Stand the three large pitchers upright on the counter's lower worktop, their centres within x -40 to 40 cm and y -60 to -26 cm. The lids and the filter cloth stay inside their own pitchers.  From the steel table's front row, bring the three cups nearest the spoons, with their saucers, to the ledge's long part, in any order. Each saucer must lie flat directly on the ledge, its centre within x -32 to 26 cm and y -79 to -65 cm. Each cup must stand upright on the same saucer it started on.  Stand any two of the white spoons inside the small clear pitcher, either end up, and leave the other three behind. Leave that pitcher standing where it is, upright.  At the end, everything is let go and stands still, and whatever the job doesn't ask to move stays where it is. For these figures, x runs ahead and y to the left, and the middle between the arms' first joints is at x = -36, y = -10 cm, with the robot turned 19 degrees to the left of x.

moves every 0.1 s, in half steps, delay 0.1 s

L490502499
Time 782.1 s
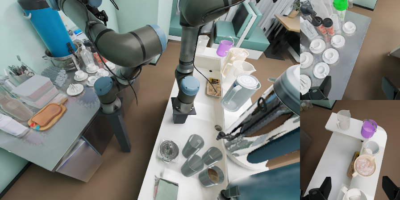C550 R656544460502588547600497501088 L414584486502588548600497501088

L460506497496494502500
L416512493492486503500
L369520482488478505500
L330526465486474505500
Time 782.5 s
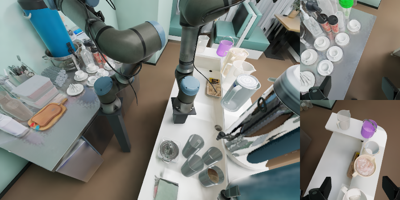C550 R656544460502588547600497501088 L401586484497590544600499509088

L301532441482470503500
L281538412480466501500
L273544377478464499500
L274548343476462496500
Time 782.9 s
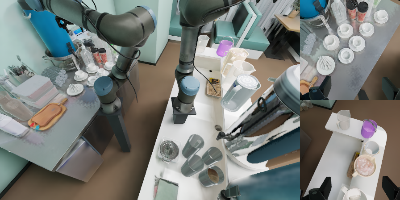C550 R656544460502588547600497501088 L363593470488594532596502529088

L286550310474462494500
L308554281476462492500
L337556261479464489500
L370554251481464487500
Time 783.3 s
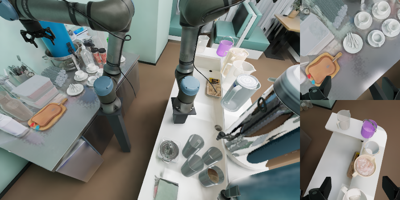C550 R656544460502588547600497501088 L327603432488598514586504550088

L404552253485466485500
L435548265487470485500
L461544289491476485500
L481536324493480488500
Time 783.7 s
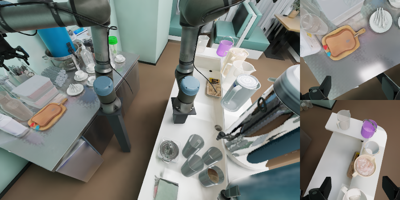C550 R656544460502588547600497501088 L313612389496600503575501566088

L495528367497484490500
L499518418496490494500
L500508464
L499502490
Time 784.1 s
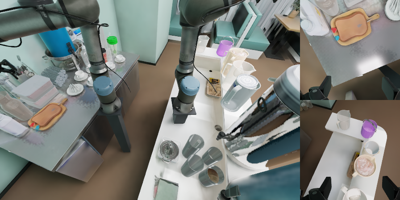C550 R656544460502588547600497501088 L312616371500600501570499571088

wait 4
R502504500
R506516500498506504500
R510536501493512508500
R514556503489520513500
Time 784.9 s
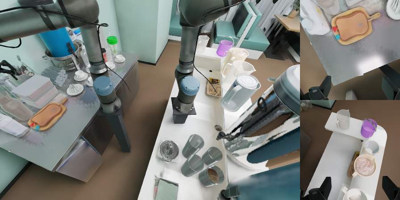C550 R657546460501589545600500498088 L312616371500600501570499571088

R518574503485524515500
R522588505483530517500
R522600505479532517500
R520610507479538519500
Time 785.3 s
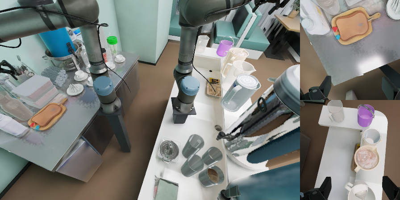C550 R660561461499593536598508480088 L312616371500600501570499571088

R516614507477540517500
R511618509475542514500
R507620508475542510500
R503620508475542508500
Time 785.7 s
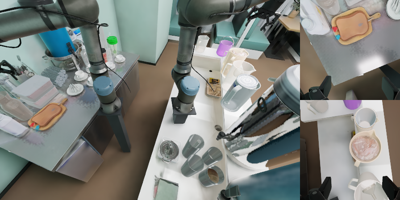C550 R663583462498598521588512454088 L312616371500600501570499571088

R498614506476542506500
R496604506478538505500
R492594503480536501500
R492582503484530499500
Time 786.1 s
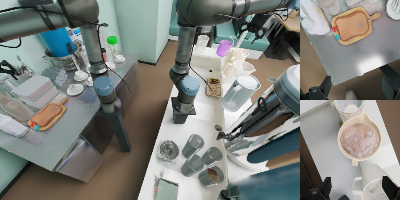C550 R662602463498600508573506432088 L312616371500600501570499571088

R490568503486526499500
R494550502490518499500
R496530500492512497500
R498512500
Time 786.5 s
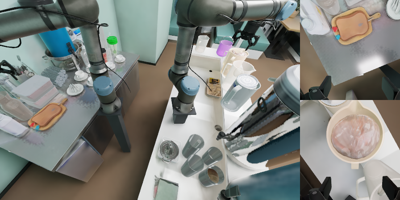C550 R661612463500600500564500423088 L312616371500600501570499571088

R498504500
hold
hold
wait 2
R500510500500500500460
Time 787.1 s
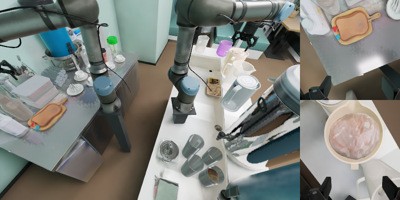C550 R661613463500600500563500422088 L312616371500600501570499571088

R500522500500498500460
R500530500500498500460
R500530500500498500475
R500530498500500502491
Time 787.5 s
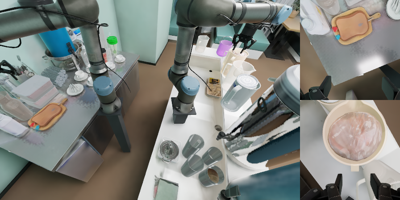C550 R661617463500600500564499423046 L312616371500600501570499571088

R500530498
R500532498
R500532498500498500500
R500532498
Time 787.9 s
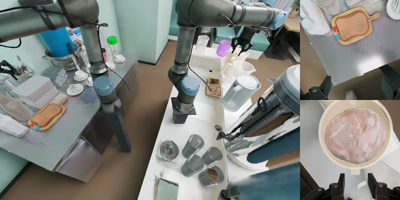C550 R661623463500600500564500423044 L312616371500600501570499571088

R500530498
R500530498
R500530498
R502530498
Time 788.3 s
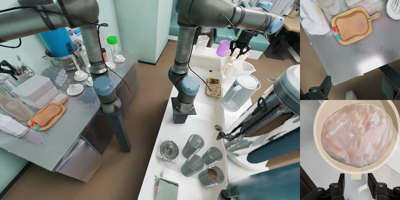C550 R660628463500600500564500423044 L312616371500600501570499571088

R502530500
R502532500
R500532500
R500530500
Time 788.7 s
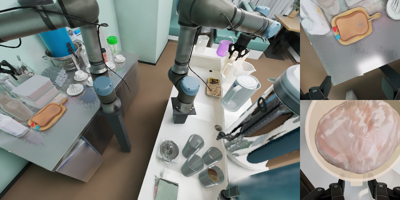C550 R661633463500600500564500423044 L312616371500600501570499571088

R500530500
R500522500
R500516498
R500506500500500500460
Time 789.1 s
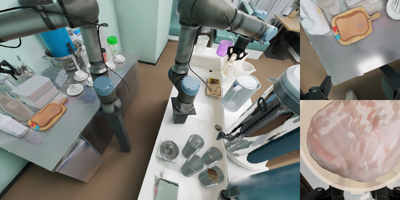C550 R661637463500600500564500423044 L312616371500600501570499571088

R500504500500500500460
R500500500500500500460
R500500500500500500475
R500500500500500500480
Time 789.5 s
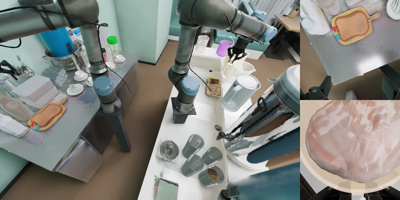C550 R661638463500600500564500423020 L312616371500600501570499571088

R500500500500500500480
R500488500500500500480
R500478500
R490458505
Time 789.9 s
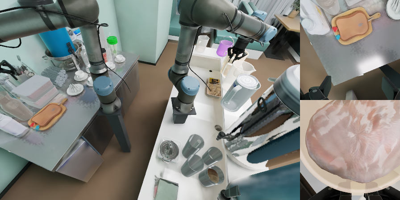C550 R660636463500600500564500423020 L312616371500600501570499571088

R481450511
R454438527
R435436538
R415432549
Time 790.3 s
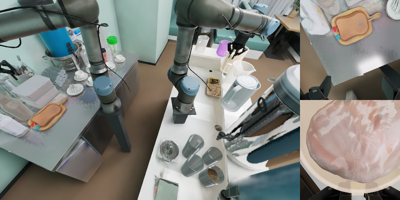C550 R653626467500600500564500423020 L312616371500600501570499571088

R413430550
R408428552
R408428552
R419438545
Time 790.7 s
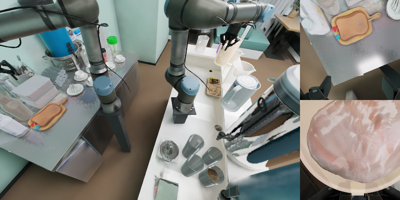C550 R637614476500600499564500423020 L312616371500600501570499571088

R431446540
R450460529
R461468522
R481482511
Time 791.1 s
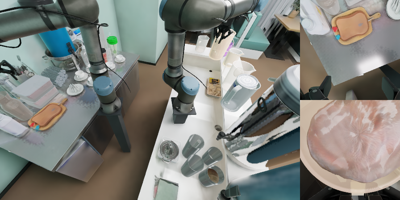C550 R626607482500600499564500423020 L312616371500600501570499571088

R492490505
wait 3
R504506506
R515530521500502500490
R527564542500506500490
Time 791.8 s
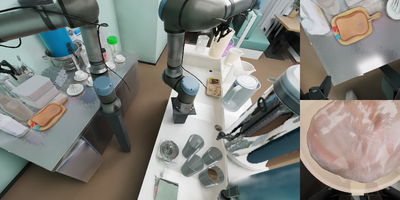C550 R626607483500600500564500423020 L312616371500600501570499571088

R536602560500508500490
R537634573500510500490
R533660580500512500490
R523680580500514500490
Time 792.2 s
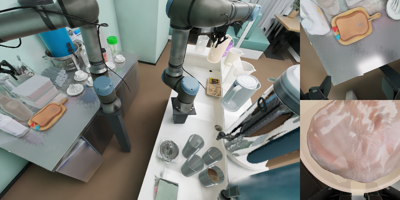C550 R633629496500600500559500419020 L312616371500600501570499571088

R509692575500516500490
R496696564500516500490
R483692553500516502490
R473678540500514502490
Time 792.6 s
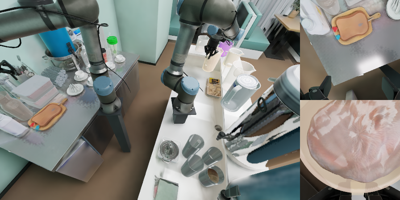C550 R633664508500600500551500414020 L312616371500600501570499571088

R466658528500512500490
R467632518500510500490
R471600508500508500490
R482562505
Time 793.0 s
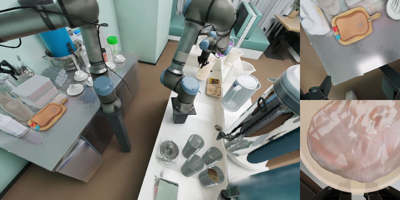C550 R628689512500600500545500411020 L312616371500600501570499571088

R490528501
R496508500
hold
hold
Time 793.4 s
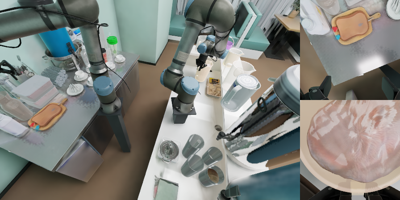C550 R626693512500600500544500410020 L312616371500600501570499571088

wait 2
R500512500
R500522500
R500528500
R500524500
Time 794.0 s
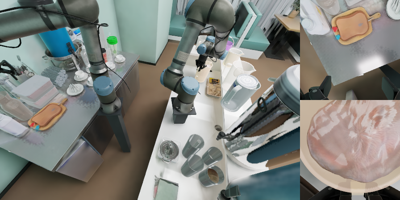C550 R626696512500600500544500410020 L312616371500600501570499571088

R500516500
R500510500
R500504500500500500524
R500502500500500500524
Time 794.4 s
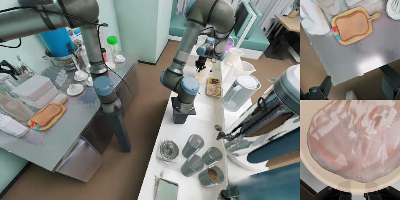C550 R626698512500600500544500410020 L312616371500600501570499571088

R500500500500500500524
R498500498500500500515
R498488498
R500474500
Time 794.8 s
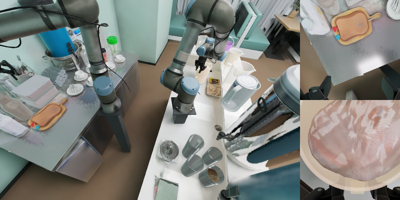C550 R626697512500600500544500410044 L312616371500600501570499571088

R502444500
R502424502
R502398498500502500500
R504386498
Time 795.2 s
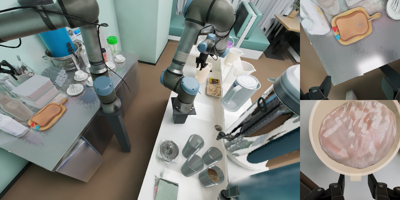C550 R626685512500600500544500410044 L312616371500600501570499571088

R509378485500516500500
R514380473500528500500
R517382461500538500500
R519382461500536498500
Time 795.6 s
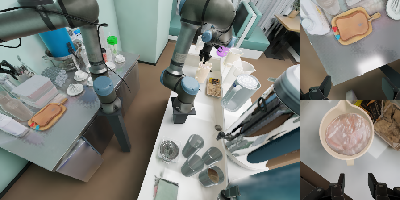C550 R627664508499600500531500405044 L312616371500600501570499571088

R519382461500536498500
R519384461500536498500
R519384461500536500500
R519384461502536500500
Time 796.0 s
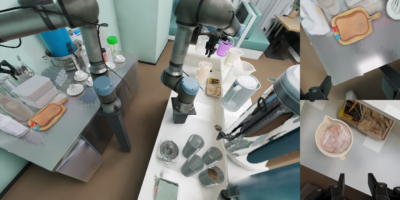C550 R630643501500600499509499400044 L312616371500600501570499571088

R516388463502534500500
R514396465500532500500
R512420473500524500500
R511438481500518500500
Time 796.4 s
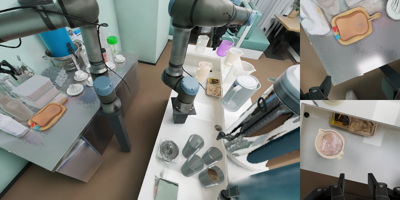C550 R633624495500600500489500401044 L312616371500600501570499571088

R507468490500510500500
R504484496
hold
hold
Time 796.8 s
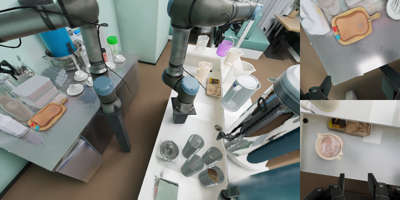C550 R633620493499600500484500401044 L312616371500600501570499571088

hold
R514498477500506498500
R539492416500526498500
R562486342500552500500
R564486288500572500500
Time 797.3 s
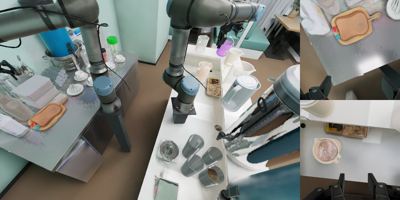C550 R640619480500600500470500404044 L312616371500600501570499571088

R546492281500576500500
R522498309500568500500
R506502372500546500500
R498502442500520500500
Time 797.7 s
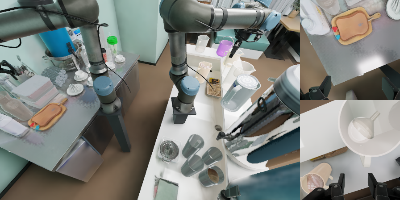C550 R646618445500600500433500425044 L312616371500600501570499571088

R499502486
hold
hold
hold
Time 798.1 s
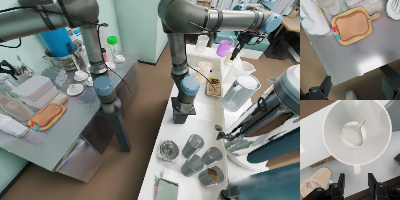C550 R645618444500600500432500426044 L312616371500600501570499571088

hold
R498506498
R494512498
R492518495500498500500
R492518495
R496522498
R498528500
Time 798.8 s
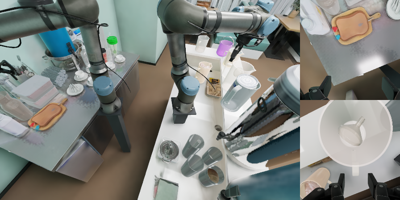C550 R644621443500600500433500426044 L312616371500600501570499571088

R500530500
R498532500
R498530500
R498532500
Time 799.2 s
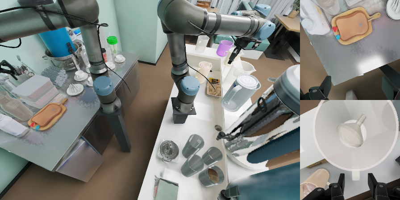C550 R644627443500600500433500426044 L312616371500600501570499571088

R500530500
R500532500
R500530500
R498532500
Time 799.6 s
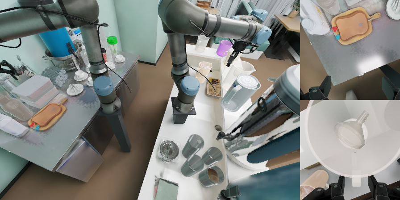C550 R644632443500600500433500426044 L312616371500600501570499571088

R498522500
R498516500
R500506500500500500460
R500504500500500500460
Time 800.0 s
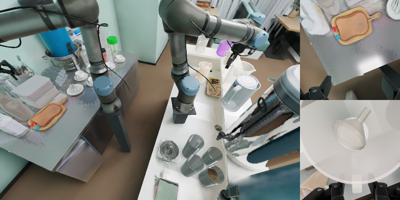C550 R644635443500600500433500426043 L312616371500600501570499571088

R500500500500500500460
R500500500500500500475
R500500500500500500485
R500500500500500500485
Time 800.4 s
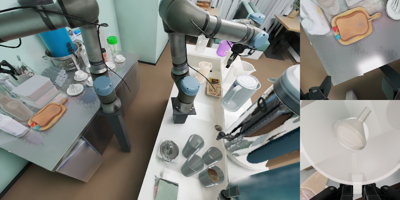C550 R644635443500600500433500426016 L312616371500600501570499571088

R500488500500500500485
R500478500
R491460509
R485452519
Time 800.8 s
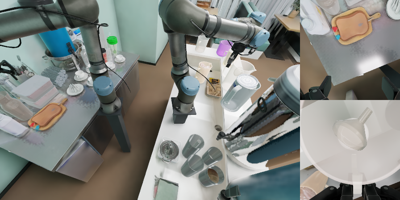C550 R644632443500600500433500426016 L312616371500600501570499571088

R463440542
R450436557
R435432574
R435432578
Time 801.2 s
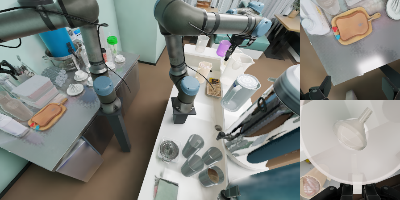C550 R636621452500600500433500426016 L312616371500600501570499571088

R431430580
R431430580
R437438570
R448448561
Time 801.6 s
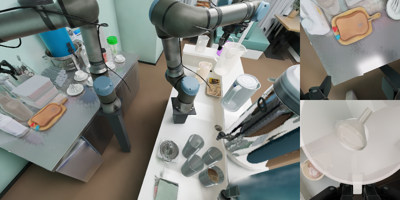C550 R623609467500600500433500426016 L312616371500600501570499571088

R463462544
R472470534
R485486517
R492492507
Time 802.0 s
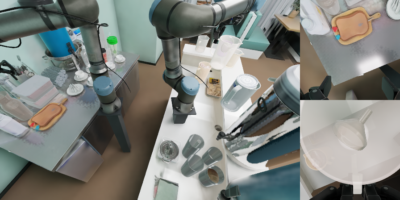C550 R618603473500600500433500426016 L312616371500600501570499571088

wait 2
R500508504500496500490
R503534510500488500490
R509572521500478500490
R508610527500468500490
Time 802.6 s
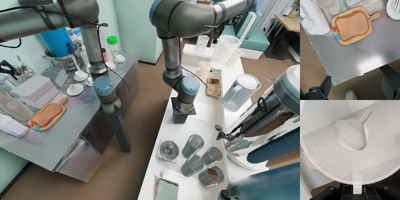C550 R619608475500600500438500422016 L312616371500600501570499571088

R500640530500460500490
R488664527500452500490
R475680520500446500490
R461690510500442500490
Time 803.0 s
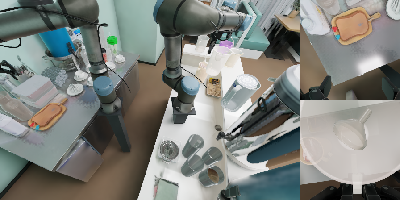C550 R617637480500600500462500407016 L312616371500600501570499571088

R444688496500442502490
R431680482500442502490
R420662471500444500490
R418642461500446500490
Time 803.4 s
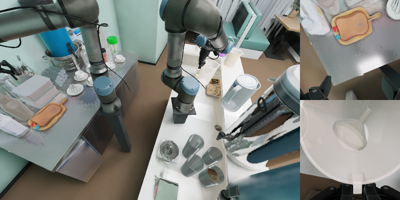C550 R606670477500600500498500400016 L312616371500600501570499571088

R421618457500452500490
R431592457500460500490
R442564466500470500490
R463538478500482500490
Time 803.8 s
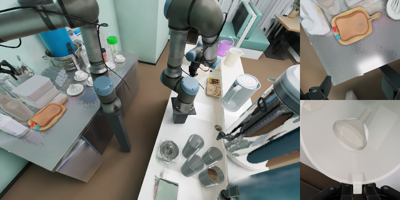C550 R593688470500600500524500403016 L312616371500600501570499571088

R483516489500492500490
R496504498
hold
hold
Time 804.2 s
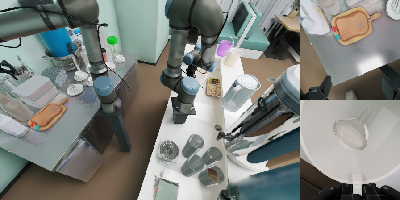C550 R591690468500600500528500404016 L312616371500600501570499571088

hold
R500512500
R500524500
R500528500
R500522500
R500514500
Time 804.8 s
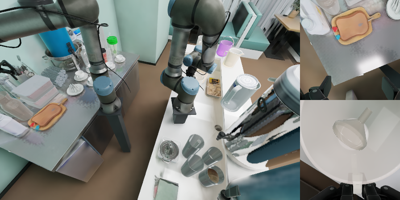C550 R591694469500600500528500404016 L312616371500600501570499571088

R498510498
R498504498500500500525
R498500500500500500525
R500500500500500500525
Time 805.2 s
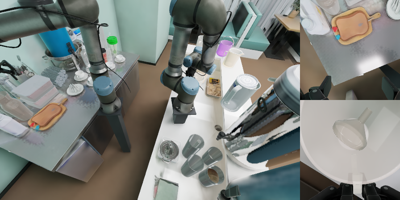C550 R591695468500600500528500404026 L312616371500600501570499571088

R500498500500500500514
R500486500
R500474500
R502446500
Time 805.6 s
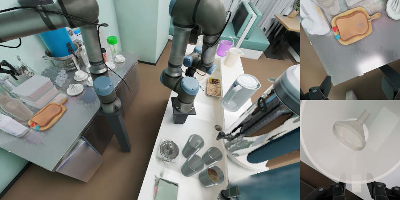C550 R591693468500600500528500404041 L312616371500600501570499571088

R502428500
R507406486500500500509
R512402473500498500509
R521400449500496500509
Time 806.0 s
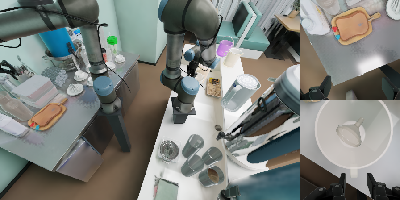C550 R591678466500600500528500404050 L312616371500600501570499571088

R526404438500494500500
R531408430500494500500
R529408430500494500500
R529408430500494500500
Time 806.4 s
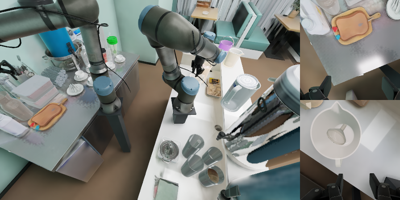C550 R596661454500600500532500405050 L312616371500600501570499571088

R529406430500494500500
R531408430502494500500
R529408428502494500500
R529408430500494498500
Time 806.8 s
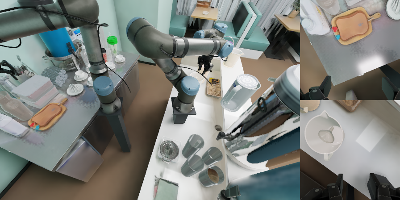C550 R601644441499600500536500407050 L312616371500600501570499571088

R529406430500494498500
R529408430500494500500
R527408428500494500500
R527408430500494500500
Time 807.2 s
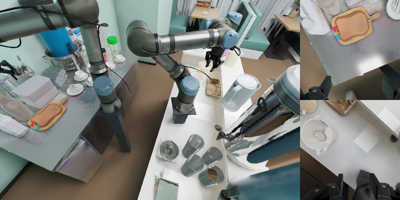C550 R606627428500600500539500408050 L312616371500600501570499571088

R527408428500494500500
R526414434500494500500
R524420437
R519438451500496500500
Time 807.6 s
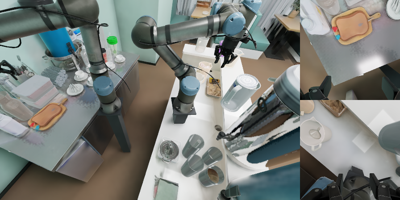C550 R611611416500600500543500410050 L312616371500600501570499571088

R515452461
R507476480
R505490492
hold
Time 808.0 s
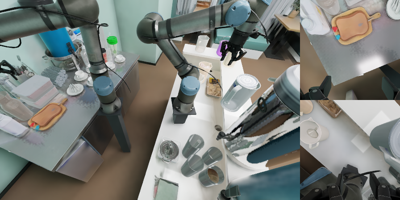C550 R613605411500600500544500410050 L312616371500600501570499571088

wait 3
R507502492
R522506469
R540512434
R552518401
R552522379
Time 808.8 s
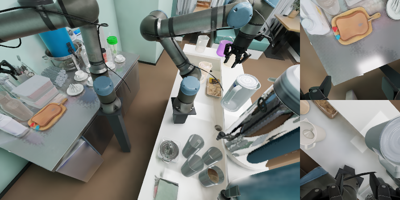C550 R619607401500600500544500410050 L312616371500600501570499571088

R541524368
R526524371
R511520390
R503514428
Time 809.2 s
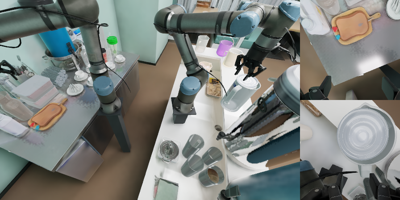C550 R625611378500600500544500410050 L312616371500600501570499571088

R500508468
R501504492
hold
hold
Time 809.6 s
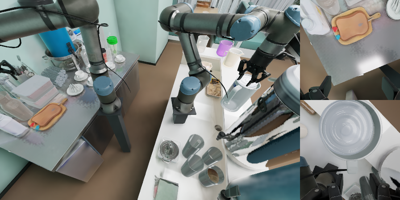C550 R625612374500600500544500410050 L312616371500600501570499571088

hold
R502506504
R503512508
R503518510
R503518510
R501522508
R502524504
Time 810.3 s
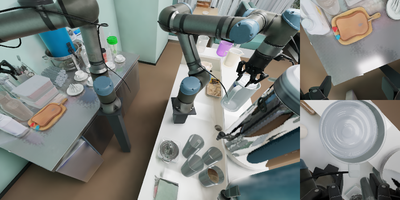C550 R626615376500600500544500410050 L312616371500600501570499571088

R500528502
R500528500
R500528502
R500528500
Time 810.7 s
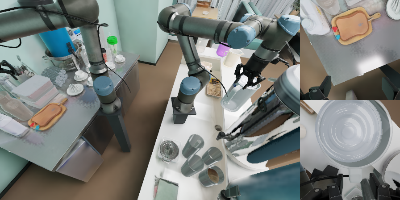C550 R626621376500600500544500410050 L312616371500600501570499571088

R500528500
R500528500
R500528500
R500528500
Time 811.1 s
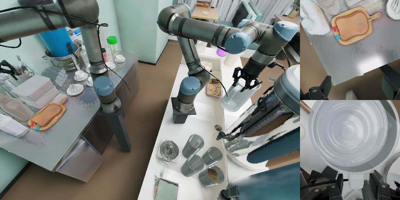C550 R626626376500600500544500410050 L312616371500600501570499571088

R500528500
R500528500
R500528500
R500526500
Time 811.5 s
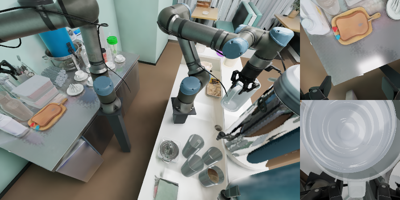C550 R626631376500600500544500410050 L312616371500600501570499571088

R500520500
R500512500
R500506500500498500460
R500502500500498500460
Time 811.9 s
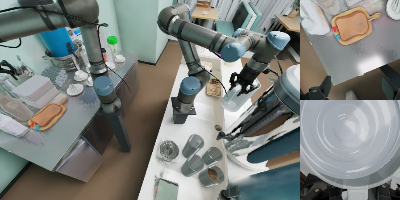C550 R626634376500600500544500410048 L312616371500600501570499571088

R500500502500500500460
R500498502500500500469
R500498502500500500473
R500498500500500500473
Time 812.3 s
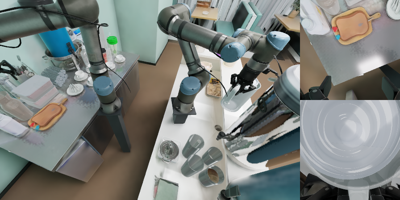C550 R626634376500600500544500410027 L312616371500600501570499571088

R500486500500500500473
R500476500
R499460512
R500452524
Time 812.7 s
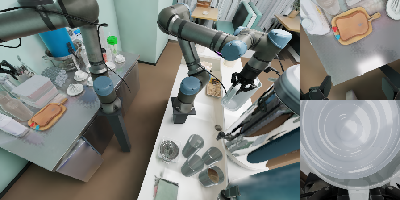C550 R626630376500600500544500410027 L312616371500600501570499571088

R501442554
R499438576
R498434598
R497430602
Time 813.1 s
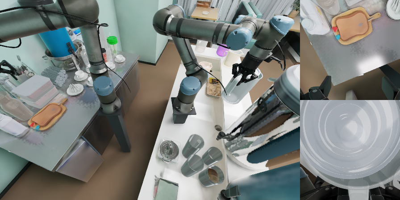C550 R626619389500600500544500410027 L312616371500600501570499571088

R499430606
R499430606
R499432606
R497432606
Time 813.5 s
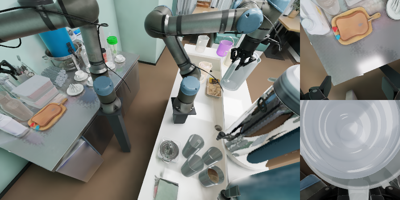C550 R625607408500600500544500410027 L312616371500600501570499571088

R498440594
R499448582
R500462558
R499470544
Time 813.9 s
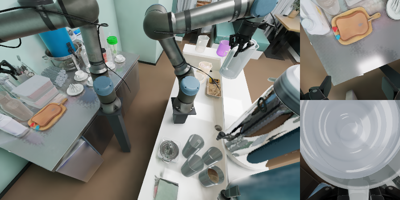C550 R625597424500600500544500410027 L312616371500600501570499571088

R499484522
R499494510
hold
hold
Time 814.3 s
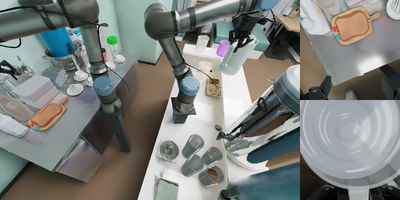C550 R625595426500600500544500410027 L312616371500600501570499571088

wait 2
R504502506
R510510525500494500490
R519522551500488500490
R523534582500480500490
R519548609500476500490
R509560639500470500490
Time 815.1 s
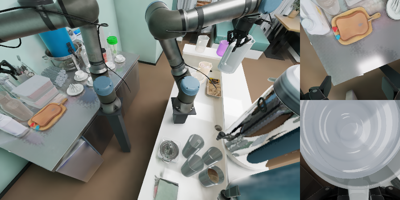C550 R629600439500600500553500415027 L312616371500600501570499571088

R492572660500468500490
R468580678500466500490
R440588685500466500490
R412592683500464500490
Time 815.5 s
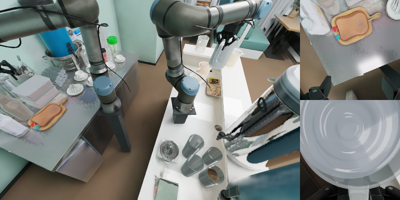C550 R624614470500600500570500429027 L312616371500600501570499571088

R391594671500466500490
R376592650500468500490
R372586628500472500490
R379574598500476502490
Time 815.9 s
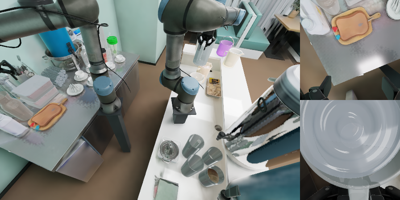C550 R603631499500600500583500445027 L312616371500600501570499571088

R403556570500482502490
R437536540498490500490
R473516516
R494504504
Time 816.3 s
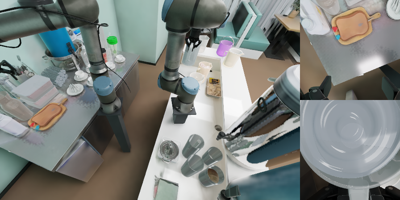C550 R590639508500600499587500451027 L312616371500600501570499571088

hold
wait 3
R502514504
R505554510
R509606517
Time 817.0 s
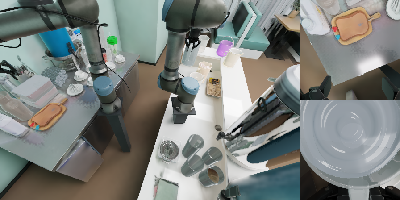C550 R590641509500600500587500451027 L312616371500600501570499571088

R509652517
R505674508
R498678496
R491662483
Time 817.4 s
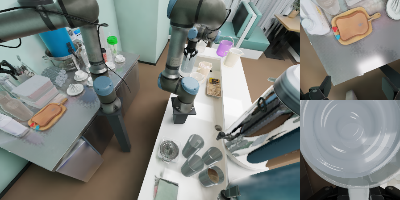C550 R591671511500600500587500451027 L312616371500600501570499571088

R489630479
R489584481
R495538490
R498510496
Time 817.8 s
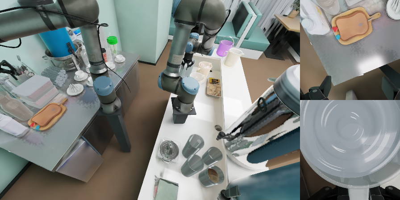C550 R590688509500600500587500451027 L312616371500600501570499571088

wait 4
R500506500
R500514500
R500518500
R500520498
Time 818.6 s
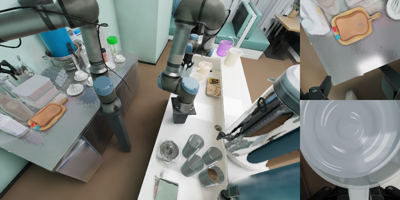C550 R590690509500600500587500451027 L312616371500600501570499571088

R500518498
R500520498
R500514500
R500510500
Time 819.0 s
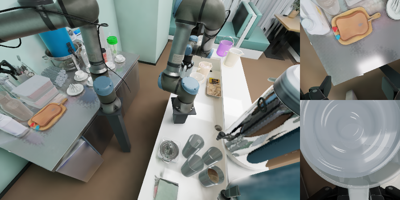C550 R590693508500600500587500451027 L312616371500600501570499571088

R500504500500500500523
R500502500500500500523
R500502498500500500523
R500500498500500500515
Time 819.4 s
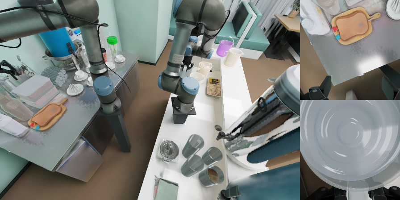C550 R590694509500600500587500451048 L312616371500600501570499571088

R500490498
R500476500
R500450502
R502432502
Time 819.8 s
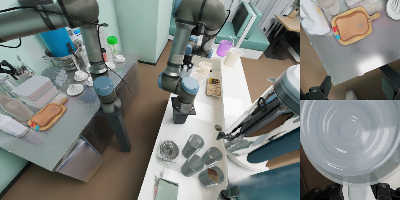C550 R590690508500600499587500451050 L312616371500600501570499571088

R502410500
R502400496
R512408475504490500465
R519426455508482501465
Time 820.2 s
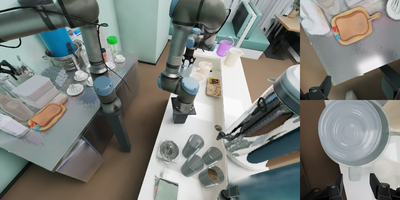C550 R590673507500600500588500453049 L312616371500600501570499571088

R521454449508480499467
R517466459506484498485
R509484479502492500500
R503492490
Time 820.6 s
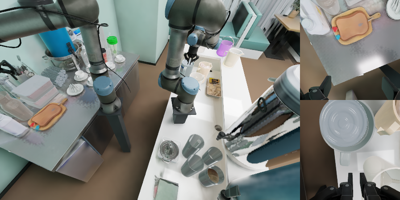C550 R594666499501600504593501463016 L312616371500600501570499571088

hold
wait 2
R499500508502498498500
R494500530506488498500
R486502561510476497500
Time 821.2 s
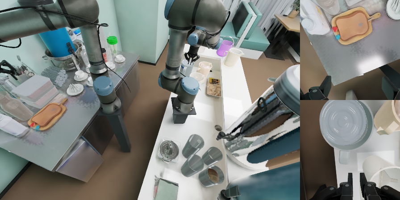C550 R593666501501600505593501464016 L312616371500600501570499571088

R474504597514462497500
R458508630518450493500
R438512654523438491500
R410516677527428490500
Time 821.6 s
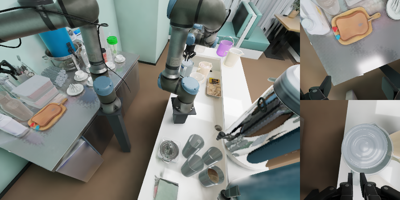C550 R586668522501599516600500493016 L312616371500600501570499571088

R382522689529420488500
R349530695533412486500
R315540693535406484500
R280548680539402484500
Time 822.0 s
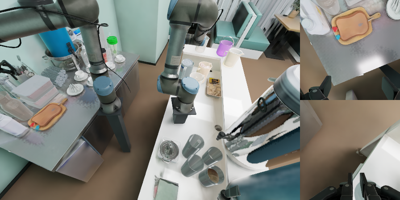C550 R561673557495593535589488544016 L312616371500600501570499571088

R245558662541400483500
R221564632545400481500
R315544576529436488500
R304548552531438488500
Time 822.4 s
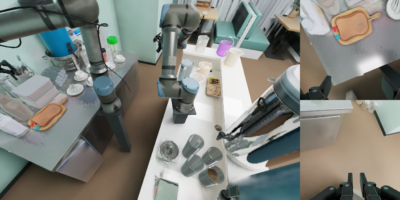C550 R515683582478583551548464580016 L312616371500600501570499571088

R269558535535430486500
R292552527531438488500
R300554501531442490500
R277562480539436488500
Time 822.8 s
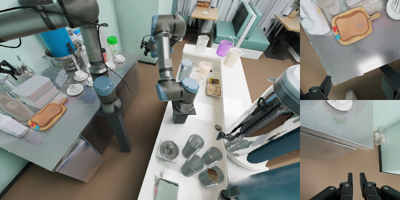C550 R483691587465576555517447583016 L312616371500600501570499571088

R301556479533444490500
R316556456533448490500
R308558438535446492500
R250578404549430489500
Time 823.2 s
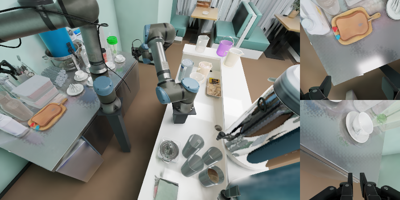C550 R443702580448565555482428567016 L312616371500600501570499571088

R286572394543440493500
R322564394538450494500
R362552405530460496500
R403540424522470497500
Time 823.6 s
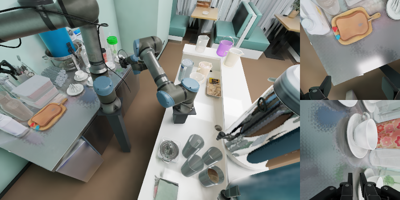C550 R408714561432554550461416537016 L312616371500600501570499571088

R441524450514482497500
R475512478506492498500
R492504495
hold
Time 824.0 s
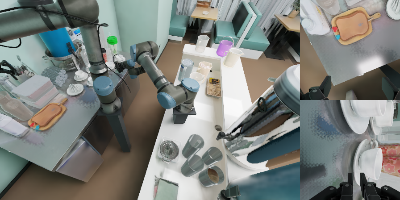C550 R401717555429552547457414529016 L312616371500600501570499571088

hold
hold
R494508506
R487514513
R481520517
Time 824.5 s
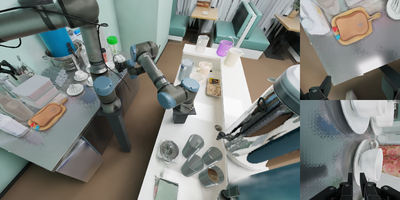C550 R400718557429552547457414529016 L312616371500600501570499571088

R479520513
R477518513
R477518515
R475518514
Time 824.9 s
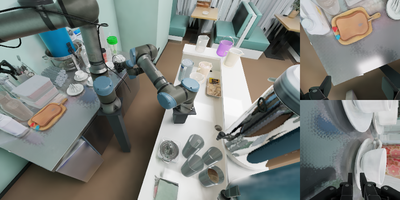C550 R396721559429552547457414529016 L312616371500600501570499571088

R479516511
R484512507
R486510507
R486506505
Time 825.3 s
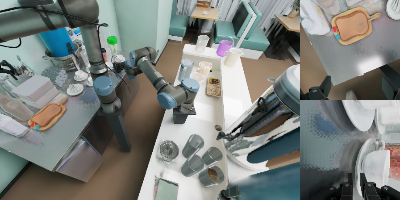C550 R393724562429552547457415529016 L312616371500600501570499571088

R488504505
R494502502500500500484
R496500500500500500484
R498500498500500500485
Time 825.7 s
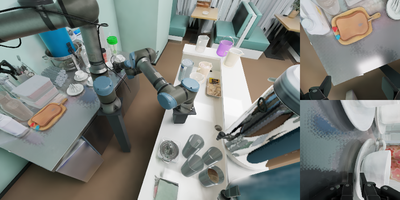C550 R392724562429552548457414529006 L312616371500600501570499571088

R498502498500500500495
R498500498500500500495
R498500498500500500495
R500490496500500502495
R502478496502500504495
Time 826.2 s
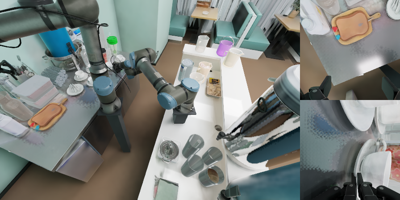C550 R392724562429552548457414529005 L312616371500600501570499571088

R513456491504502506495
R521440489507504508495
R549428479506518506495
R568428468504532504495
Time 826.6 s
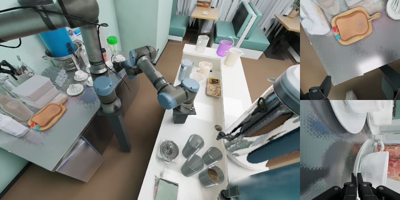C550 R396716559428548551461412528005 L312616371500600501570499571088

R589424456500542500495
R591422452502542500495
R597422450502542500495
R597422450502544502495
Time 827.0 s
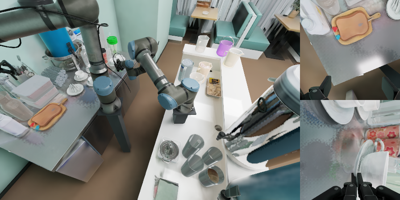C550 R413704551445548568470412537005 L312616371500600501570499571088

R596424448502544502495
R598424448502544502495
R598424448502542500495
R598422448502544500495
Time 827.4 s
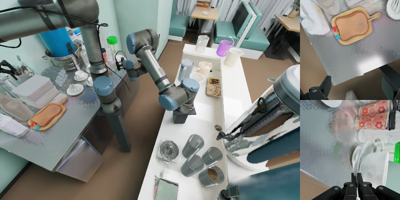C550 R431691541466548581481412544005 L312616371500600501570499571088

R598422448502544500495
R598426448500544502495
R598426446500542502495
R598426446502542502495
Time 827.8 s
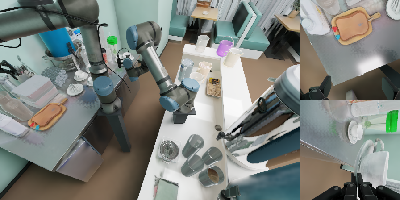C550 R449678531490548587494412547005 L312616371500600501570499571088

R598426446502544500495
R598426446502544500495
R598426446500544500495
R600426446502544500495
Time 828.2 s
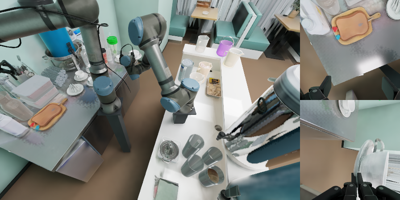C550 R467666521514547587507412547005 L312616371500600501570499571088

R600426446502544502495
R598426444502542502495
R598426444500542502495
R598426444500544500495
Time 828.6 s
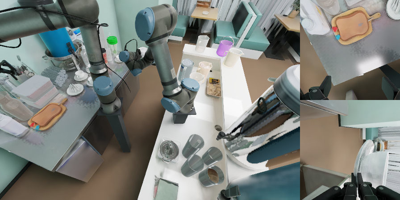C550 R485653511537548580520412543005 L312616371500600501570499571088

R600428444502544500495
R602426444502544500496
R600428444502544500495
R600426444502544500496
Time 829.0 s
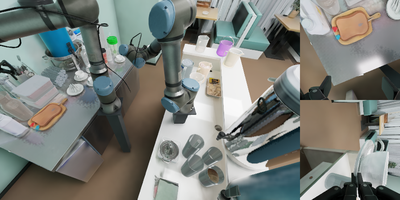C550 R504641501558547566530412537005 L312616371500600501570499571088

R598426446502544500496
R600426446502544502495
R585436453502538502495
R575446459502534502495
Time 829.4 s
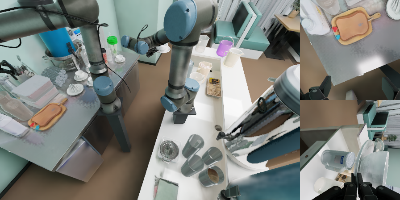C550 R521628491574547548539412526005 L312616371500600501570499571088

R552460469502524500495
R542468477502520500496
R521482489502508500495
R510490499
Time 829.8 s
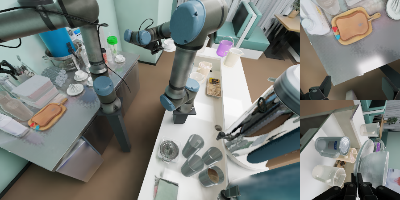C550 R529623486579547539542412521005 L312616371500600501570499571088

hold
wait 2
R506500502500502500496
R520504507500506500496
R541512513500512500496
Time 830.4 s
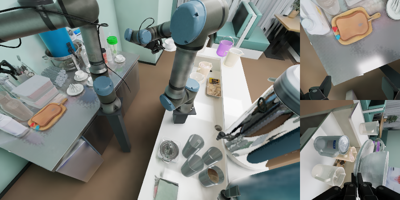C550 R530623486580547538542412520005 L312616371500600501570499571088

R565520520500518500495
R589526524500524500495
R611532525500530500495
R633536519500536500495
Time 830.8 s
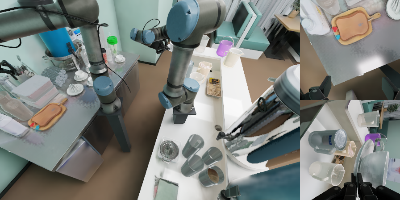C550 R545627490584547527545412514005 L312616371500600501570499571088

R650540512500540500496
R666544499500542500496
R677548483500546500496
R687548464500550500496
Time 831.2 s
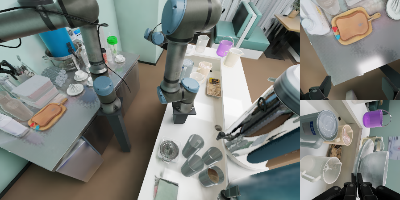C550 R574635491588547504547412502005 L312616371500600501570499571088

R690548444500552502496
R691550422500554502495
R687550400500556500496
R676550379500556500496
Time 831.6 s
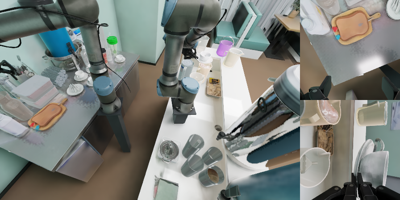C550 R609644478584548474545412485005 L312616371500600501570499571088

R661548358498556500496
R644546343498556500496
R623542332500558500496
R603540324500556500496
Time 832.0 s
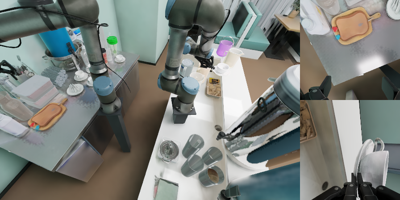C550 R637652450569547446537412471005 L312616371500600501570499571088

R580538321500554500496
R560534321500552500496
R539530326500550500496
R521526335500546500496
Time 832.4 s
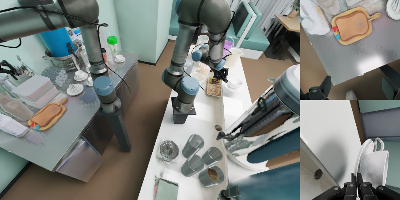C550 R649658418548547426525412460005 L312616371500600501570499571088

R504526348500542500496
R495520365500538500496
R487518383500534500496
R484514403498528500496
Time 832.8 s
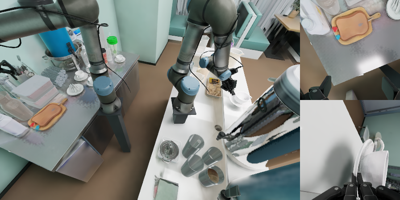C550 R649662392528547416515412455005 L312616371500600501570499571088

R483510423498522500496
R486508445500516500496
R490504467500510500496
R495502486
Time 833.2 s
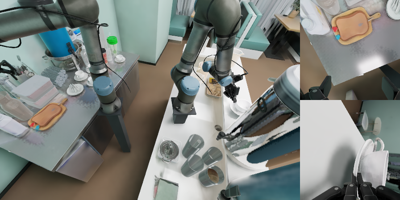C550 R646664381518547414509412454005 L312616371500600501570499571088

hold
hold
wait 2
R500512500
R500524500
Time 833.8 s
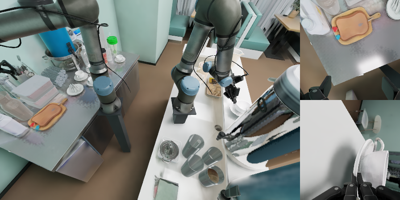C550 R646664380517547413509412454005 L312616371500600501570499571088

R500532500
R500532500
R500526500504500500496
R500522500508500503496
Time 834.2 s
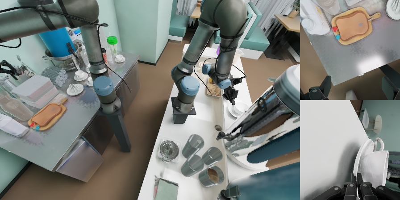C550 R646670380517547413509412454005 L312616371500600501570499571088

R500512500508500503514
R500506500504500500511
R500502502502500500511
R500502500
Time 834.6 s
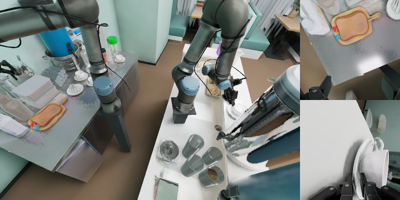C550 R646671380517550415509413451015 L312616371500600501570499571088

R497502512
R494502524
R494492532
R496484530
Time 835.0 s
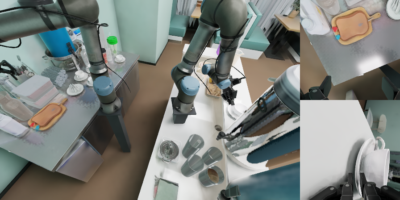C550 R645671383517550415510413451015 L312616371500600501570499571088

R497464542
R498454558502496500500
R513440581506484504500
R524438592509474509500
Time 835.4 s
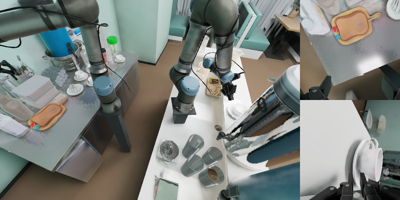C550 R645664393519551416512414450015 L312616371500600501570499571088

R536434600511470513500
R534434598511470511500
R536434598511470511500
R534434598511468511500
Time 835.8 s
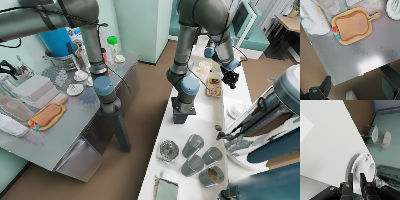C550 R651652410530558425528419448015 L312616371500600501570499571088

R533434602511468513500
R532434600511468513500
R534434600513470513500
R534434600513470511500
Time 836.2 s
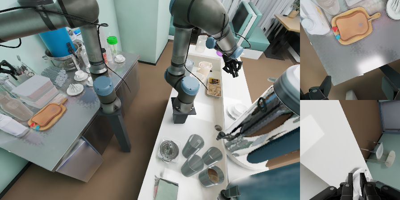C550 R658640429539566436544426450015 L312616371500600501570499571088

R532438594511472511500
R528442588509472511500
R522456568507478508500
R514466555506484506500
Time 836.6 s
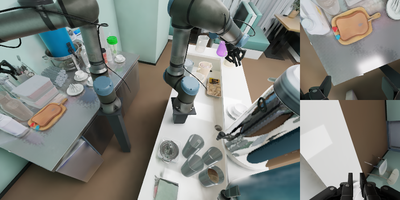C550 R663629444545573448557432454015 L312616371500600501570499571088

R506484528504492502500
R503492514
hold
hold
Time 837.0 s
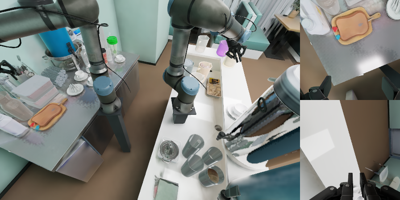C550 R664627448546574451559433455015 L312616371500600501570499571088

hold
R499502512500496502500
R499512544502488504500
R496528596506474506500
R488544650511460511500
R471558701513444513500
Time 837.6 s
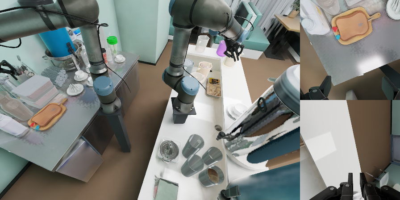C550 R664631462549577460567437461015 L312616371500600501570499571088

R446572743513432515500
R408584783515418515500
R430558690509444511500
R395562702511438511500
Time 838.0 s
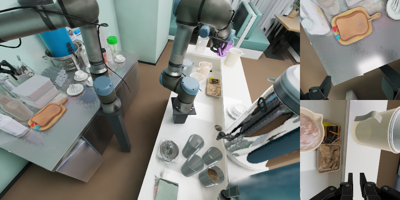C550 R651644507553584490584446491015 L312616371500600501570499571088

R344578738511422511500
R356568711511432511500
R319574703511426509500
R252584716513412509500
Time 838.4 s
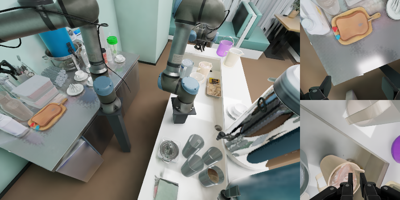C550 R628655540547587515585451520015 L312616371500600501570499571088

R275576690512420507500
R241578662512418505500
R174588647518404503500
R205580625516416503500
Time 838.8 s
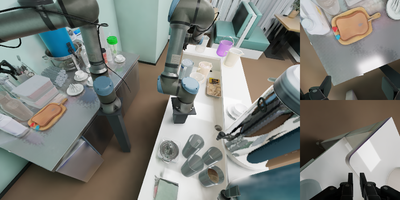C550 R575671578524585546561450561015 L312616371500600501570499571088

R190578578516416501500
R139584543522406501500
R175576531518416501500
R184572484520420501500
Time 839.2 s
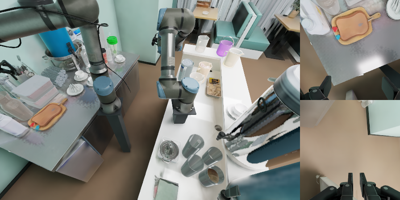C550 R513686588492578561521441578015 L312616371500600501570499571088

R155578440524412500500
R195570440522422499500
R226566404522428501500
R216566365528424502500
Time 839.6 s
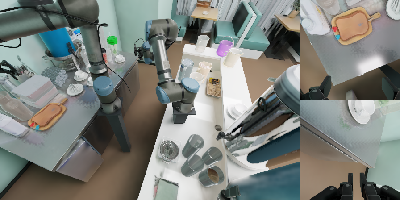C550 R466697579465571561488432572015 L312616371500600501570499571088

R249560376524432502500
R291554360522440503500
R302552341524440504500
R327548357522448503500
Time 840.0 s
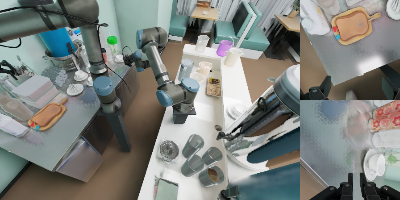C550 R418708551437560549461420547015 L312616371500600501570499571088

R370540371518458503500
R388536375516460505500
R375542352518456505500
R430526407512474503500
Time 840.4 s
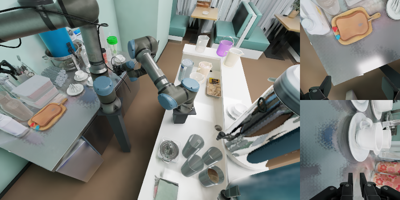C550 R395715527424553537454415525015 L312616371500600501570499571088

R471512458506490500500
R491504487
hold
hold
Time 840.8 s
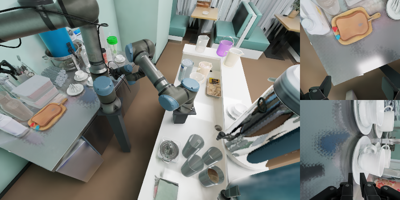C550 R391716522422552535453414521015 L312616371500600501570499571088

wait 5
R492508503
R484516507
R477520511
R477520511
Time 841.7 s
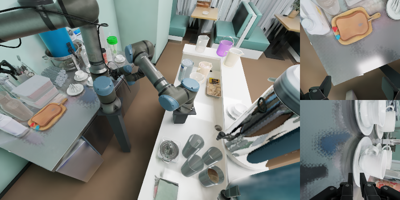C550 R389719523422552535453414521015 L312616371500600501570499571088

R484514507
R481514509
R479514509
R473518512
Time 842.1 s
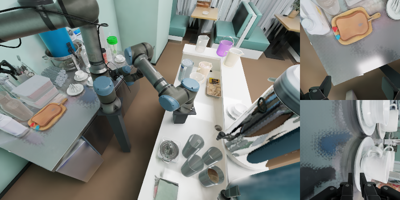C550 R385721525422552535453414521015 L312616371500600501570499571088

R479516509
R483512509
R486510507
R486506505
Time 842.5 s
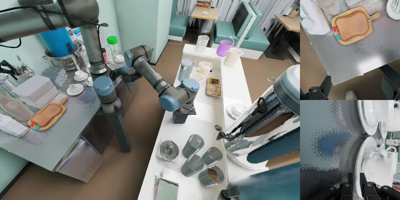C550 R382724526422552535453414521015 L312616371500600501570499571088

R488504505
R494500504500500500485
R498500502500500500485
R500500500500500500486
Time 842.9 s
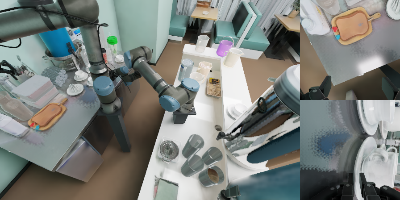C550 R380724527422551535453414521006 L312616371500600501570499571088

R500500500498500500494
R500500500498500500494
R500498500500500500494
R502490500502500504494
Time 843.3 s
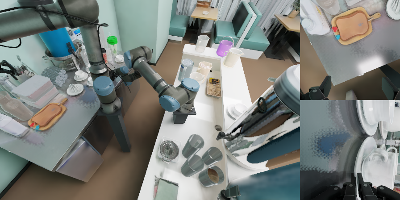C550 R380724527422552535453414521006 L312616371500600501570499571088

R504480498504500506494
R510462497505500514495
R518448497509500519495
R543434491507514516495
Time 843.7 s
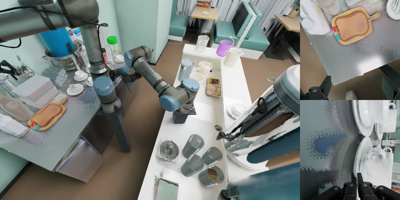C550 R382719526418545536459411519005 L312616371500600501570499571088

R565430482504528506495
R588426474502540500495
R594424468502542500495
R602426467502542502495
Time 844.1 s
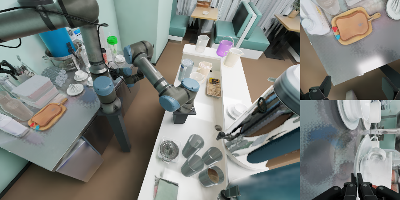C550 R396708521427542553466409525005 L312616371500600501570499571088

R602426467502542502495
R602426467502542500495
R600426464500544500495
R602426467500544502495
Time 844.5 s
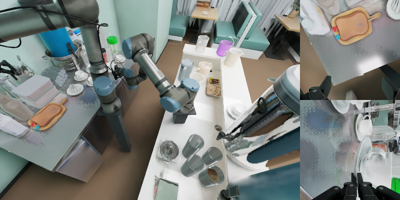C550 R415695515444542571473409533005 L312616371500600501570499571088

R600428466502544502495
R602428467502544500495
R602426465502544500495
R604426465500542500495
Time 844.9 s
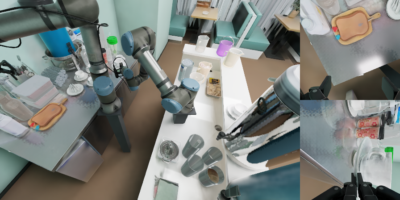C550 R434683508466542584484409539005 L312616371500600501570499571088

R602428465500542502495
R602428465500542502495
R603430463502544502495
R605428463502544500495
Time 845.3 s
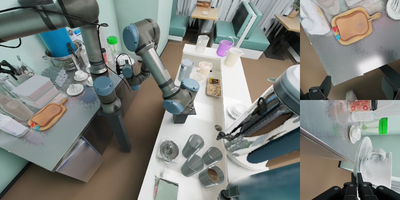C550 R453671502489542590495409542005 L312616371500600501570499571088

R603428463502544500495
R603428463500542500495
R603430463500542500495
R605430463500544500495
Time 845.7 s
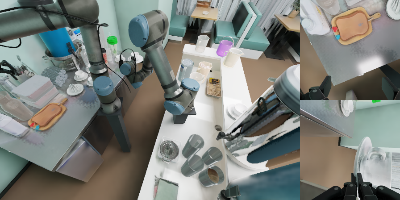C550 R472659494515542589506409542005 L312616371500600501570499571088

R605430463502544500495
R605428461502544502495
R603430461502542502495
R605430463502544502495
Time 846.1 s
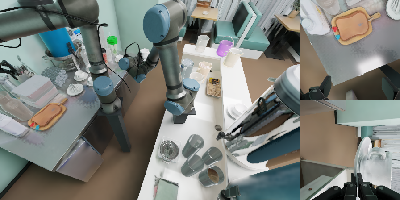C550 R491647487539542582517409538005 L312616371500600501570499571088

R605430463502544500495
R594436466502538500495
R578444471502532500495
R557460480500524500495
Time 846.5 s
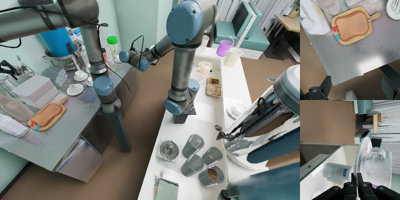C550 R508636481558541571526409533005 L312616371500600501570499571088

R543468487502520502495
R522482493500510502495
R510490499
hold
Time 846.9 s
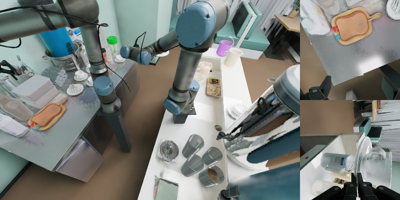C550 R513632479563542565529409531005 L312616371500600501570499571088

hold
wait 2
R506500504
R519504511502506500495
R543510523500514500495
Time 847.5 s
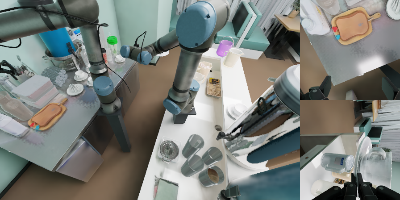C550 R514632480563542565529409530005 L312616371500600501570499571088

R568516532500522498495
R594522540500528498495
R615526544500534498495
R638530541500542500495
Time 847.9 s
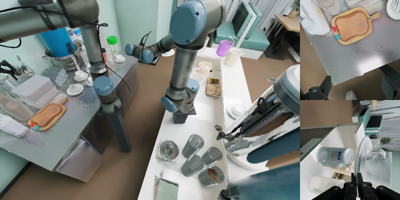C550 R530635486574541554533409524005 L312616371500600501570499571088

R658534534500546500495
R675538523500550500495
R688540510500552500495
R699540493498556500495
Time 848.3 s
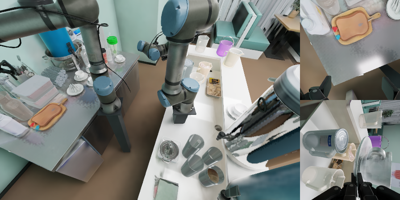C550 R560641492586541529539409513005 L312616371500600501570499571088

R704542471498560500495
R706542449498562500495
R701542427500562500495
R694540406500560500495
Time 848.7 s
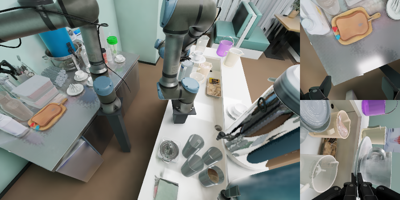C550 R598649484591541494541409497005 L312616371500600501570499571088

R681538389500560500495
R664538374500560500495
R647536361500558500495
R628536354500556500495
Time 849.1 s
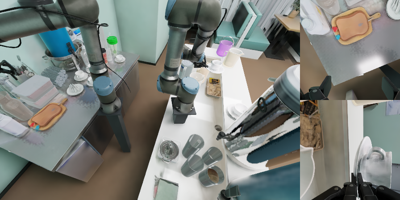C550 R629655462582541461537409482005 L312616371500600501570499571088

R606532352500552500495
R585530357500550500495
R567526364500546502495
R550522375498540502495
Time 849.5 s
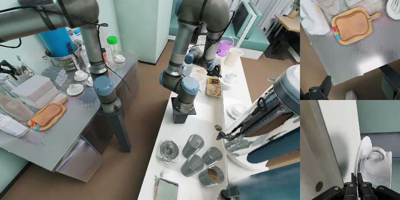C550 R646660436565542437529409471005 L312616371500600501570499571088

R535518392500532500495
R524516411500526500495
R514512435500520500495
R507508460498512502495
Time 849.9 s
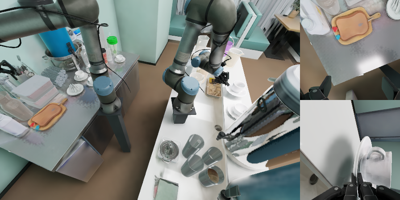C550 R652663419553542426524409466005 L312616371500600501570499571088

R501504482
R500502496
hold
hold
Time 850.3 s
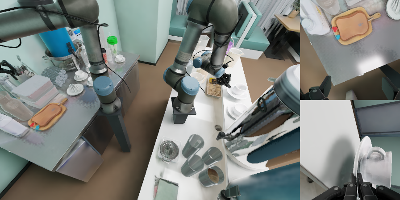C550 R652664417551541425524409466005 L312616371500600501570499571088

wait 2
R498512500504500502495
R498524500506500504495
R498534500508500505495
R500534500508500505495
R500528500510500505495
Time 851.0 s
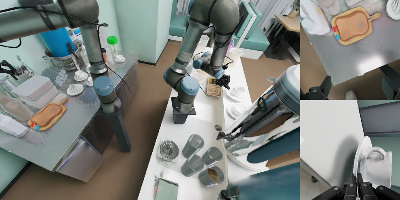C550 R652668417550546426526411462005 L312616371500600501570499571088

R500520498510500507495
R498512498506500504514
R498506500502500502510
R498504500500500500510
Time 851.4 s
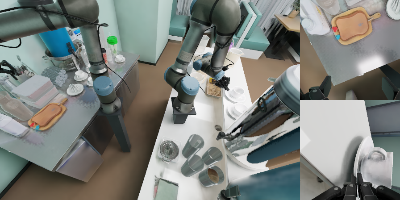C550 R652671417549550428528413459016 L312616371500600501570499571088

R500502500
R493502510
R485502519
R482492527
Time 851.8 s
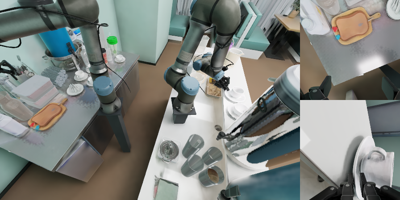C550 R651671418549550428528413459015 L312616371500600501570499571088

R484484525
R486464535502498502500
R483452545
R506430557503486510500
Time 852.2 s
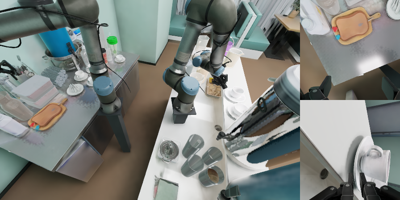C550 R648666424549550429529414459015 L312616371500600501570499571088

R528420560505478516500
R548410561507470522500
R548408561509472523500
R548410561509472523500
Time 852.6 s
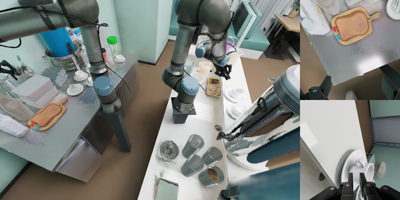C550 R654651435553559439545419462015 L312616371500600501570499571088

R548410563507472520500
R546416559507472520500
R543420553507474518500
R533438540505480514500
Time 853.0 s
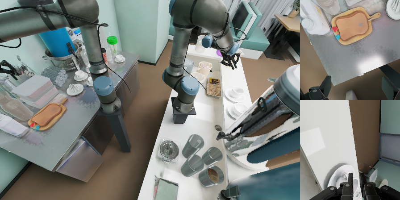C550 R663635446554568451562428468015 L312616371500600501570499571088

R524452532503486510500
R513476517502492506500
R505488508
hold
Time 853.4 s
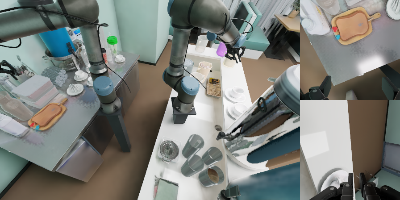C550 R666629450554572455567432471015 L312616371500600501570499571088

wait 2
R499502510500498500500
R497512540502490504500
R492526586505476510500
R481542637507460516500
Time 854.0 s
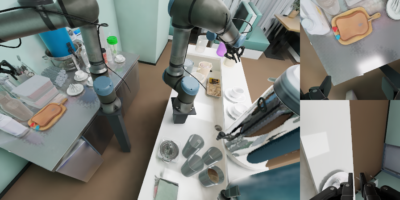C550 R666631456554574459570434474015 L312616371500600501570499571088

R464554682509446521500
R440566723509434523500
R407576755510422525500
R366588782510410527500
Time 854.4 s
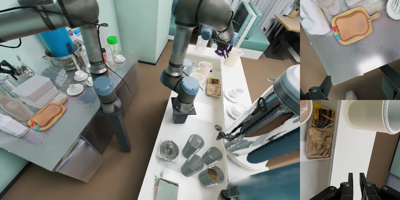C550 R656642494554583486584445502015 L312616371500600501570499571088

R402560686507440516500
R369564694507434516500
R313576720509418519500
R329566693507428516500
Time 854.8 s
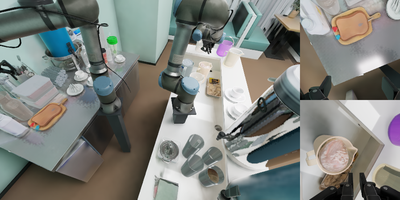C550 R630655535543589515580455540015 L312616371500600501570499571088

R294570679509424517500
R231580687511408517500
R259570663509418515500
R229570631511416513500
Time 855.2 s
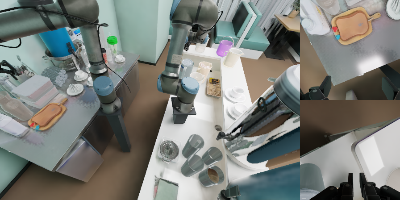C550 R586669569519591537553458574015 L312616371500600501570499571088

R168578613515404515500
R201572595513414513500
R192570550515416511500
R144576515521404513500
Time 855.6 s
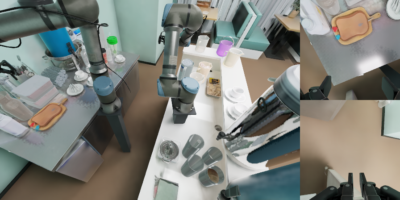C550 R540680584492588547518455587015 L312616371500600501570499571088

R181568508517416511500
R196564464519418511500
R167568418523410514500
R204562423521420511500
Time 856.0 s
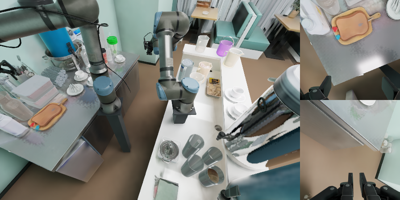C550 R473693580456579543469442575015 L312616371500600501570499571088

R232558391521426513500
R227560354525422516500
R258554366521430515500
R297548351519438515500
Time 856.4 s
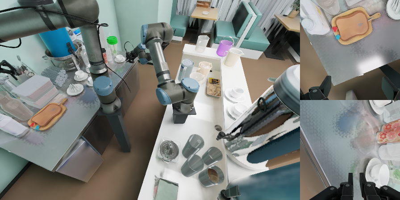C550 R423704556431568526446429544015 L312616371500600501570499571088

R307548327521436517500
R330544345519444513500
R367538353515452513500
R381536350515454515500
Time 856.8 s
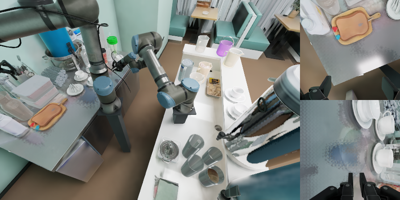C550 R397710532421560510442421519015 L312616371500600501570499571088

R362544315519446519500
R407534358513460515500
R448520412507476508500
R478510461504490504500
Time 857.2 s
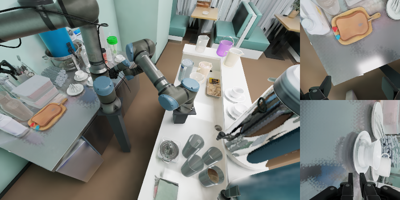C550 R376716504415552491448414496015 L312616371500600501570499571088

R495504490
R500504498
R500504498
R500504498
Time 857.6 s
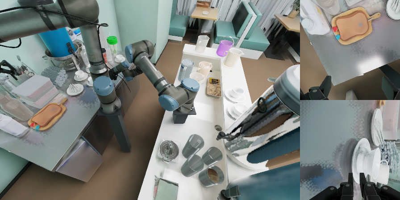C550 R376716504415551491449414495015 L312616371500600501570499571088

hold
hold
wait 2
R490506497
R482514497
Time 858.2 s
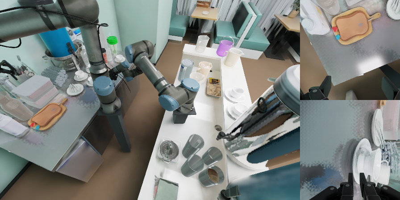C550 R376717503415551491449414495015 L312616371500600501570499571088

R474520496
R474522498
R482516499
R482514499
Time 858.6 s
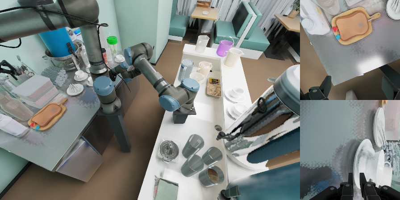C550 R371720503415551491449414495015 L312616371500600501570499571088

R480514499
R472516498
R478514499
R482512497
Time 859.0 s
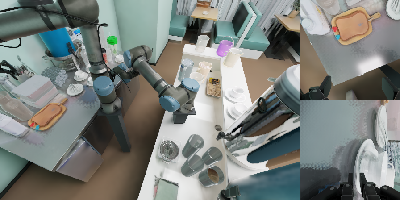C550 R367723502415551491449414495015 L312616371500600501570499571088

R484510497
R486508497
R488504499
R494500500500500498485
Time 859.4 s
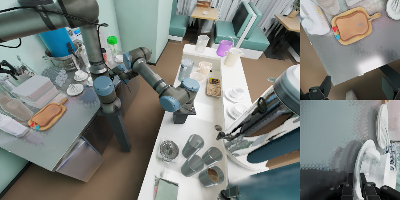C550 R365724502415551491449414495015 L312616371500600501570499571088

R496498502500500498485
R500498500500500500486
R500498502500500500495
R502498502500500500495
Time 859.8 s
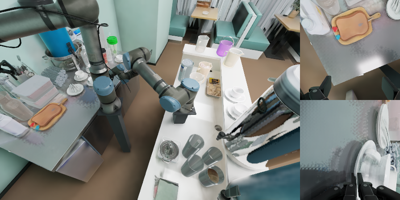C550 R364724502415551491449414494005 L312616371500600501570499571088

R502500502500500500495
R504488502500500504495
R506478502499500508495
R516458501497502512495
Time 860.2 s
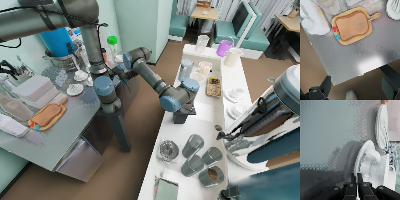C550 R364723502414550490450413495005 L312616371500600501570499571088

R524442504499506516495
R554428503499520512495
R576428503502532506495
R600426502500542500495
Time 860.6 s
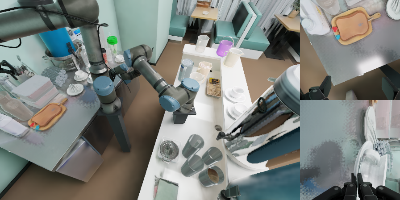C550 R373713501410544499456410500005 L312616371500600501570499571088

R606426503500544500495
R610424503500544502495
R610424501502546502495
R610424501502546502495
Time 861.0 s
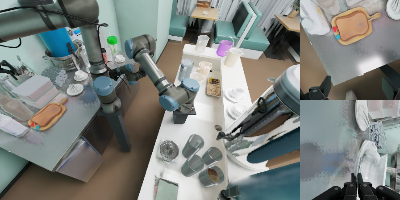C550 R392700501414544524457410512005 L312616371500600501570499571088

R612426501502546500495
R612426499500544500495
R614424499500544500495
R612424499500546502495
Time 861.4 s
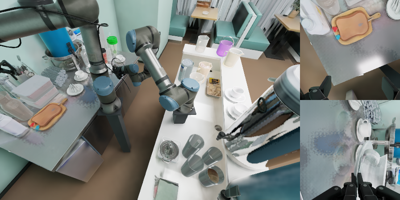C550 R413688501424545547462411524005 L312616371500600501570499571088

R612424501502546502496
R612426499502546502496
R612426497502544500496
R611426495502544500496
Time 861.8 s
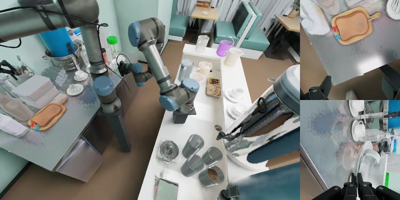C550 R434675500441545567471411534005 L312616371500600501570499571088

R611426495502544502496
R613426495502546502496
R614426497500546502496
R612426497500544500496
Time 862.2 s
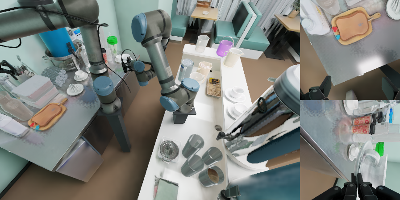C550 R455663500463544582481410540005 L312616371500600501570499571088

R613428495500544502496
R613428495502544500496
R613428493502546502496
R613428495502546500496
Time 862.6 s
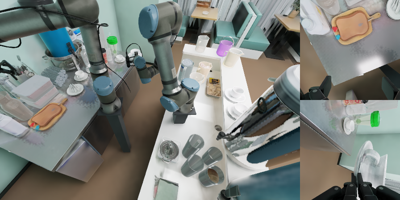C550 R475650499487544589493410544005 L312616371500600501570499571088

R613428493500546502496
R615428493500544500496
R617426493502544502496
R615428493502544500496
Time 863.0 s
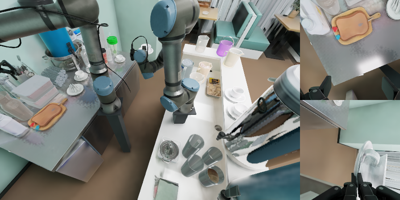C550 R496638498513544589506410544005 L312616371500600501570499571088

R615428495502546502496
R615430493502546500496
R615428495502546502496
R615428493502546500496
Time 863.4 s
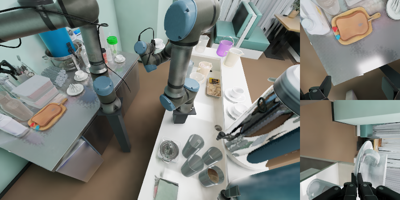C550 R517626496538544582518410540005 L312616371500600501570499571088

R615426493502546502496
R615428493502546500496
R615426493502544502496
R615428493502546500496
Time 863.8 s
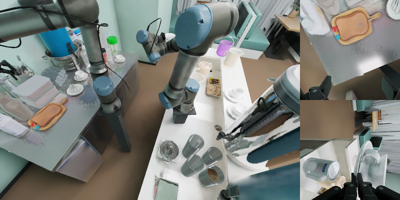C550 R538613495559544567528410534005 L312616371500600501570499571088

R613428491502546500496
R613428491502546500496
R615428491502544500496
R601436492502540500496
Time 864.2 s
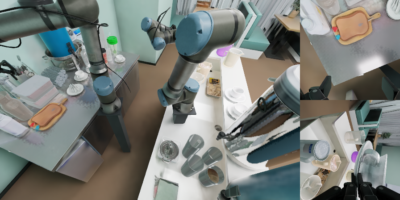C550 R558600493576544548537410524005 L312616371500600501570499571088

R587444494502534500496
R561460494502526502496
R548468495502520500496
R524482498502510500496
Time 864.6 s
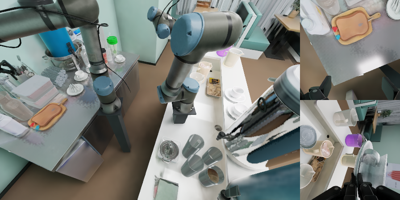C550 R571593492583544534541410517005 L312616371500600501570499571088

R512490501
hold
hold
hold
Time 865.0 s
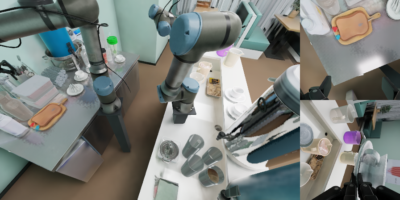C550 R572592492584544533541410516005 L312616371500600501570499571088

R508504503500502500496
R525520510500508500496
R555542522500516500496
R586566530500524500496
R616586530500530500496
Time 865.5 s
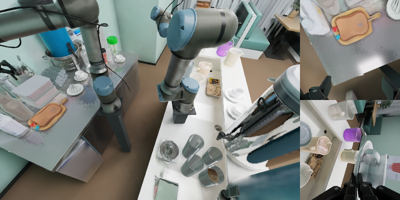C550 R580598496586544526542410512005 L312616371500600501570499571088

R641604519500536500496
R662620502500540500496
R680630479500544500496
R687636452500546500496
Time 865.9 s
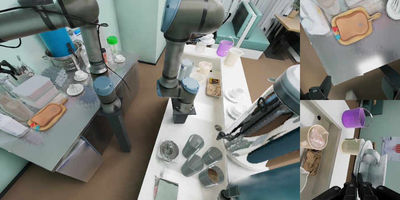C550 R609619497590544504544410502005 L312616371500600501570499571088

R685636424500546500496
R675634397500546502496
R658628378500544502496
R637618365500544500496
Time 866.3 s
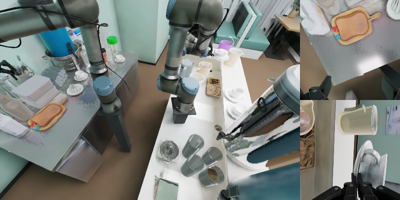C550 R641643480587544478543410489005 L312616371500600501570499571088

R611604363498540500496
R587586369498534500496
R563568386500528500496
R542550411500522500496
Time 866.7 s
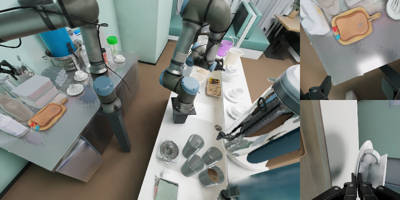C550 R659660456580544459539410480005 L312616371500600501570499571088

R524530443500514500496
R510514475
R502504494
hold
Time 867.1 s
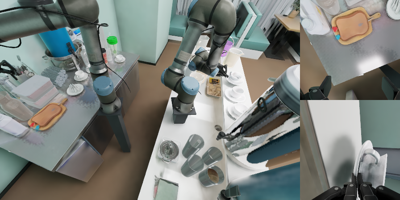C550 R662664449577544454538410478005 L312616371500600501570499571088

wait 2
R500512500
R500522500502500502496
R500532500504500504496
R500532500504500506496
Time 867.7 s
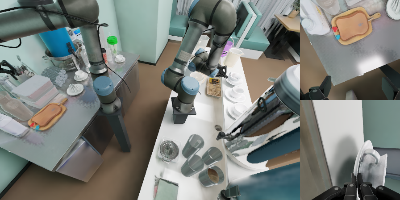C550 R662667449577545454539411477005 L312616371500600501570499571088

R500526500504500506496
R500520500505500508496
R500510500504500506514
R500504500502500502511
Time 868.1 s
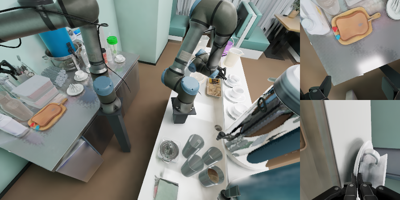C550 R662671450574550456543413475005 L312616371500600501570499571088

R498502500500500500510
R500502500
R490502505
R479502513
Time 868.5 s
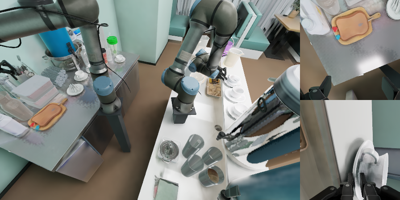C550 R661671450574550456543413475015 L312616371500600501570499571088

R473492516
R475482514
R465466516502500500512
R453456519502498502512
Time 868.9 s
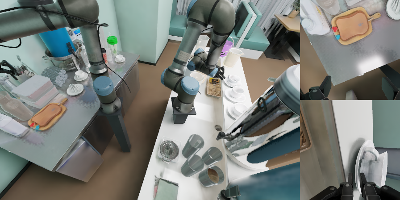C550 R656669452574550456543413475016 L312616371500600501570499571088

R429444507505490510512
R414440494507484518500
R403436484508478525500
R403436486508478525500
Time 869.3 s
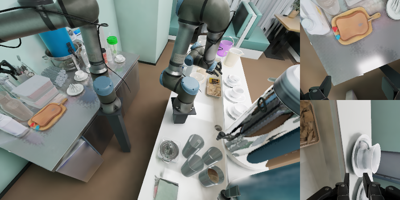C550 R642658452572559463553419475027 L312616371500600501570499571088

R409442484508480525500
R415446486509482523500
R435458490505486516500
R448466491505488512500
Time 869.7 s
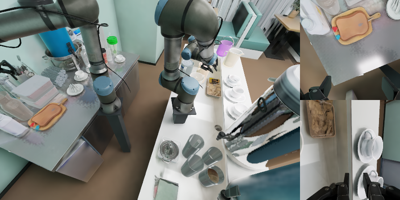C550 R626648450567570475567429479027 L312616371500600501570499571088

R474486494502494506500
R490492499
hold
hold
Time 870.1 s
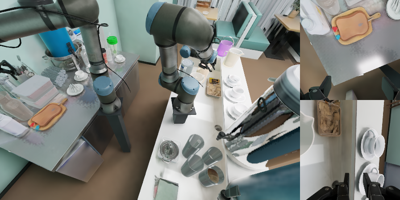C550 R623646449565572477569431480027 L312616371500600501570499571088

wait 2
L494506506
L477524521
L453554543500498502500
L433586572502498504500
L423612601502496504500
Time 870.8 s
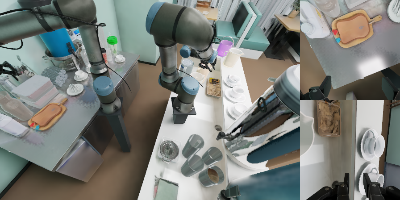C550 R623646449565572477569431480027 L305624377499600501569500572088

L419634631502496504500
L428654658502496504500
L442668683502496506500
L467678702504496506500
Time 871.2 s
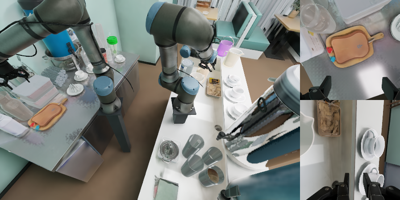C550 R623646449565572477569431480027 L292650404495600502568502574088

L494682714504496506500
L524680714506496504500
L551672708506496504500
L574658691506496502500
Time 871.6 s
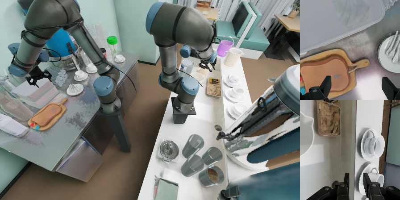C550 R623646449565572477569431480027 L293683443491600505566502576088

L589644670506496502500
L593622640506496502500
L587600610506496502500
L571574581
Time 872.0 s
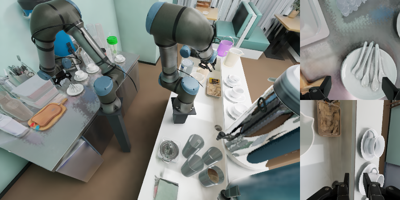C550 R623646449565572477569431480027 L309706470489599508564501577088

L547546549
L521520521
L506506502
hold
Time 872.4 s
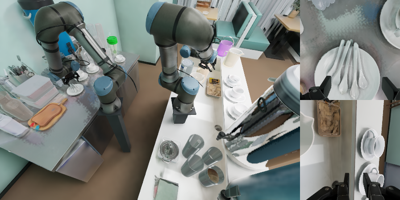C550 R623646449565572477569431480027 L315711476489599509563500577088

hold
hold
L500508500500500500460
L498512500500500500460
L498516500500500500460
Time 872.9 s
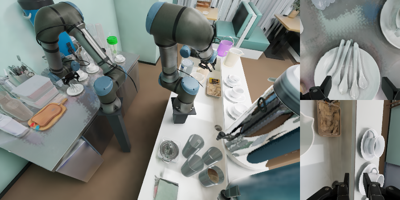C550 R623646449565572477569431480027 L315712476489599509563500577071

L498514502500500500460
L498516502500500500464
L496516502500500500473
L496516502500500500484
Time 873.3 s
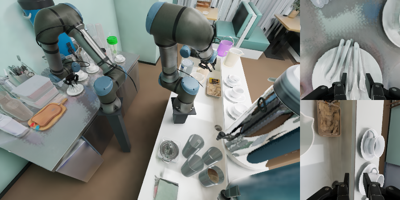C550 R623646449565572477569431480027 L315715476489599509563500577021

L496514502
L496520502
L496526504
L496522504
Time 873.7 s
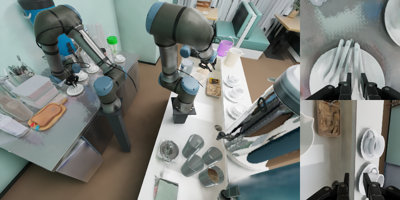C550 R623646449565572477569431480027 L314719477489599509563500577020

L498512502
L498506502
L500506502
L500504502500500500480
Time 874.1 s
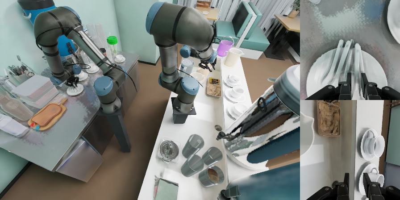C550 R623646449565572477569431480027 L314721477489599509563500577020

L500500502500500500480
L500500502500500500481
L500500502500500500485
L500498502500500500485
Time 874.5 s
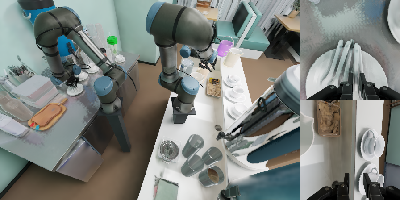C550 R623646449565572477569431480027 L314721477489599509563500577015

L500498500500500500485
L500488500
L498476500
L508462505502504500490
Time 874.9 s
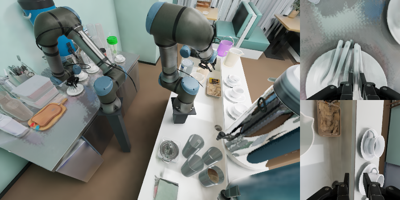C550 R623646449565572477569431480027 L314719477490599509563500577015

L516458507506510500490
L535454516510524501490
L547456523514532499490
L558454530516540499490
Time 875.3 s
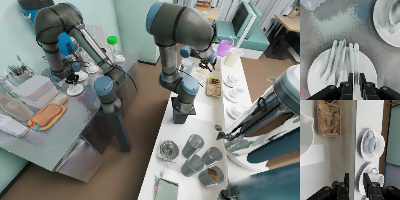C550 R623646449565572477569431480027 L319712479491598515572496569015

L560452532516540499490
L562450530516542501490
L562452530516542501490
L564452530518542499490
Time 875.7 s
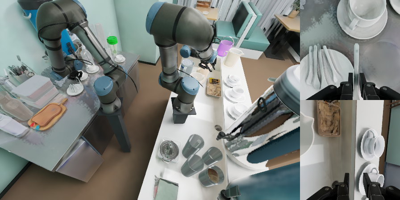C550 R623646449565572477569431480027 L330703485497596527587490547015

L562452530518542499490
L562450530518542499490
L562452530516542501490
L564452530516542501490
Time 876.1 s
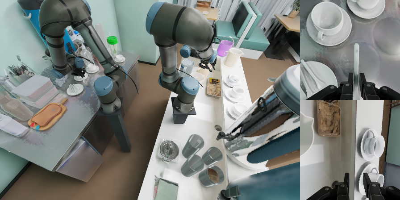C550 R623646449565572477569431480027 L342695491506593537597486521015

L564452530516542501490
L562452530518542499490
L564452530516542499490
L564452530516542499490
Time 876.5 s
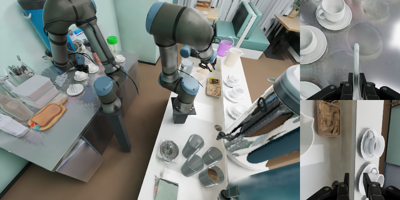C550 R623646449565572477569431480027 L353687496517589543599485494015

L564450530516542499490
L562450530518542499490
L562450530518542501490
L562452530518540501490
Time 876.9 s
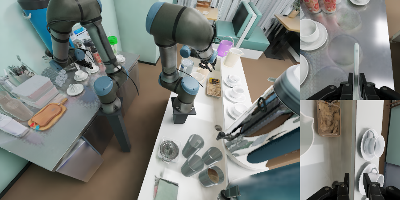C550 R623646449565572477569431480027 L365678501529584546593486466015

L562450530518540501490
L562450530518542499490
L562450530518542499490
L562450530516542499490
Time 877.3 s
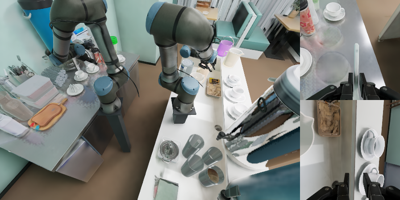C550 R623646449565572477569431480027 L376669507542578546581491442015

L562450530516542501490
L554456526516538501490
L547462521514532501490
L533472516510522501490
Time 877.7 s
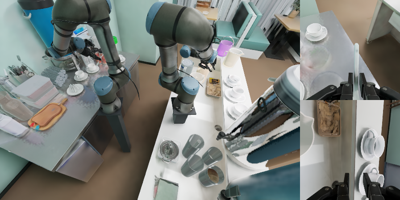C550 R623646449565572477569431480027 L387662511552574542565497424015

L525478514508518501490
L514488507504508500490
L506494502
hold
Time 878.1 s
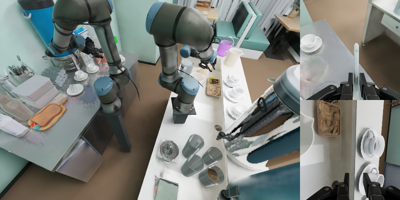C550 R623646449565572477569431480027 L390659513555573540559500419015

hold
hold
R497502508502498502500
R492504532502494506500
R482506569505488514500
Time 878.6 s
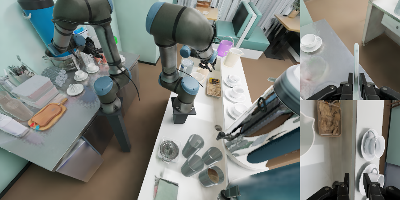C550 R623647451565573479571432480027 L390659513555573540559500419015

R467510610507480522500
R447514643508474531500
R419516671508468539500
R387516691507466545500
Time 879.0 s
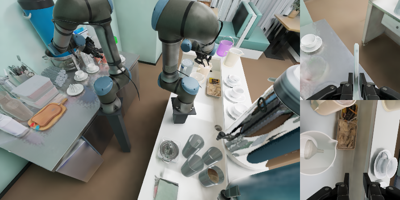C550 R614649475553584491584446490027 L390659513555573540559500419015

R353518701507464551500
R314518707505462554500
R277516700500460558500
R238512686498460562500
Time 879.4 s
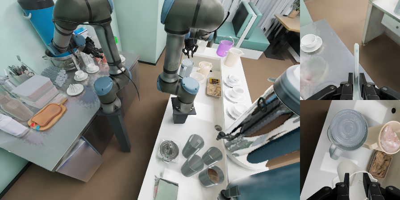C550 R582652512522597503597478511027 L390659513555573540559500419015

R325508609497476540500
R303506596493476540500
R260502589489474545500
R287500578491476540500
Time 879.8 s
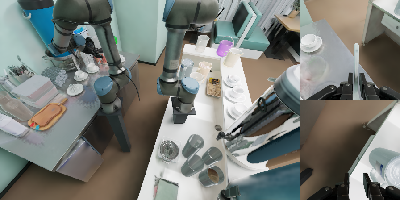C550 R541653534492600501595508529027 L390659513555573540559500419015

R280498552487478541500
R245494538483476545500
R273492536485478539500
R279492510484482535500
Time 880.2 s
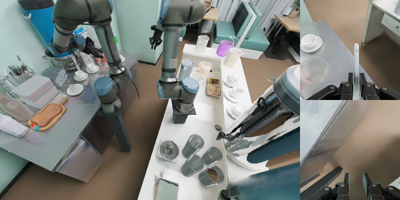C550 R497652542466593489584536540027 L390659513555573540559500419015

R258488492480482537500
R286490492482484533500
R303490475482486531500
R292486461478484531500
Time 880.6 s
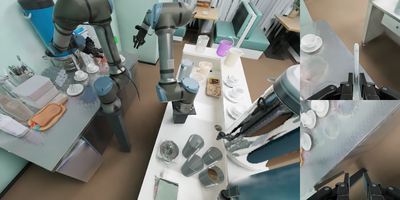C550 R463650541451584476572555542027 L390659513555573540559500419015

R227480438471480538500
R266482431472484532500
R304486429476488527500
R344488438479490521500
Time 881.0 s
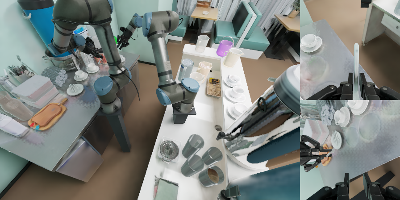C550 R418647529438565457553576538027 L390659513555573540559500419015

R387492451485494515500
R432496470489496509500
R473500486496498504500
R492500497
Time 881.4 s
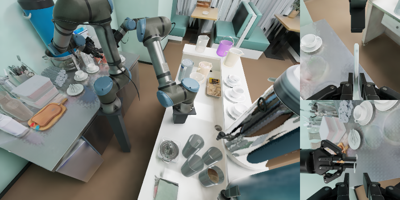C550 R403645522435557450546582534027 L390659513555573540559500419015

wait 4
R494508496
R489512489
R483516487
R483516485
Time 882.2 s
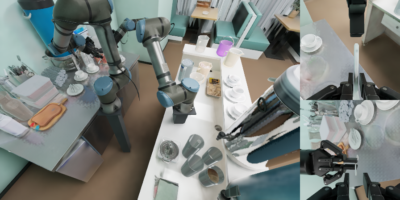C550 R401647521435558450546582534027 L390659513555573540559500419015

R483516487
R483518485
R483518487
R483518487
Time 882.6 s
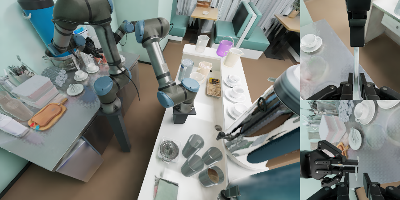C550 R398650519435558450546582534027 L390659513555573540559500419015

R487514491
R490508493
R496504496500500500473
R498504498500500500473
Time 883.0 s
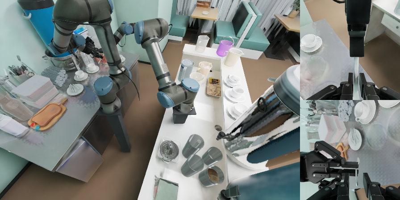C550 R396652517435558450546582534026 L390659513555573540559500419015

R500502498500500500475
R500500498500502500492
R498500498500502500495
R498498498500500500495
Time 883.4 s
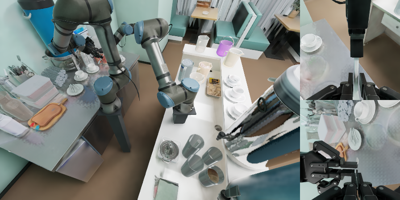C550 R396652517435558451547582534005 L390659512555573540559500419015

L502498502500500500517
R498498500 L502500502500500500517
R498498500 L502500502500500500517
R500498500 L500500500500500500510
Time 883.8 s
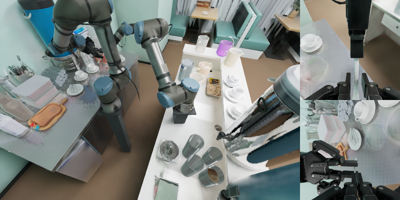C550 R396652517435558450547582534004 L390659513555573540559500419032

R510492507 L496492498
R517484513 L492484493
R536466528 L479466489498486504500
R550452539 L471456482493470510500
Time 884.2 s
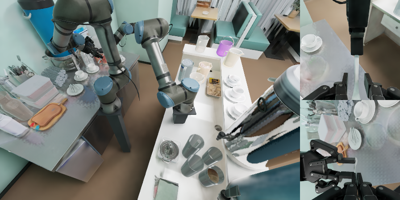C550 R398650519435558450547582534004 L389656512554574541560500420032

R569438553 L461440475489460511500
R576428561 L460434471487460511500
R583418551506508494496 L456428469487460511500
R582410539513516489496 L456428469487458511500
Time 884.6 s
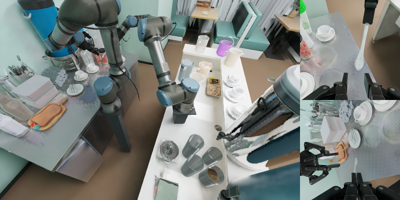C550 R411638529435558451547581534004 L382645507537580547578499438032

R577412523517522485496 L458432471485458509500
R571414521517520485496 L460436473485460509500
R555434514513516487496 L467450480486460507500
R545448511511512491496 L475460484486460507500
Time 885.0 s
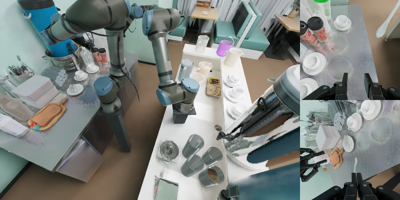C550 R424623532436569465559573535004 L374633502520586547592500460032

R524474506506508494496 L486480493490474503500
R512486503 L494490498496490502500
R502498502
hold
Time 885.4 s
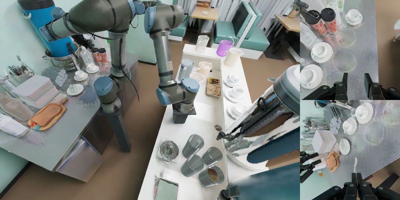C550 R427620533437571469562570535004 L373631501514588545596500471032

hold
hold
R517498515502502500496
R567500554506508494496
R641502609513520487496
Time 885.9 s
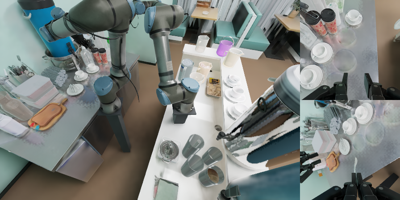C550 R430620535437572471563570535004 L373631501514588545596499471032

R722504659519532479496
R795500683524542471496
R709500622515528481496
R749494616516534475496
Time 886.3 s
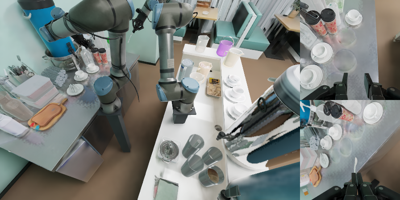C550 R474620564445583494579555527004 L373631501514588545596499471032

R819490617518542469496
R788490601516538471496
R804486570514540471496
R854478547514548465496
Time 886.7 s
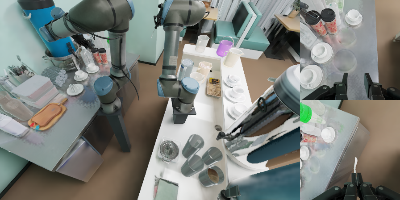C550 R519619580459591511591539514004 L373631501514588545596499471032

R816478538512542471496
R801474501508540470496
R820468475506544468496
R782472474506540472496
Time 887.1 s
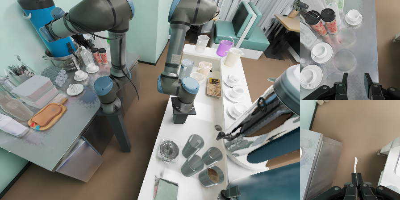C550 R585614584486595527598518487004 L373631501514588545596499471032

R739472453504534476496
R724470440502532476496
R696474446501530480496
R633480454499522486496
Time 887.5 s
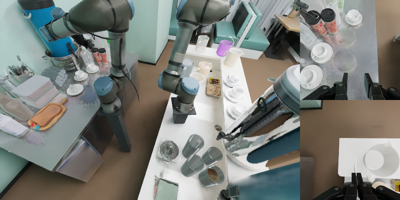C550 R628609574507595529594504467004 L373631501514588545596499471032

R584486467501514492496
R570488472501510492496
R516496493
hold
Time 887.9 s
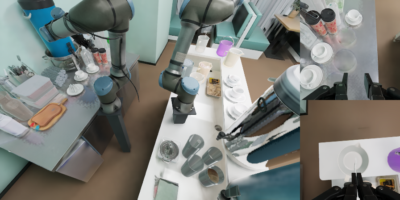C550 R638607570512595529592500461004 L373631501514588545596499471032

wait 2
R500512502498500502496
R500524502
R500534502496500502496
R500534502496500502496
R502534502494500502496
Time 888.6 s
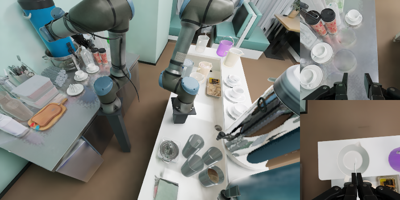C550 R638611570511596527592500462004 L373631501514588545596499471032

R500536502494500502496
R500536502494500502496
R500536502
R502536502496500504496
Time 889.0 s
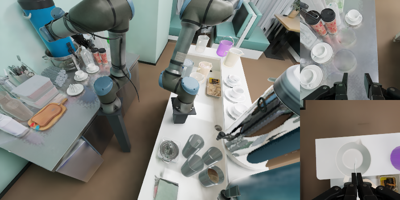C550 R638617571510597524592500462004 L373631501514588545596499471032

R500536502
R500536502494500504496
R502536500
R502536500494500502496
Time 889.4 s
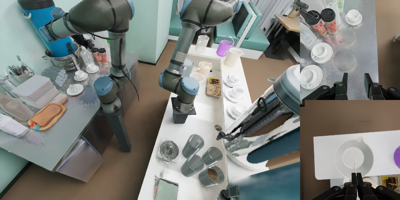C550 R638623571509597521592500462004 L373631501514588545596499471032

R500534502
R500536502494500502496
R500536502
R502536502494500504496
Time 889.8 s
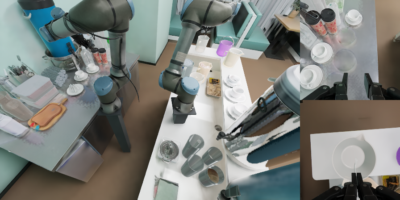C550 R638628571508598519592500462004 L373631501514588545596499471032

R500534502
R500536502494500504496
R500536500
R502536502494500502496
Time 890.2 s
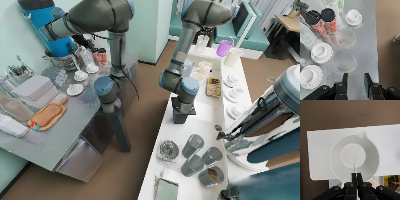C550 R638634571506599516592500462004 L373631501514588545596499471032

R500534502
R500534502496502502496
R500534502496502502496
R500530500
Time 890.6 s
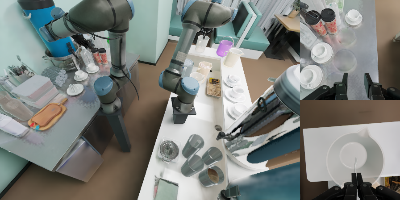C550 R638640571506599514592500461004 L373631501514588545596499471032

R500524500
R500518500
R500518500
R500516500500500502514
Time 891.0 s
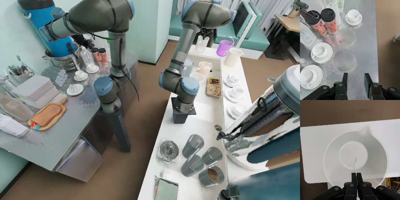C550 R638643571506599513592500461004 L373631501514588545596499471032

R500510500500500502508
R500506500500500500508
R502504500
R502494500
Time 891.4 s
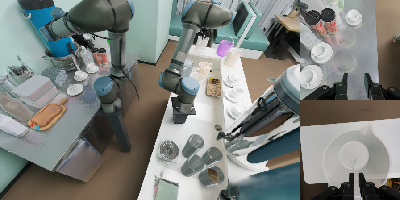C550 R638644571506599513592500461012 L373631501514588545596499471032

R500480500
R498462496
R497444492
R490432471508500497500
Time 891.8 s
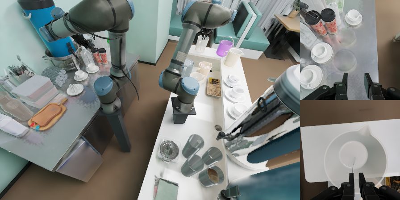C550 R638638571505599513592500461012 L373631501514588545596499471032

R483430453514500495500
R478434442516500493515
R479438447514500493515
R485452457510500495514
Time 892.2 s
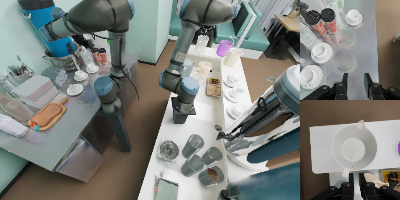C550 R634626562509597521592500462026 L373631501514588545596499471032

R490462465508500497500
R495482484
R499492492
hold
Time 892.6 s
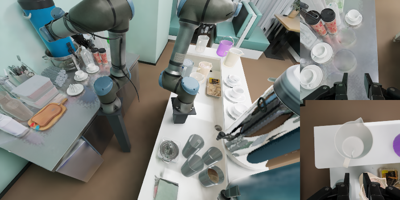C550 R632622558510596525592500462027 L373631501514588545596499471032

hold
L494504500498496500500
L480518499496490500500
L460538499492480497500
L438558498488472493500
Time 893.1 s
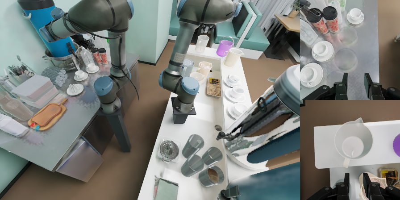C550 R633622558510596525592500462027 L370634501512589544597499476032

L420578495485462491500
L406594492483454491500
L399608487481446491500
L393622481481440491500
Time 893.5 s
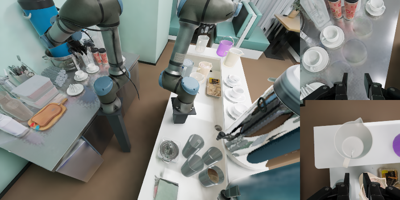C550 R633622558510596525592500462027 L354650500507593537600491504032

L392632473480436493500
L396638465480434493500
L405642458480434495500
L413642454482434495500
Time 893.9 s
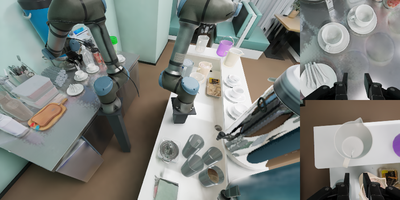C550 R633622558510596525592500462027 L335675494498597526589490545032

L423638451484436499500
L435630450486440499500
L445618450486446501500
L457604453488452501500
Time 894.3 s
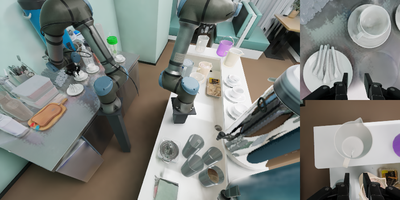C550 R633622558510596525592500462027 L323699485491599514565495576032

L467584460490460501500
L478564469494470502500
L487538481496482502500
L495516492498492502500
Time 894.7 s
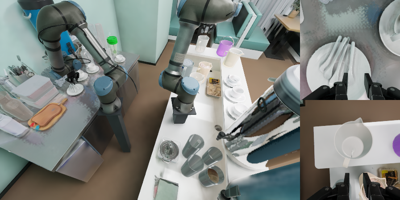C550 R633622558510596525592500462027 L318712479488599507548500588032

L498504498
hold
hold
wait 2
L498508500500506500489
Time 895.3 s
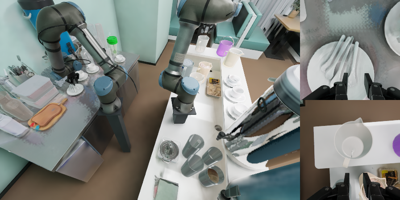C550 R633622558510596525592500462027 L318713479488599506547500588032

L496518500500510500489
L494524500500512500490
L492524499502512500500
L492524497502512500500
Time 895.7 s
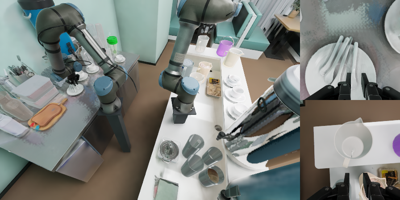C550 R633622558510596525592500462027 L317716479488599507553500585021

L492526497500512500500
L494528500500508500500
L494530502
L498522500
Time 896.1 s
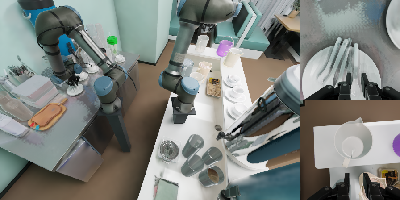C550 R633622558510596525592500462027 L316721478488599508558500582021

L498512500
L498506500
L500506500
L498504500500500500478
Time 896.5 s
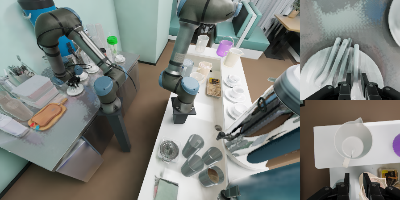C550 R633622558510596525592500462027 L315723478488599508558500582021

L500500500500500500478
L500500500500500500479
L500500500500500498483
L500500500500500498483
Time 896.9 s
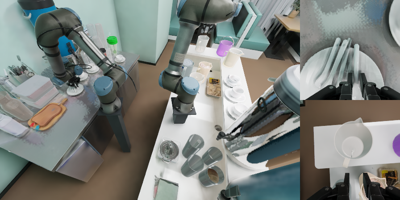C550 R633622558510596525592500462027 L315723479488599508558500582017

L500500500500500500483
L500488500
L500478500
L508464503502504500490
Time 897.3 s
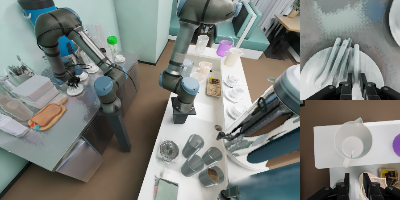C550 R633622558510596525592500462027 L315722478488599508558500582017

L516458507504510500490
L531454516508522499490
L541456523512532499490
L552456527514538499490
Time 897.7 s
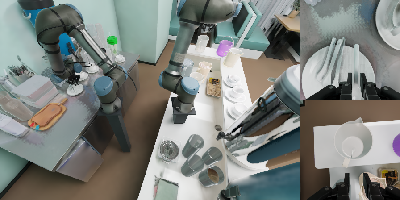C550 R633622558510596525592500462027 L320714481490599514567496575017

L556454528516540501490
L556452528516540501490
L556452528516540501490
L554452528516540501490
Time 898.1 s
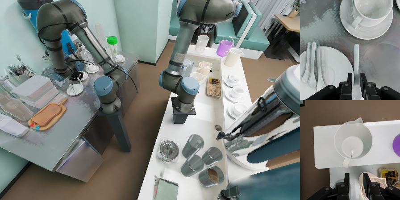C550 R633622558510596525592500462027 L330706486495597525583490555017

L556452528516540501490
L558454528516540501490
L558454528516540501490
L558452528516540499490
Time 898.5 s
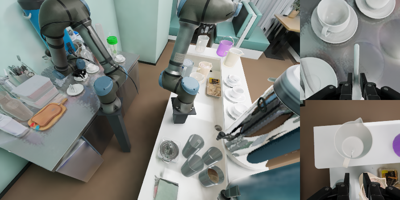C550 R633622558510596525592500462027 L341698491502594535594486531017

L556452528516540499490
L556452528516540501490
L558454528516542501490
L558452528516542501490
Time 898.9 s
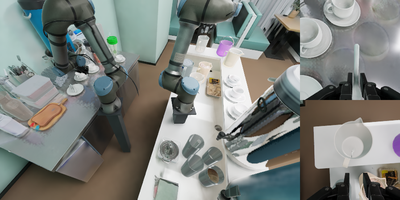C550 R633622558510596525592500462027 L351690495512590543599484505017

L558452528516542499490
L556452528516540501490
L556452528516540501490
L556452528516540501490
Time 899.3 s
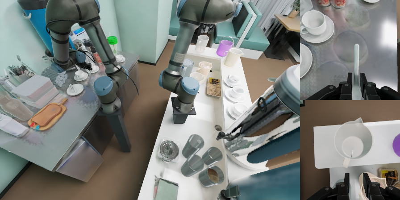C550 R633622558510596525592500462027 L362682500524585546596485477017

L556450528516540501490
L556452528516540501490
L556452526516540501490
L556452526516540501490
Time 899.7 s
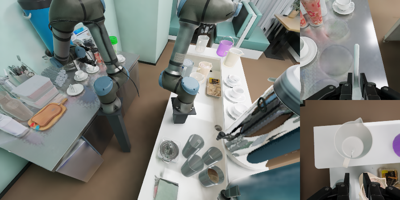C550 R633622558510596525592500462027 L372673505536581547587489452017

L556452526516540501490
L556452528516540501490
L556452528516540499490
L551456523514536499490
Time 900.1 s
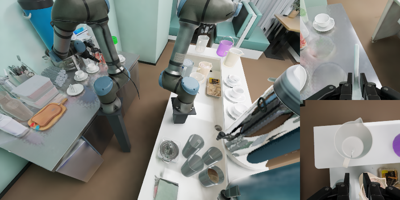C550 R633622558510596525592500462027 L383665509548576544572494431017

L543462521514532501490
L531472514510522501490
L523478512508516501490
L512486507504508500490
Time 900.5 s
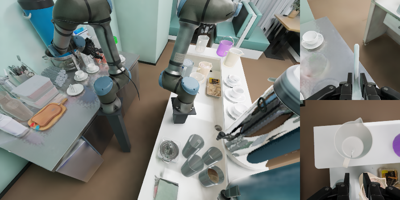C550 R633622558510596525592500462027 L389660512555573541560499420017

L506492504
hold
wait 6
R479506511502496502500
R423516539501486510500
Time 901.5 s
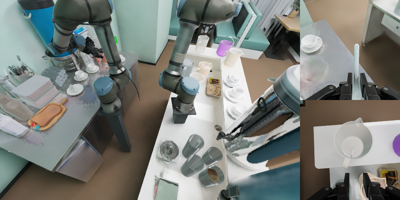C550 R632622558510596525592500462027 L390659513555573540559500419017

R337532576501470520500
R245548600496456532500
R311536570497468522500
R263540563496462528500
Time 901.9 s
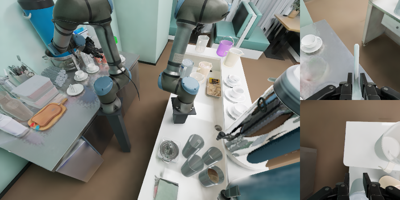C550 R597628572490596524597515482027 L390659513555573540559500419017

R186546554494452536500
R218542546494458532500
R194538516490456533500
R138540481485450539500
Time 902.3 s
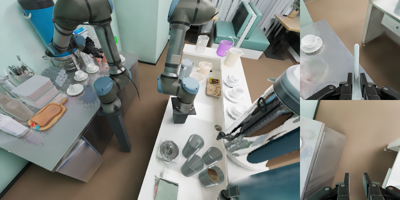C550 R552634579468593516595532504027 L390659513555573540559500419017

R177536479486454535500
R181532441484458533500
R152530399480454537500
R189526406482460531500
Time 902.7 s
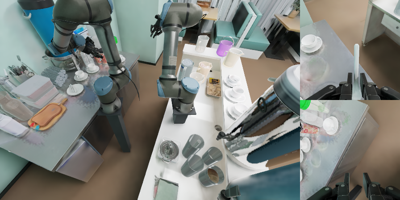C550 R483641570444583492578556527027 L390659513555573540559500419017

R225520384480462529500
R223518354476462529500
R254516370480466525500
R304512371481474519500
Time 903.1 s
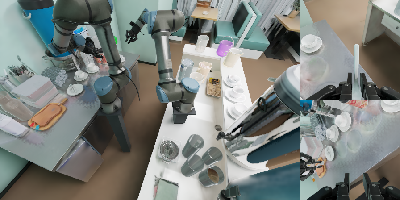C550 R433644545435568467559573535027 L390659513555573540559500419017

R322510370483476517500
R298512343479474519500
R380508400487484511500
R451506455494494504500
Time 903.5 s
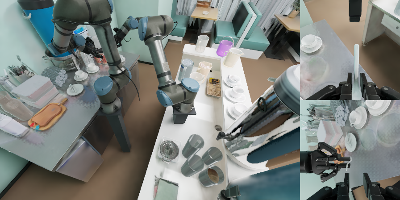C550 R404645524434558452547581534027 L390659513555573540559500419017

R487504489
R498504498
hold
hold
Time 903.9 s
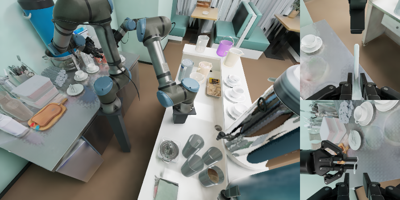C550 R403645522434558451547582534027 L390659513555573540559500419017

R492506493
R485512489
R481516485
R481518485
R481518485
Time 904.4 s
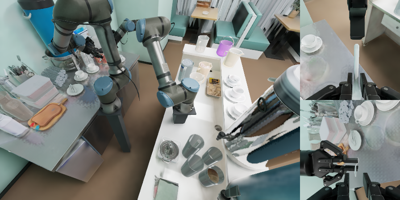C550 R400647520434558451547582534027 L390659513555573540559500419017

R481518485
R481518485
R481518485
R485514489
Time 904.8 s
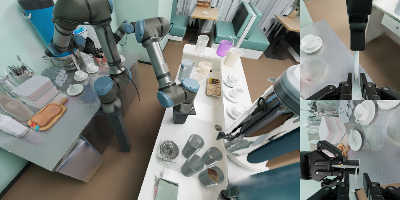C550 R397650518434558451547582534027 L390659513555573540559500419017

R490510493
R496506498498500500473
R498504498498500500473
R498504498500500500475
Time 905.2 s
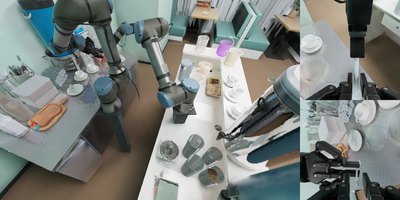C550 R396651517435558451547582533008 L390659513555573540559500419017

R498502498500500500492
R498502498500500502494
R498498498500498502495
R498498498500498502495 L500500500500500500515
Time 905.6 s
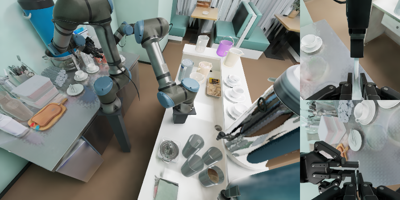C550 R396651517434557451546582534006 L390659513555573540559500419017

L500500500500500500515
L500500500500500500515
L500500500500500500508
R506494506 L496494498
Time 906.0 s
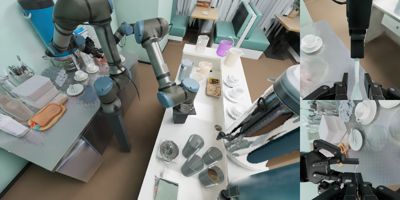C550 R396651517434557451546582534005 L390659513555573540559500419032

R513488511 L492488495
R529474522 L485474489
R542464531 L479464485
R551448541 L471452480
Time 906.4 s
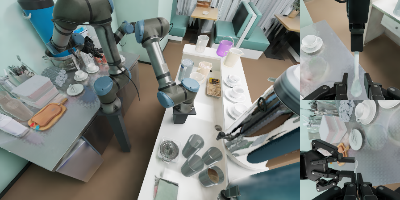C550 R399648520435557450546582534005 L388655511555573540559500419032

R557442548500502498495 L467446478
R541430545504506494495 L465446478
R522426539509512491495 L469448478
R504436526510512493495 L475460482
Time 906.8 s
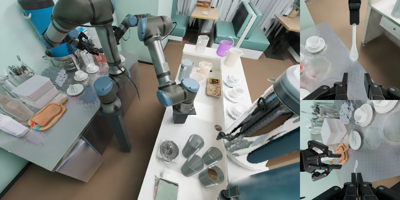C550 R407636527435560454550580534005 L383646507555573540559500419032

R503448522508510495495 L481468487
R503472510504504496495 L490484493
R502488506 L494494498
L498500498
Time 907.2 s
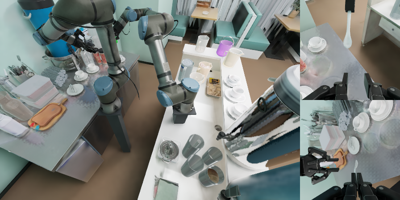C550 R407630530435564459553577535005 L380642506555573540559500419032

hold
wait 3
R517500515502502498495
R563500556506508494495
R633500617513518489495
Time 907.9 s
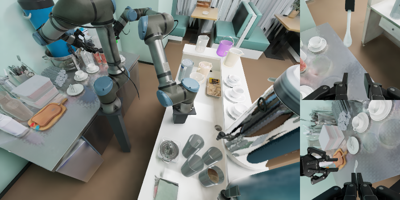C550 R410630533435565460555576535005 L380642506555573540559500419032

R712498670521530481495
R784496701526538472495
R704496635517528479495
R744490636516532477495
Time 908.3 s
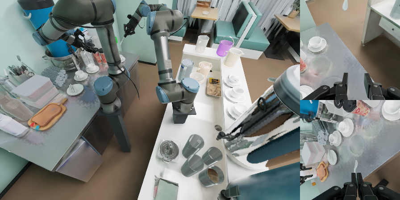C550 R453630564440578482572562532005 L380642506555573540559500419032

R817484643520540469495
R787486625516536473495
R808482596516538469496
R868474578514546465496
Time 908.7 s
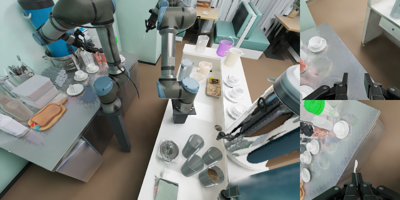C550 R497629584451587501585548521005 L380642506555573540559500419032

R828476565512542469496
R825470527510542469496
R855462497508546464496
R815464494508540468496
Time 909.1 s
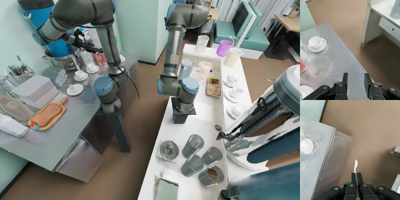C550 R567623593476595520597525496005 L380642506555573540559500419032

R781462466504538472496
R780458442502540470496
R746464446502534476496
R690468440501528480496
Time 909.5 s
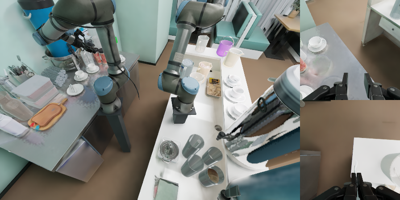C550 R619617585499597524596508472005 L380642506555573540559500419032

R656472444501522484496
R658470440499524482496
R566486472499510492496
R517492491
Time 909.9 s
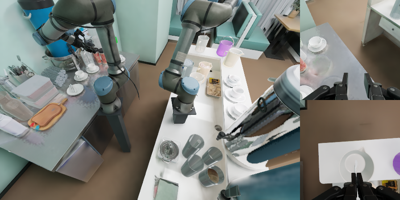C550 R640613577510597523592500462005 L380642506555573540559500419032

R502494498
R502496498
R502496498
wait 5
R502512502498500502496
R502522504496500504496
R502532506494500504496
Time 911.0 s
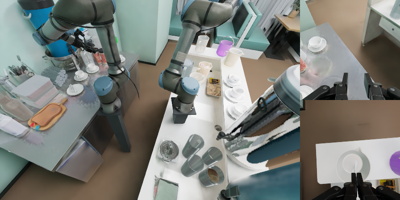C550 R641614577509597522592500461005 L380642506555573540559500419032

R502532506494500504496
R502532504492500503496
R500532506492500503496
R500532506492500501496
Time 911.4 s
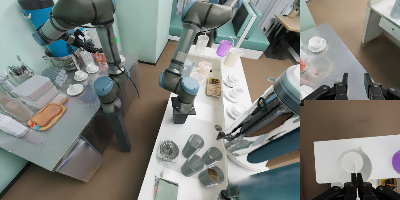C550 R641619577507598518592500461005 L380642506555573540559500419032

R500534506494500502496
R500532506492500503496
R500532506492500503496
R499532508492498503496
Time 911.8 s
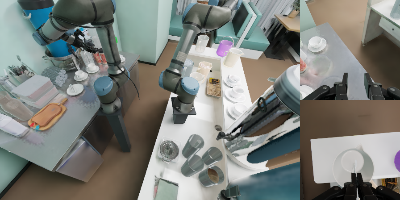C550 R642625578506599513592500461005 L380642506555573540559500419032

R500534506494498504496
R500532506494498504496
R500532506494500504496
R502532506492500501496
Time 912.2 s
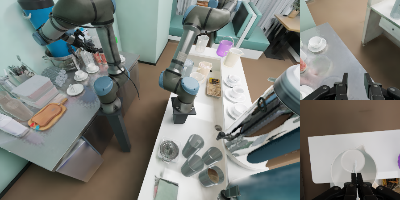C550 R642630579504599510592500462005 L380642506555573540559500419032

R500534506492500501496
R500532506492500503496
R500532506492500503496
R499532508492500503496
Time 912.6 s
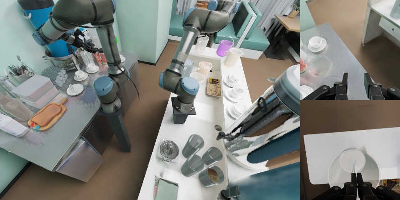C550 R642635580502600505592500461005 L380642506555573540559500419032

R500534506494500502496
R500534506494500504496
R500532504494500504496
R500534506492500503496
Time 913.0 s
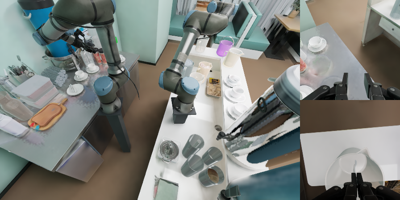C550 R643641580500600501592500461005 L380642506555573540559500419032

R500532506492500503496
R500534506492500503496
R500532506492498503496
R498528504
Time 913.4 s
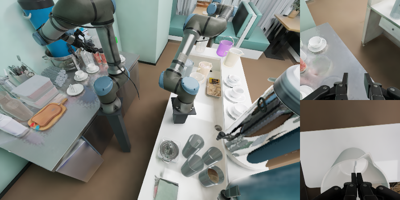C550 R643646581498600496592500461005 L380642506555573540559500419032

R498522504
R498520500
R498516502
R498512500500500500514
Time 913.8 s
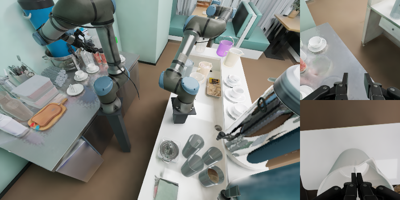C550 R643650581498600495592500462005 L380642506555573540559500419032

R498506502500500500508
R498502502500500500508
hold
R498490502502500498500
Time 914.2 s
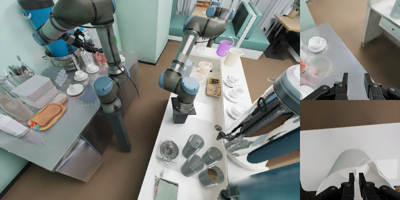C550 R643650581498600495592500462012 L380642506555573540559500419032

R498478502504500498500
R498448502508500497500
R500428502512500495500
R493412482521500491500
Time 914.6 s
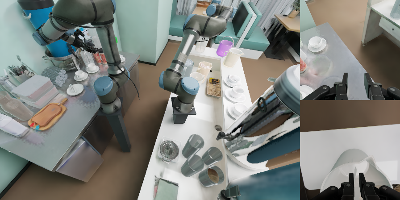C550 R642643582500600499592500461012 L380642506555573540559500419032

R484408461527500488500
R478412442531500486540
R476422440531500486540
R481442449525500490540
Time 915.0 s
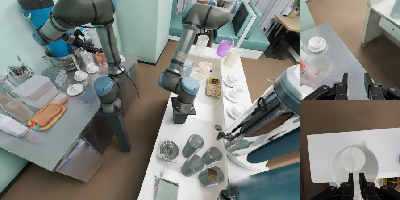C550 R639628573508598517592500461028 L380642506555573540559500419032

R484454461518500493532
R493476482510500497519
R497490492504500498506
hold
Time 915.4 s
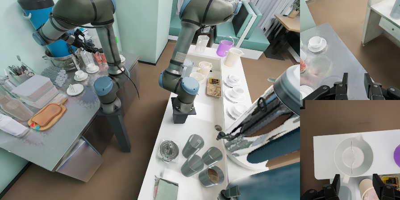C550 R637622569511596525592500461060 L380642506555573540559500419032

hold
hold
hold
hold
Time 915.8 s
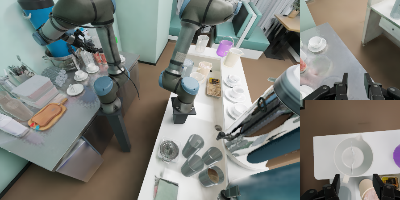C550 R637622569511596525592500461060 L380642506555573540559500419032

hold
hold
hold
hold
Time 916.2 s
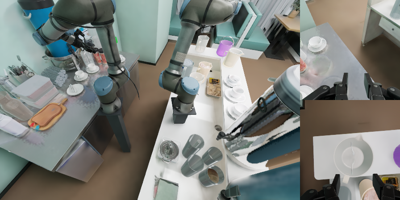C550 R637622569511596525592500461060 L380642506555573540559500419032

hold
hold
hold
hold
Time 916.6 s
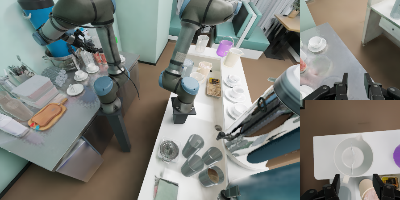C550 R637622569511596525592500461060 L380642506555573540559500419032

done
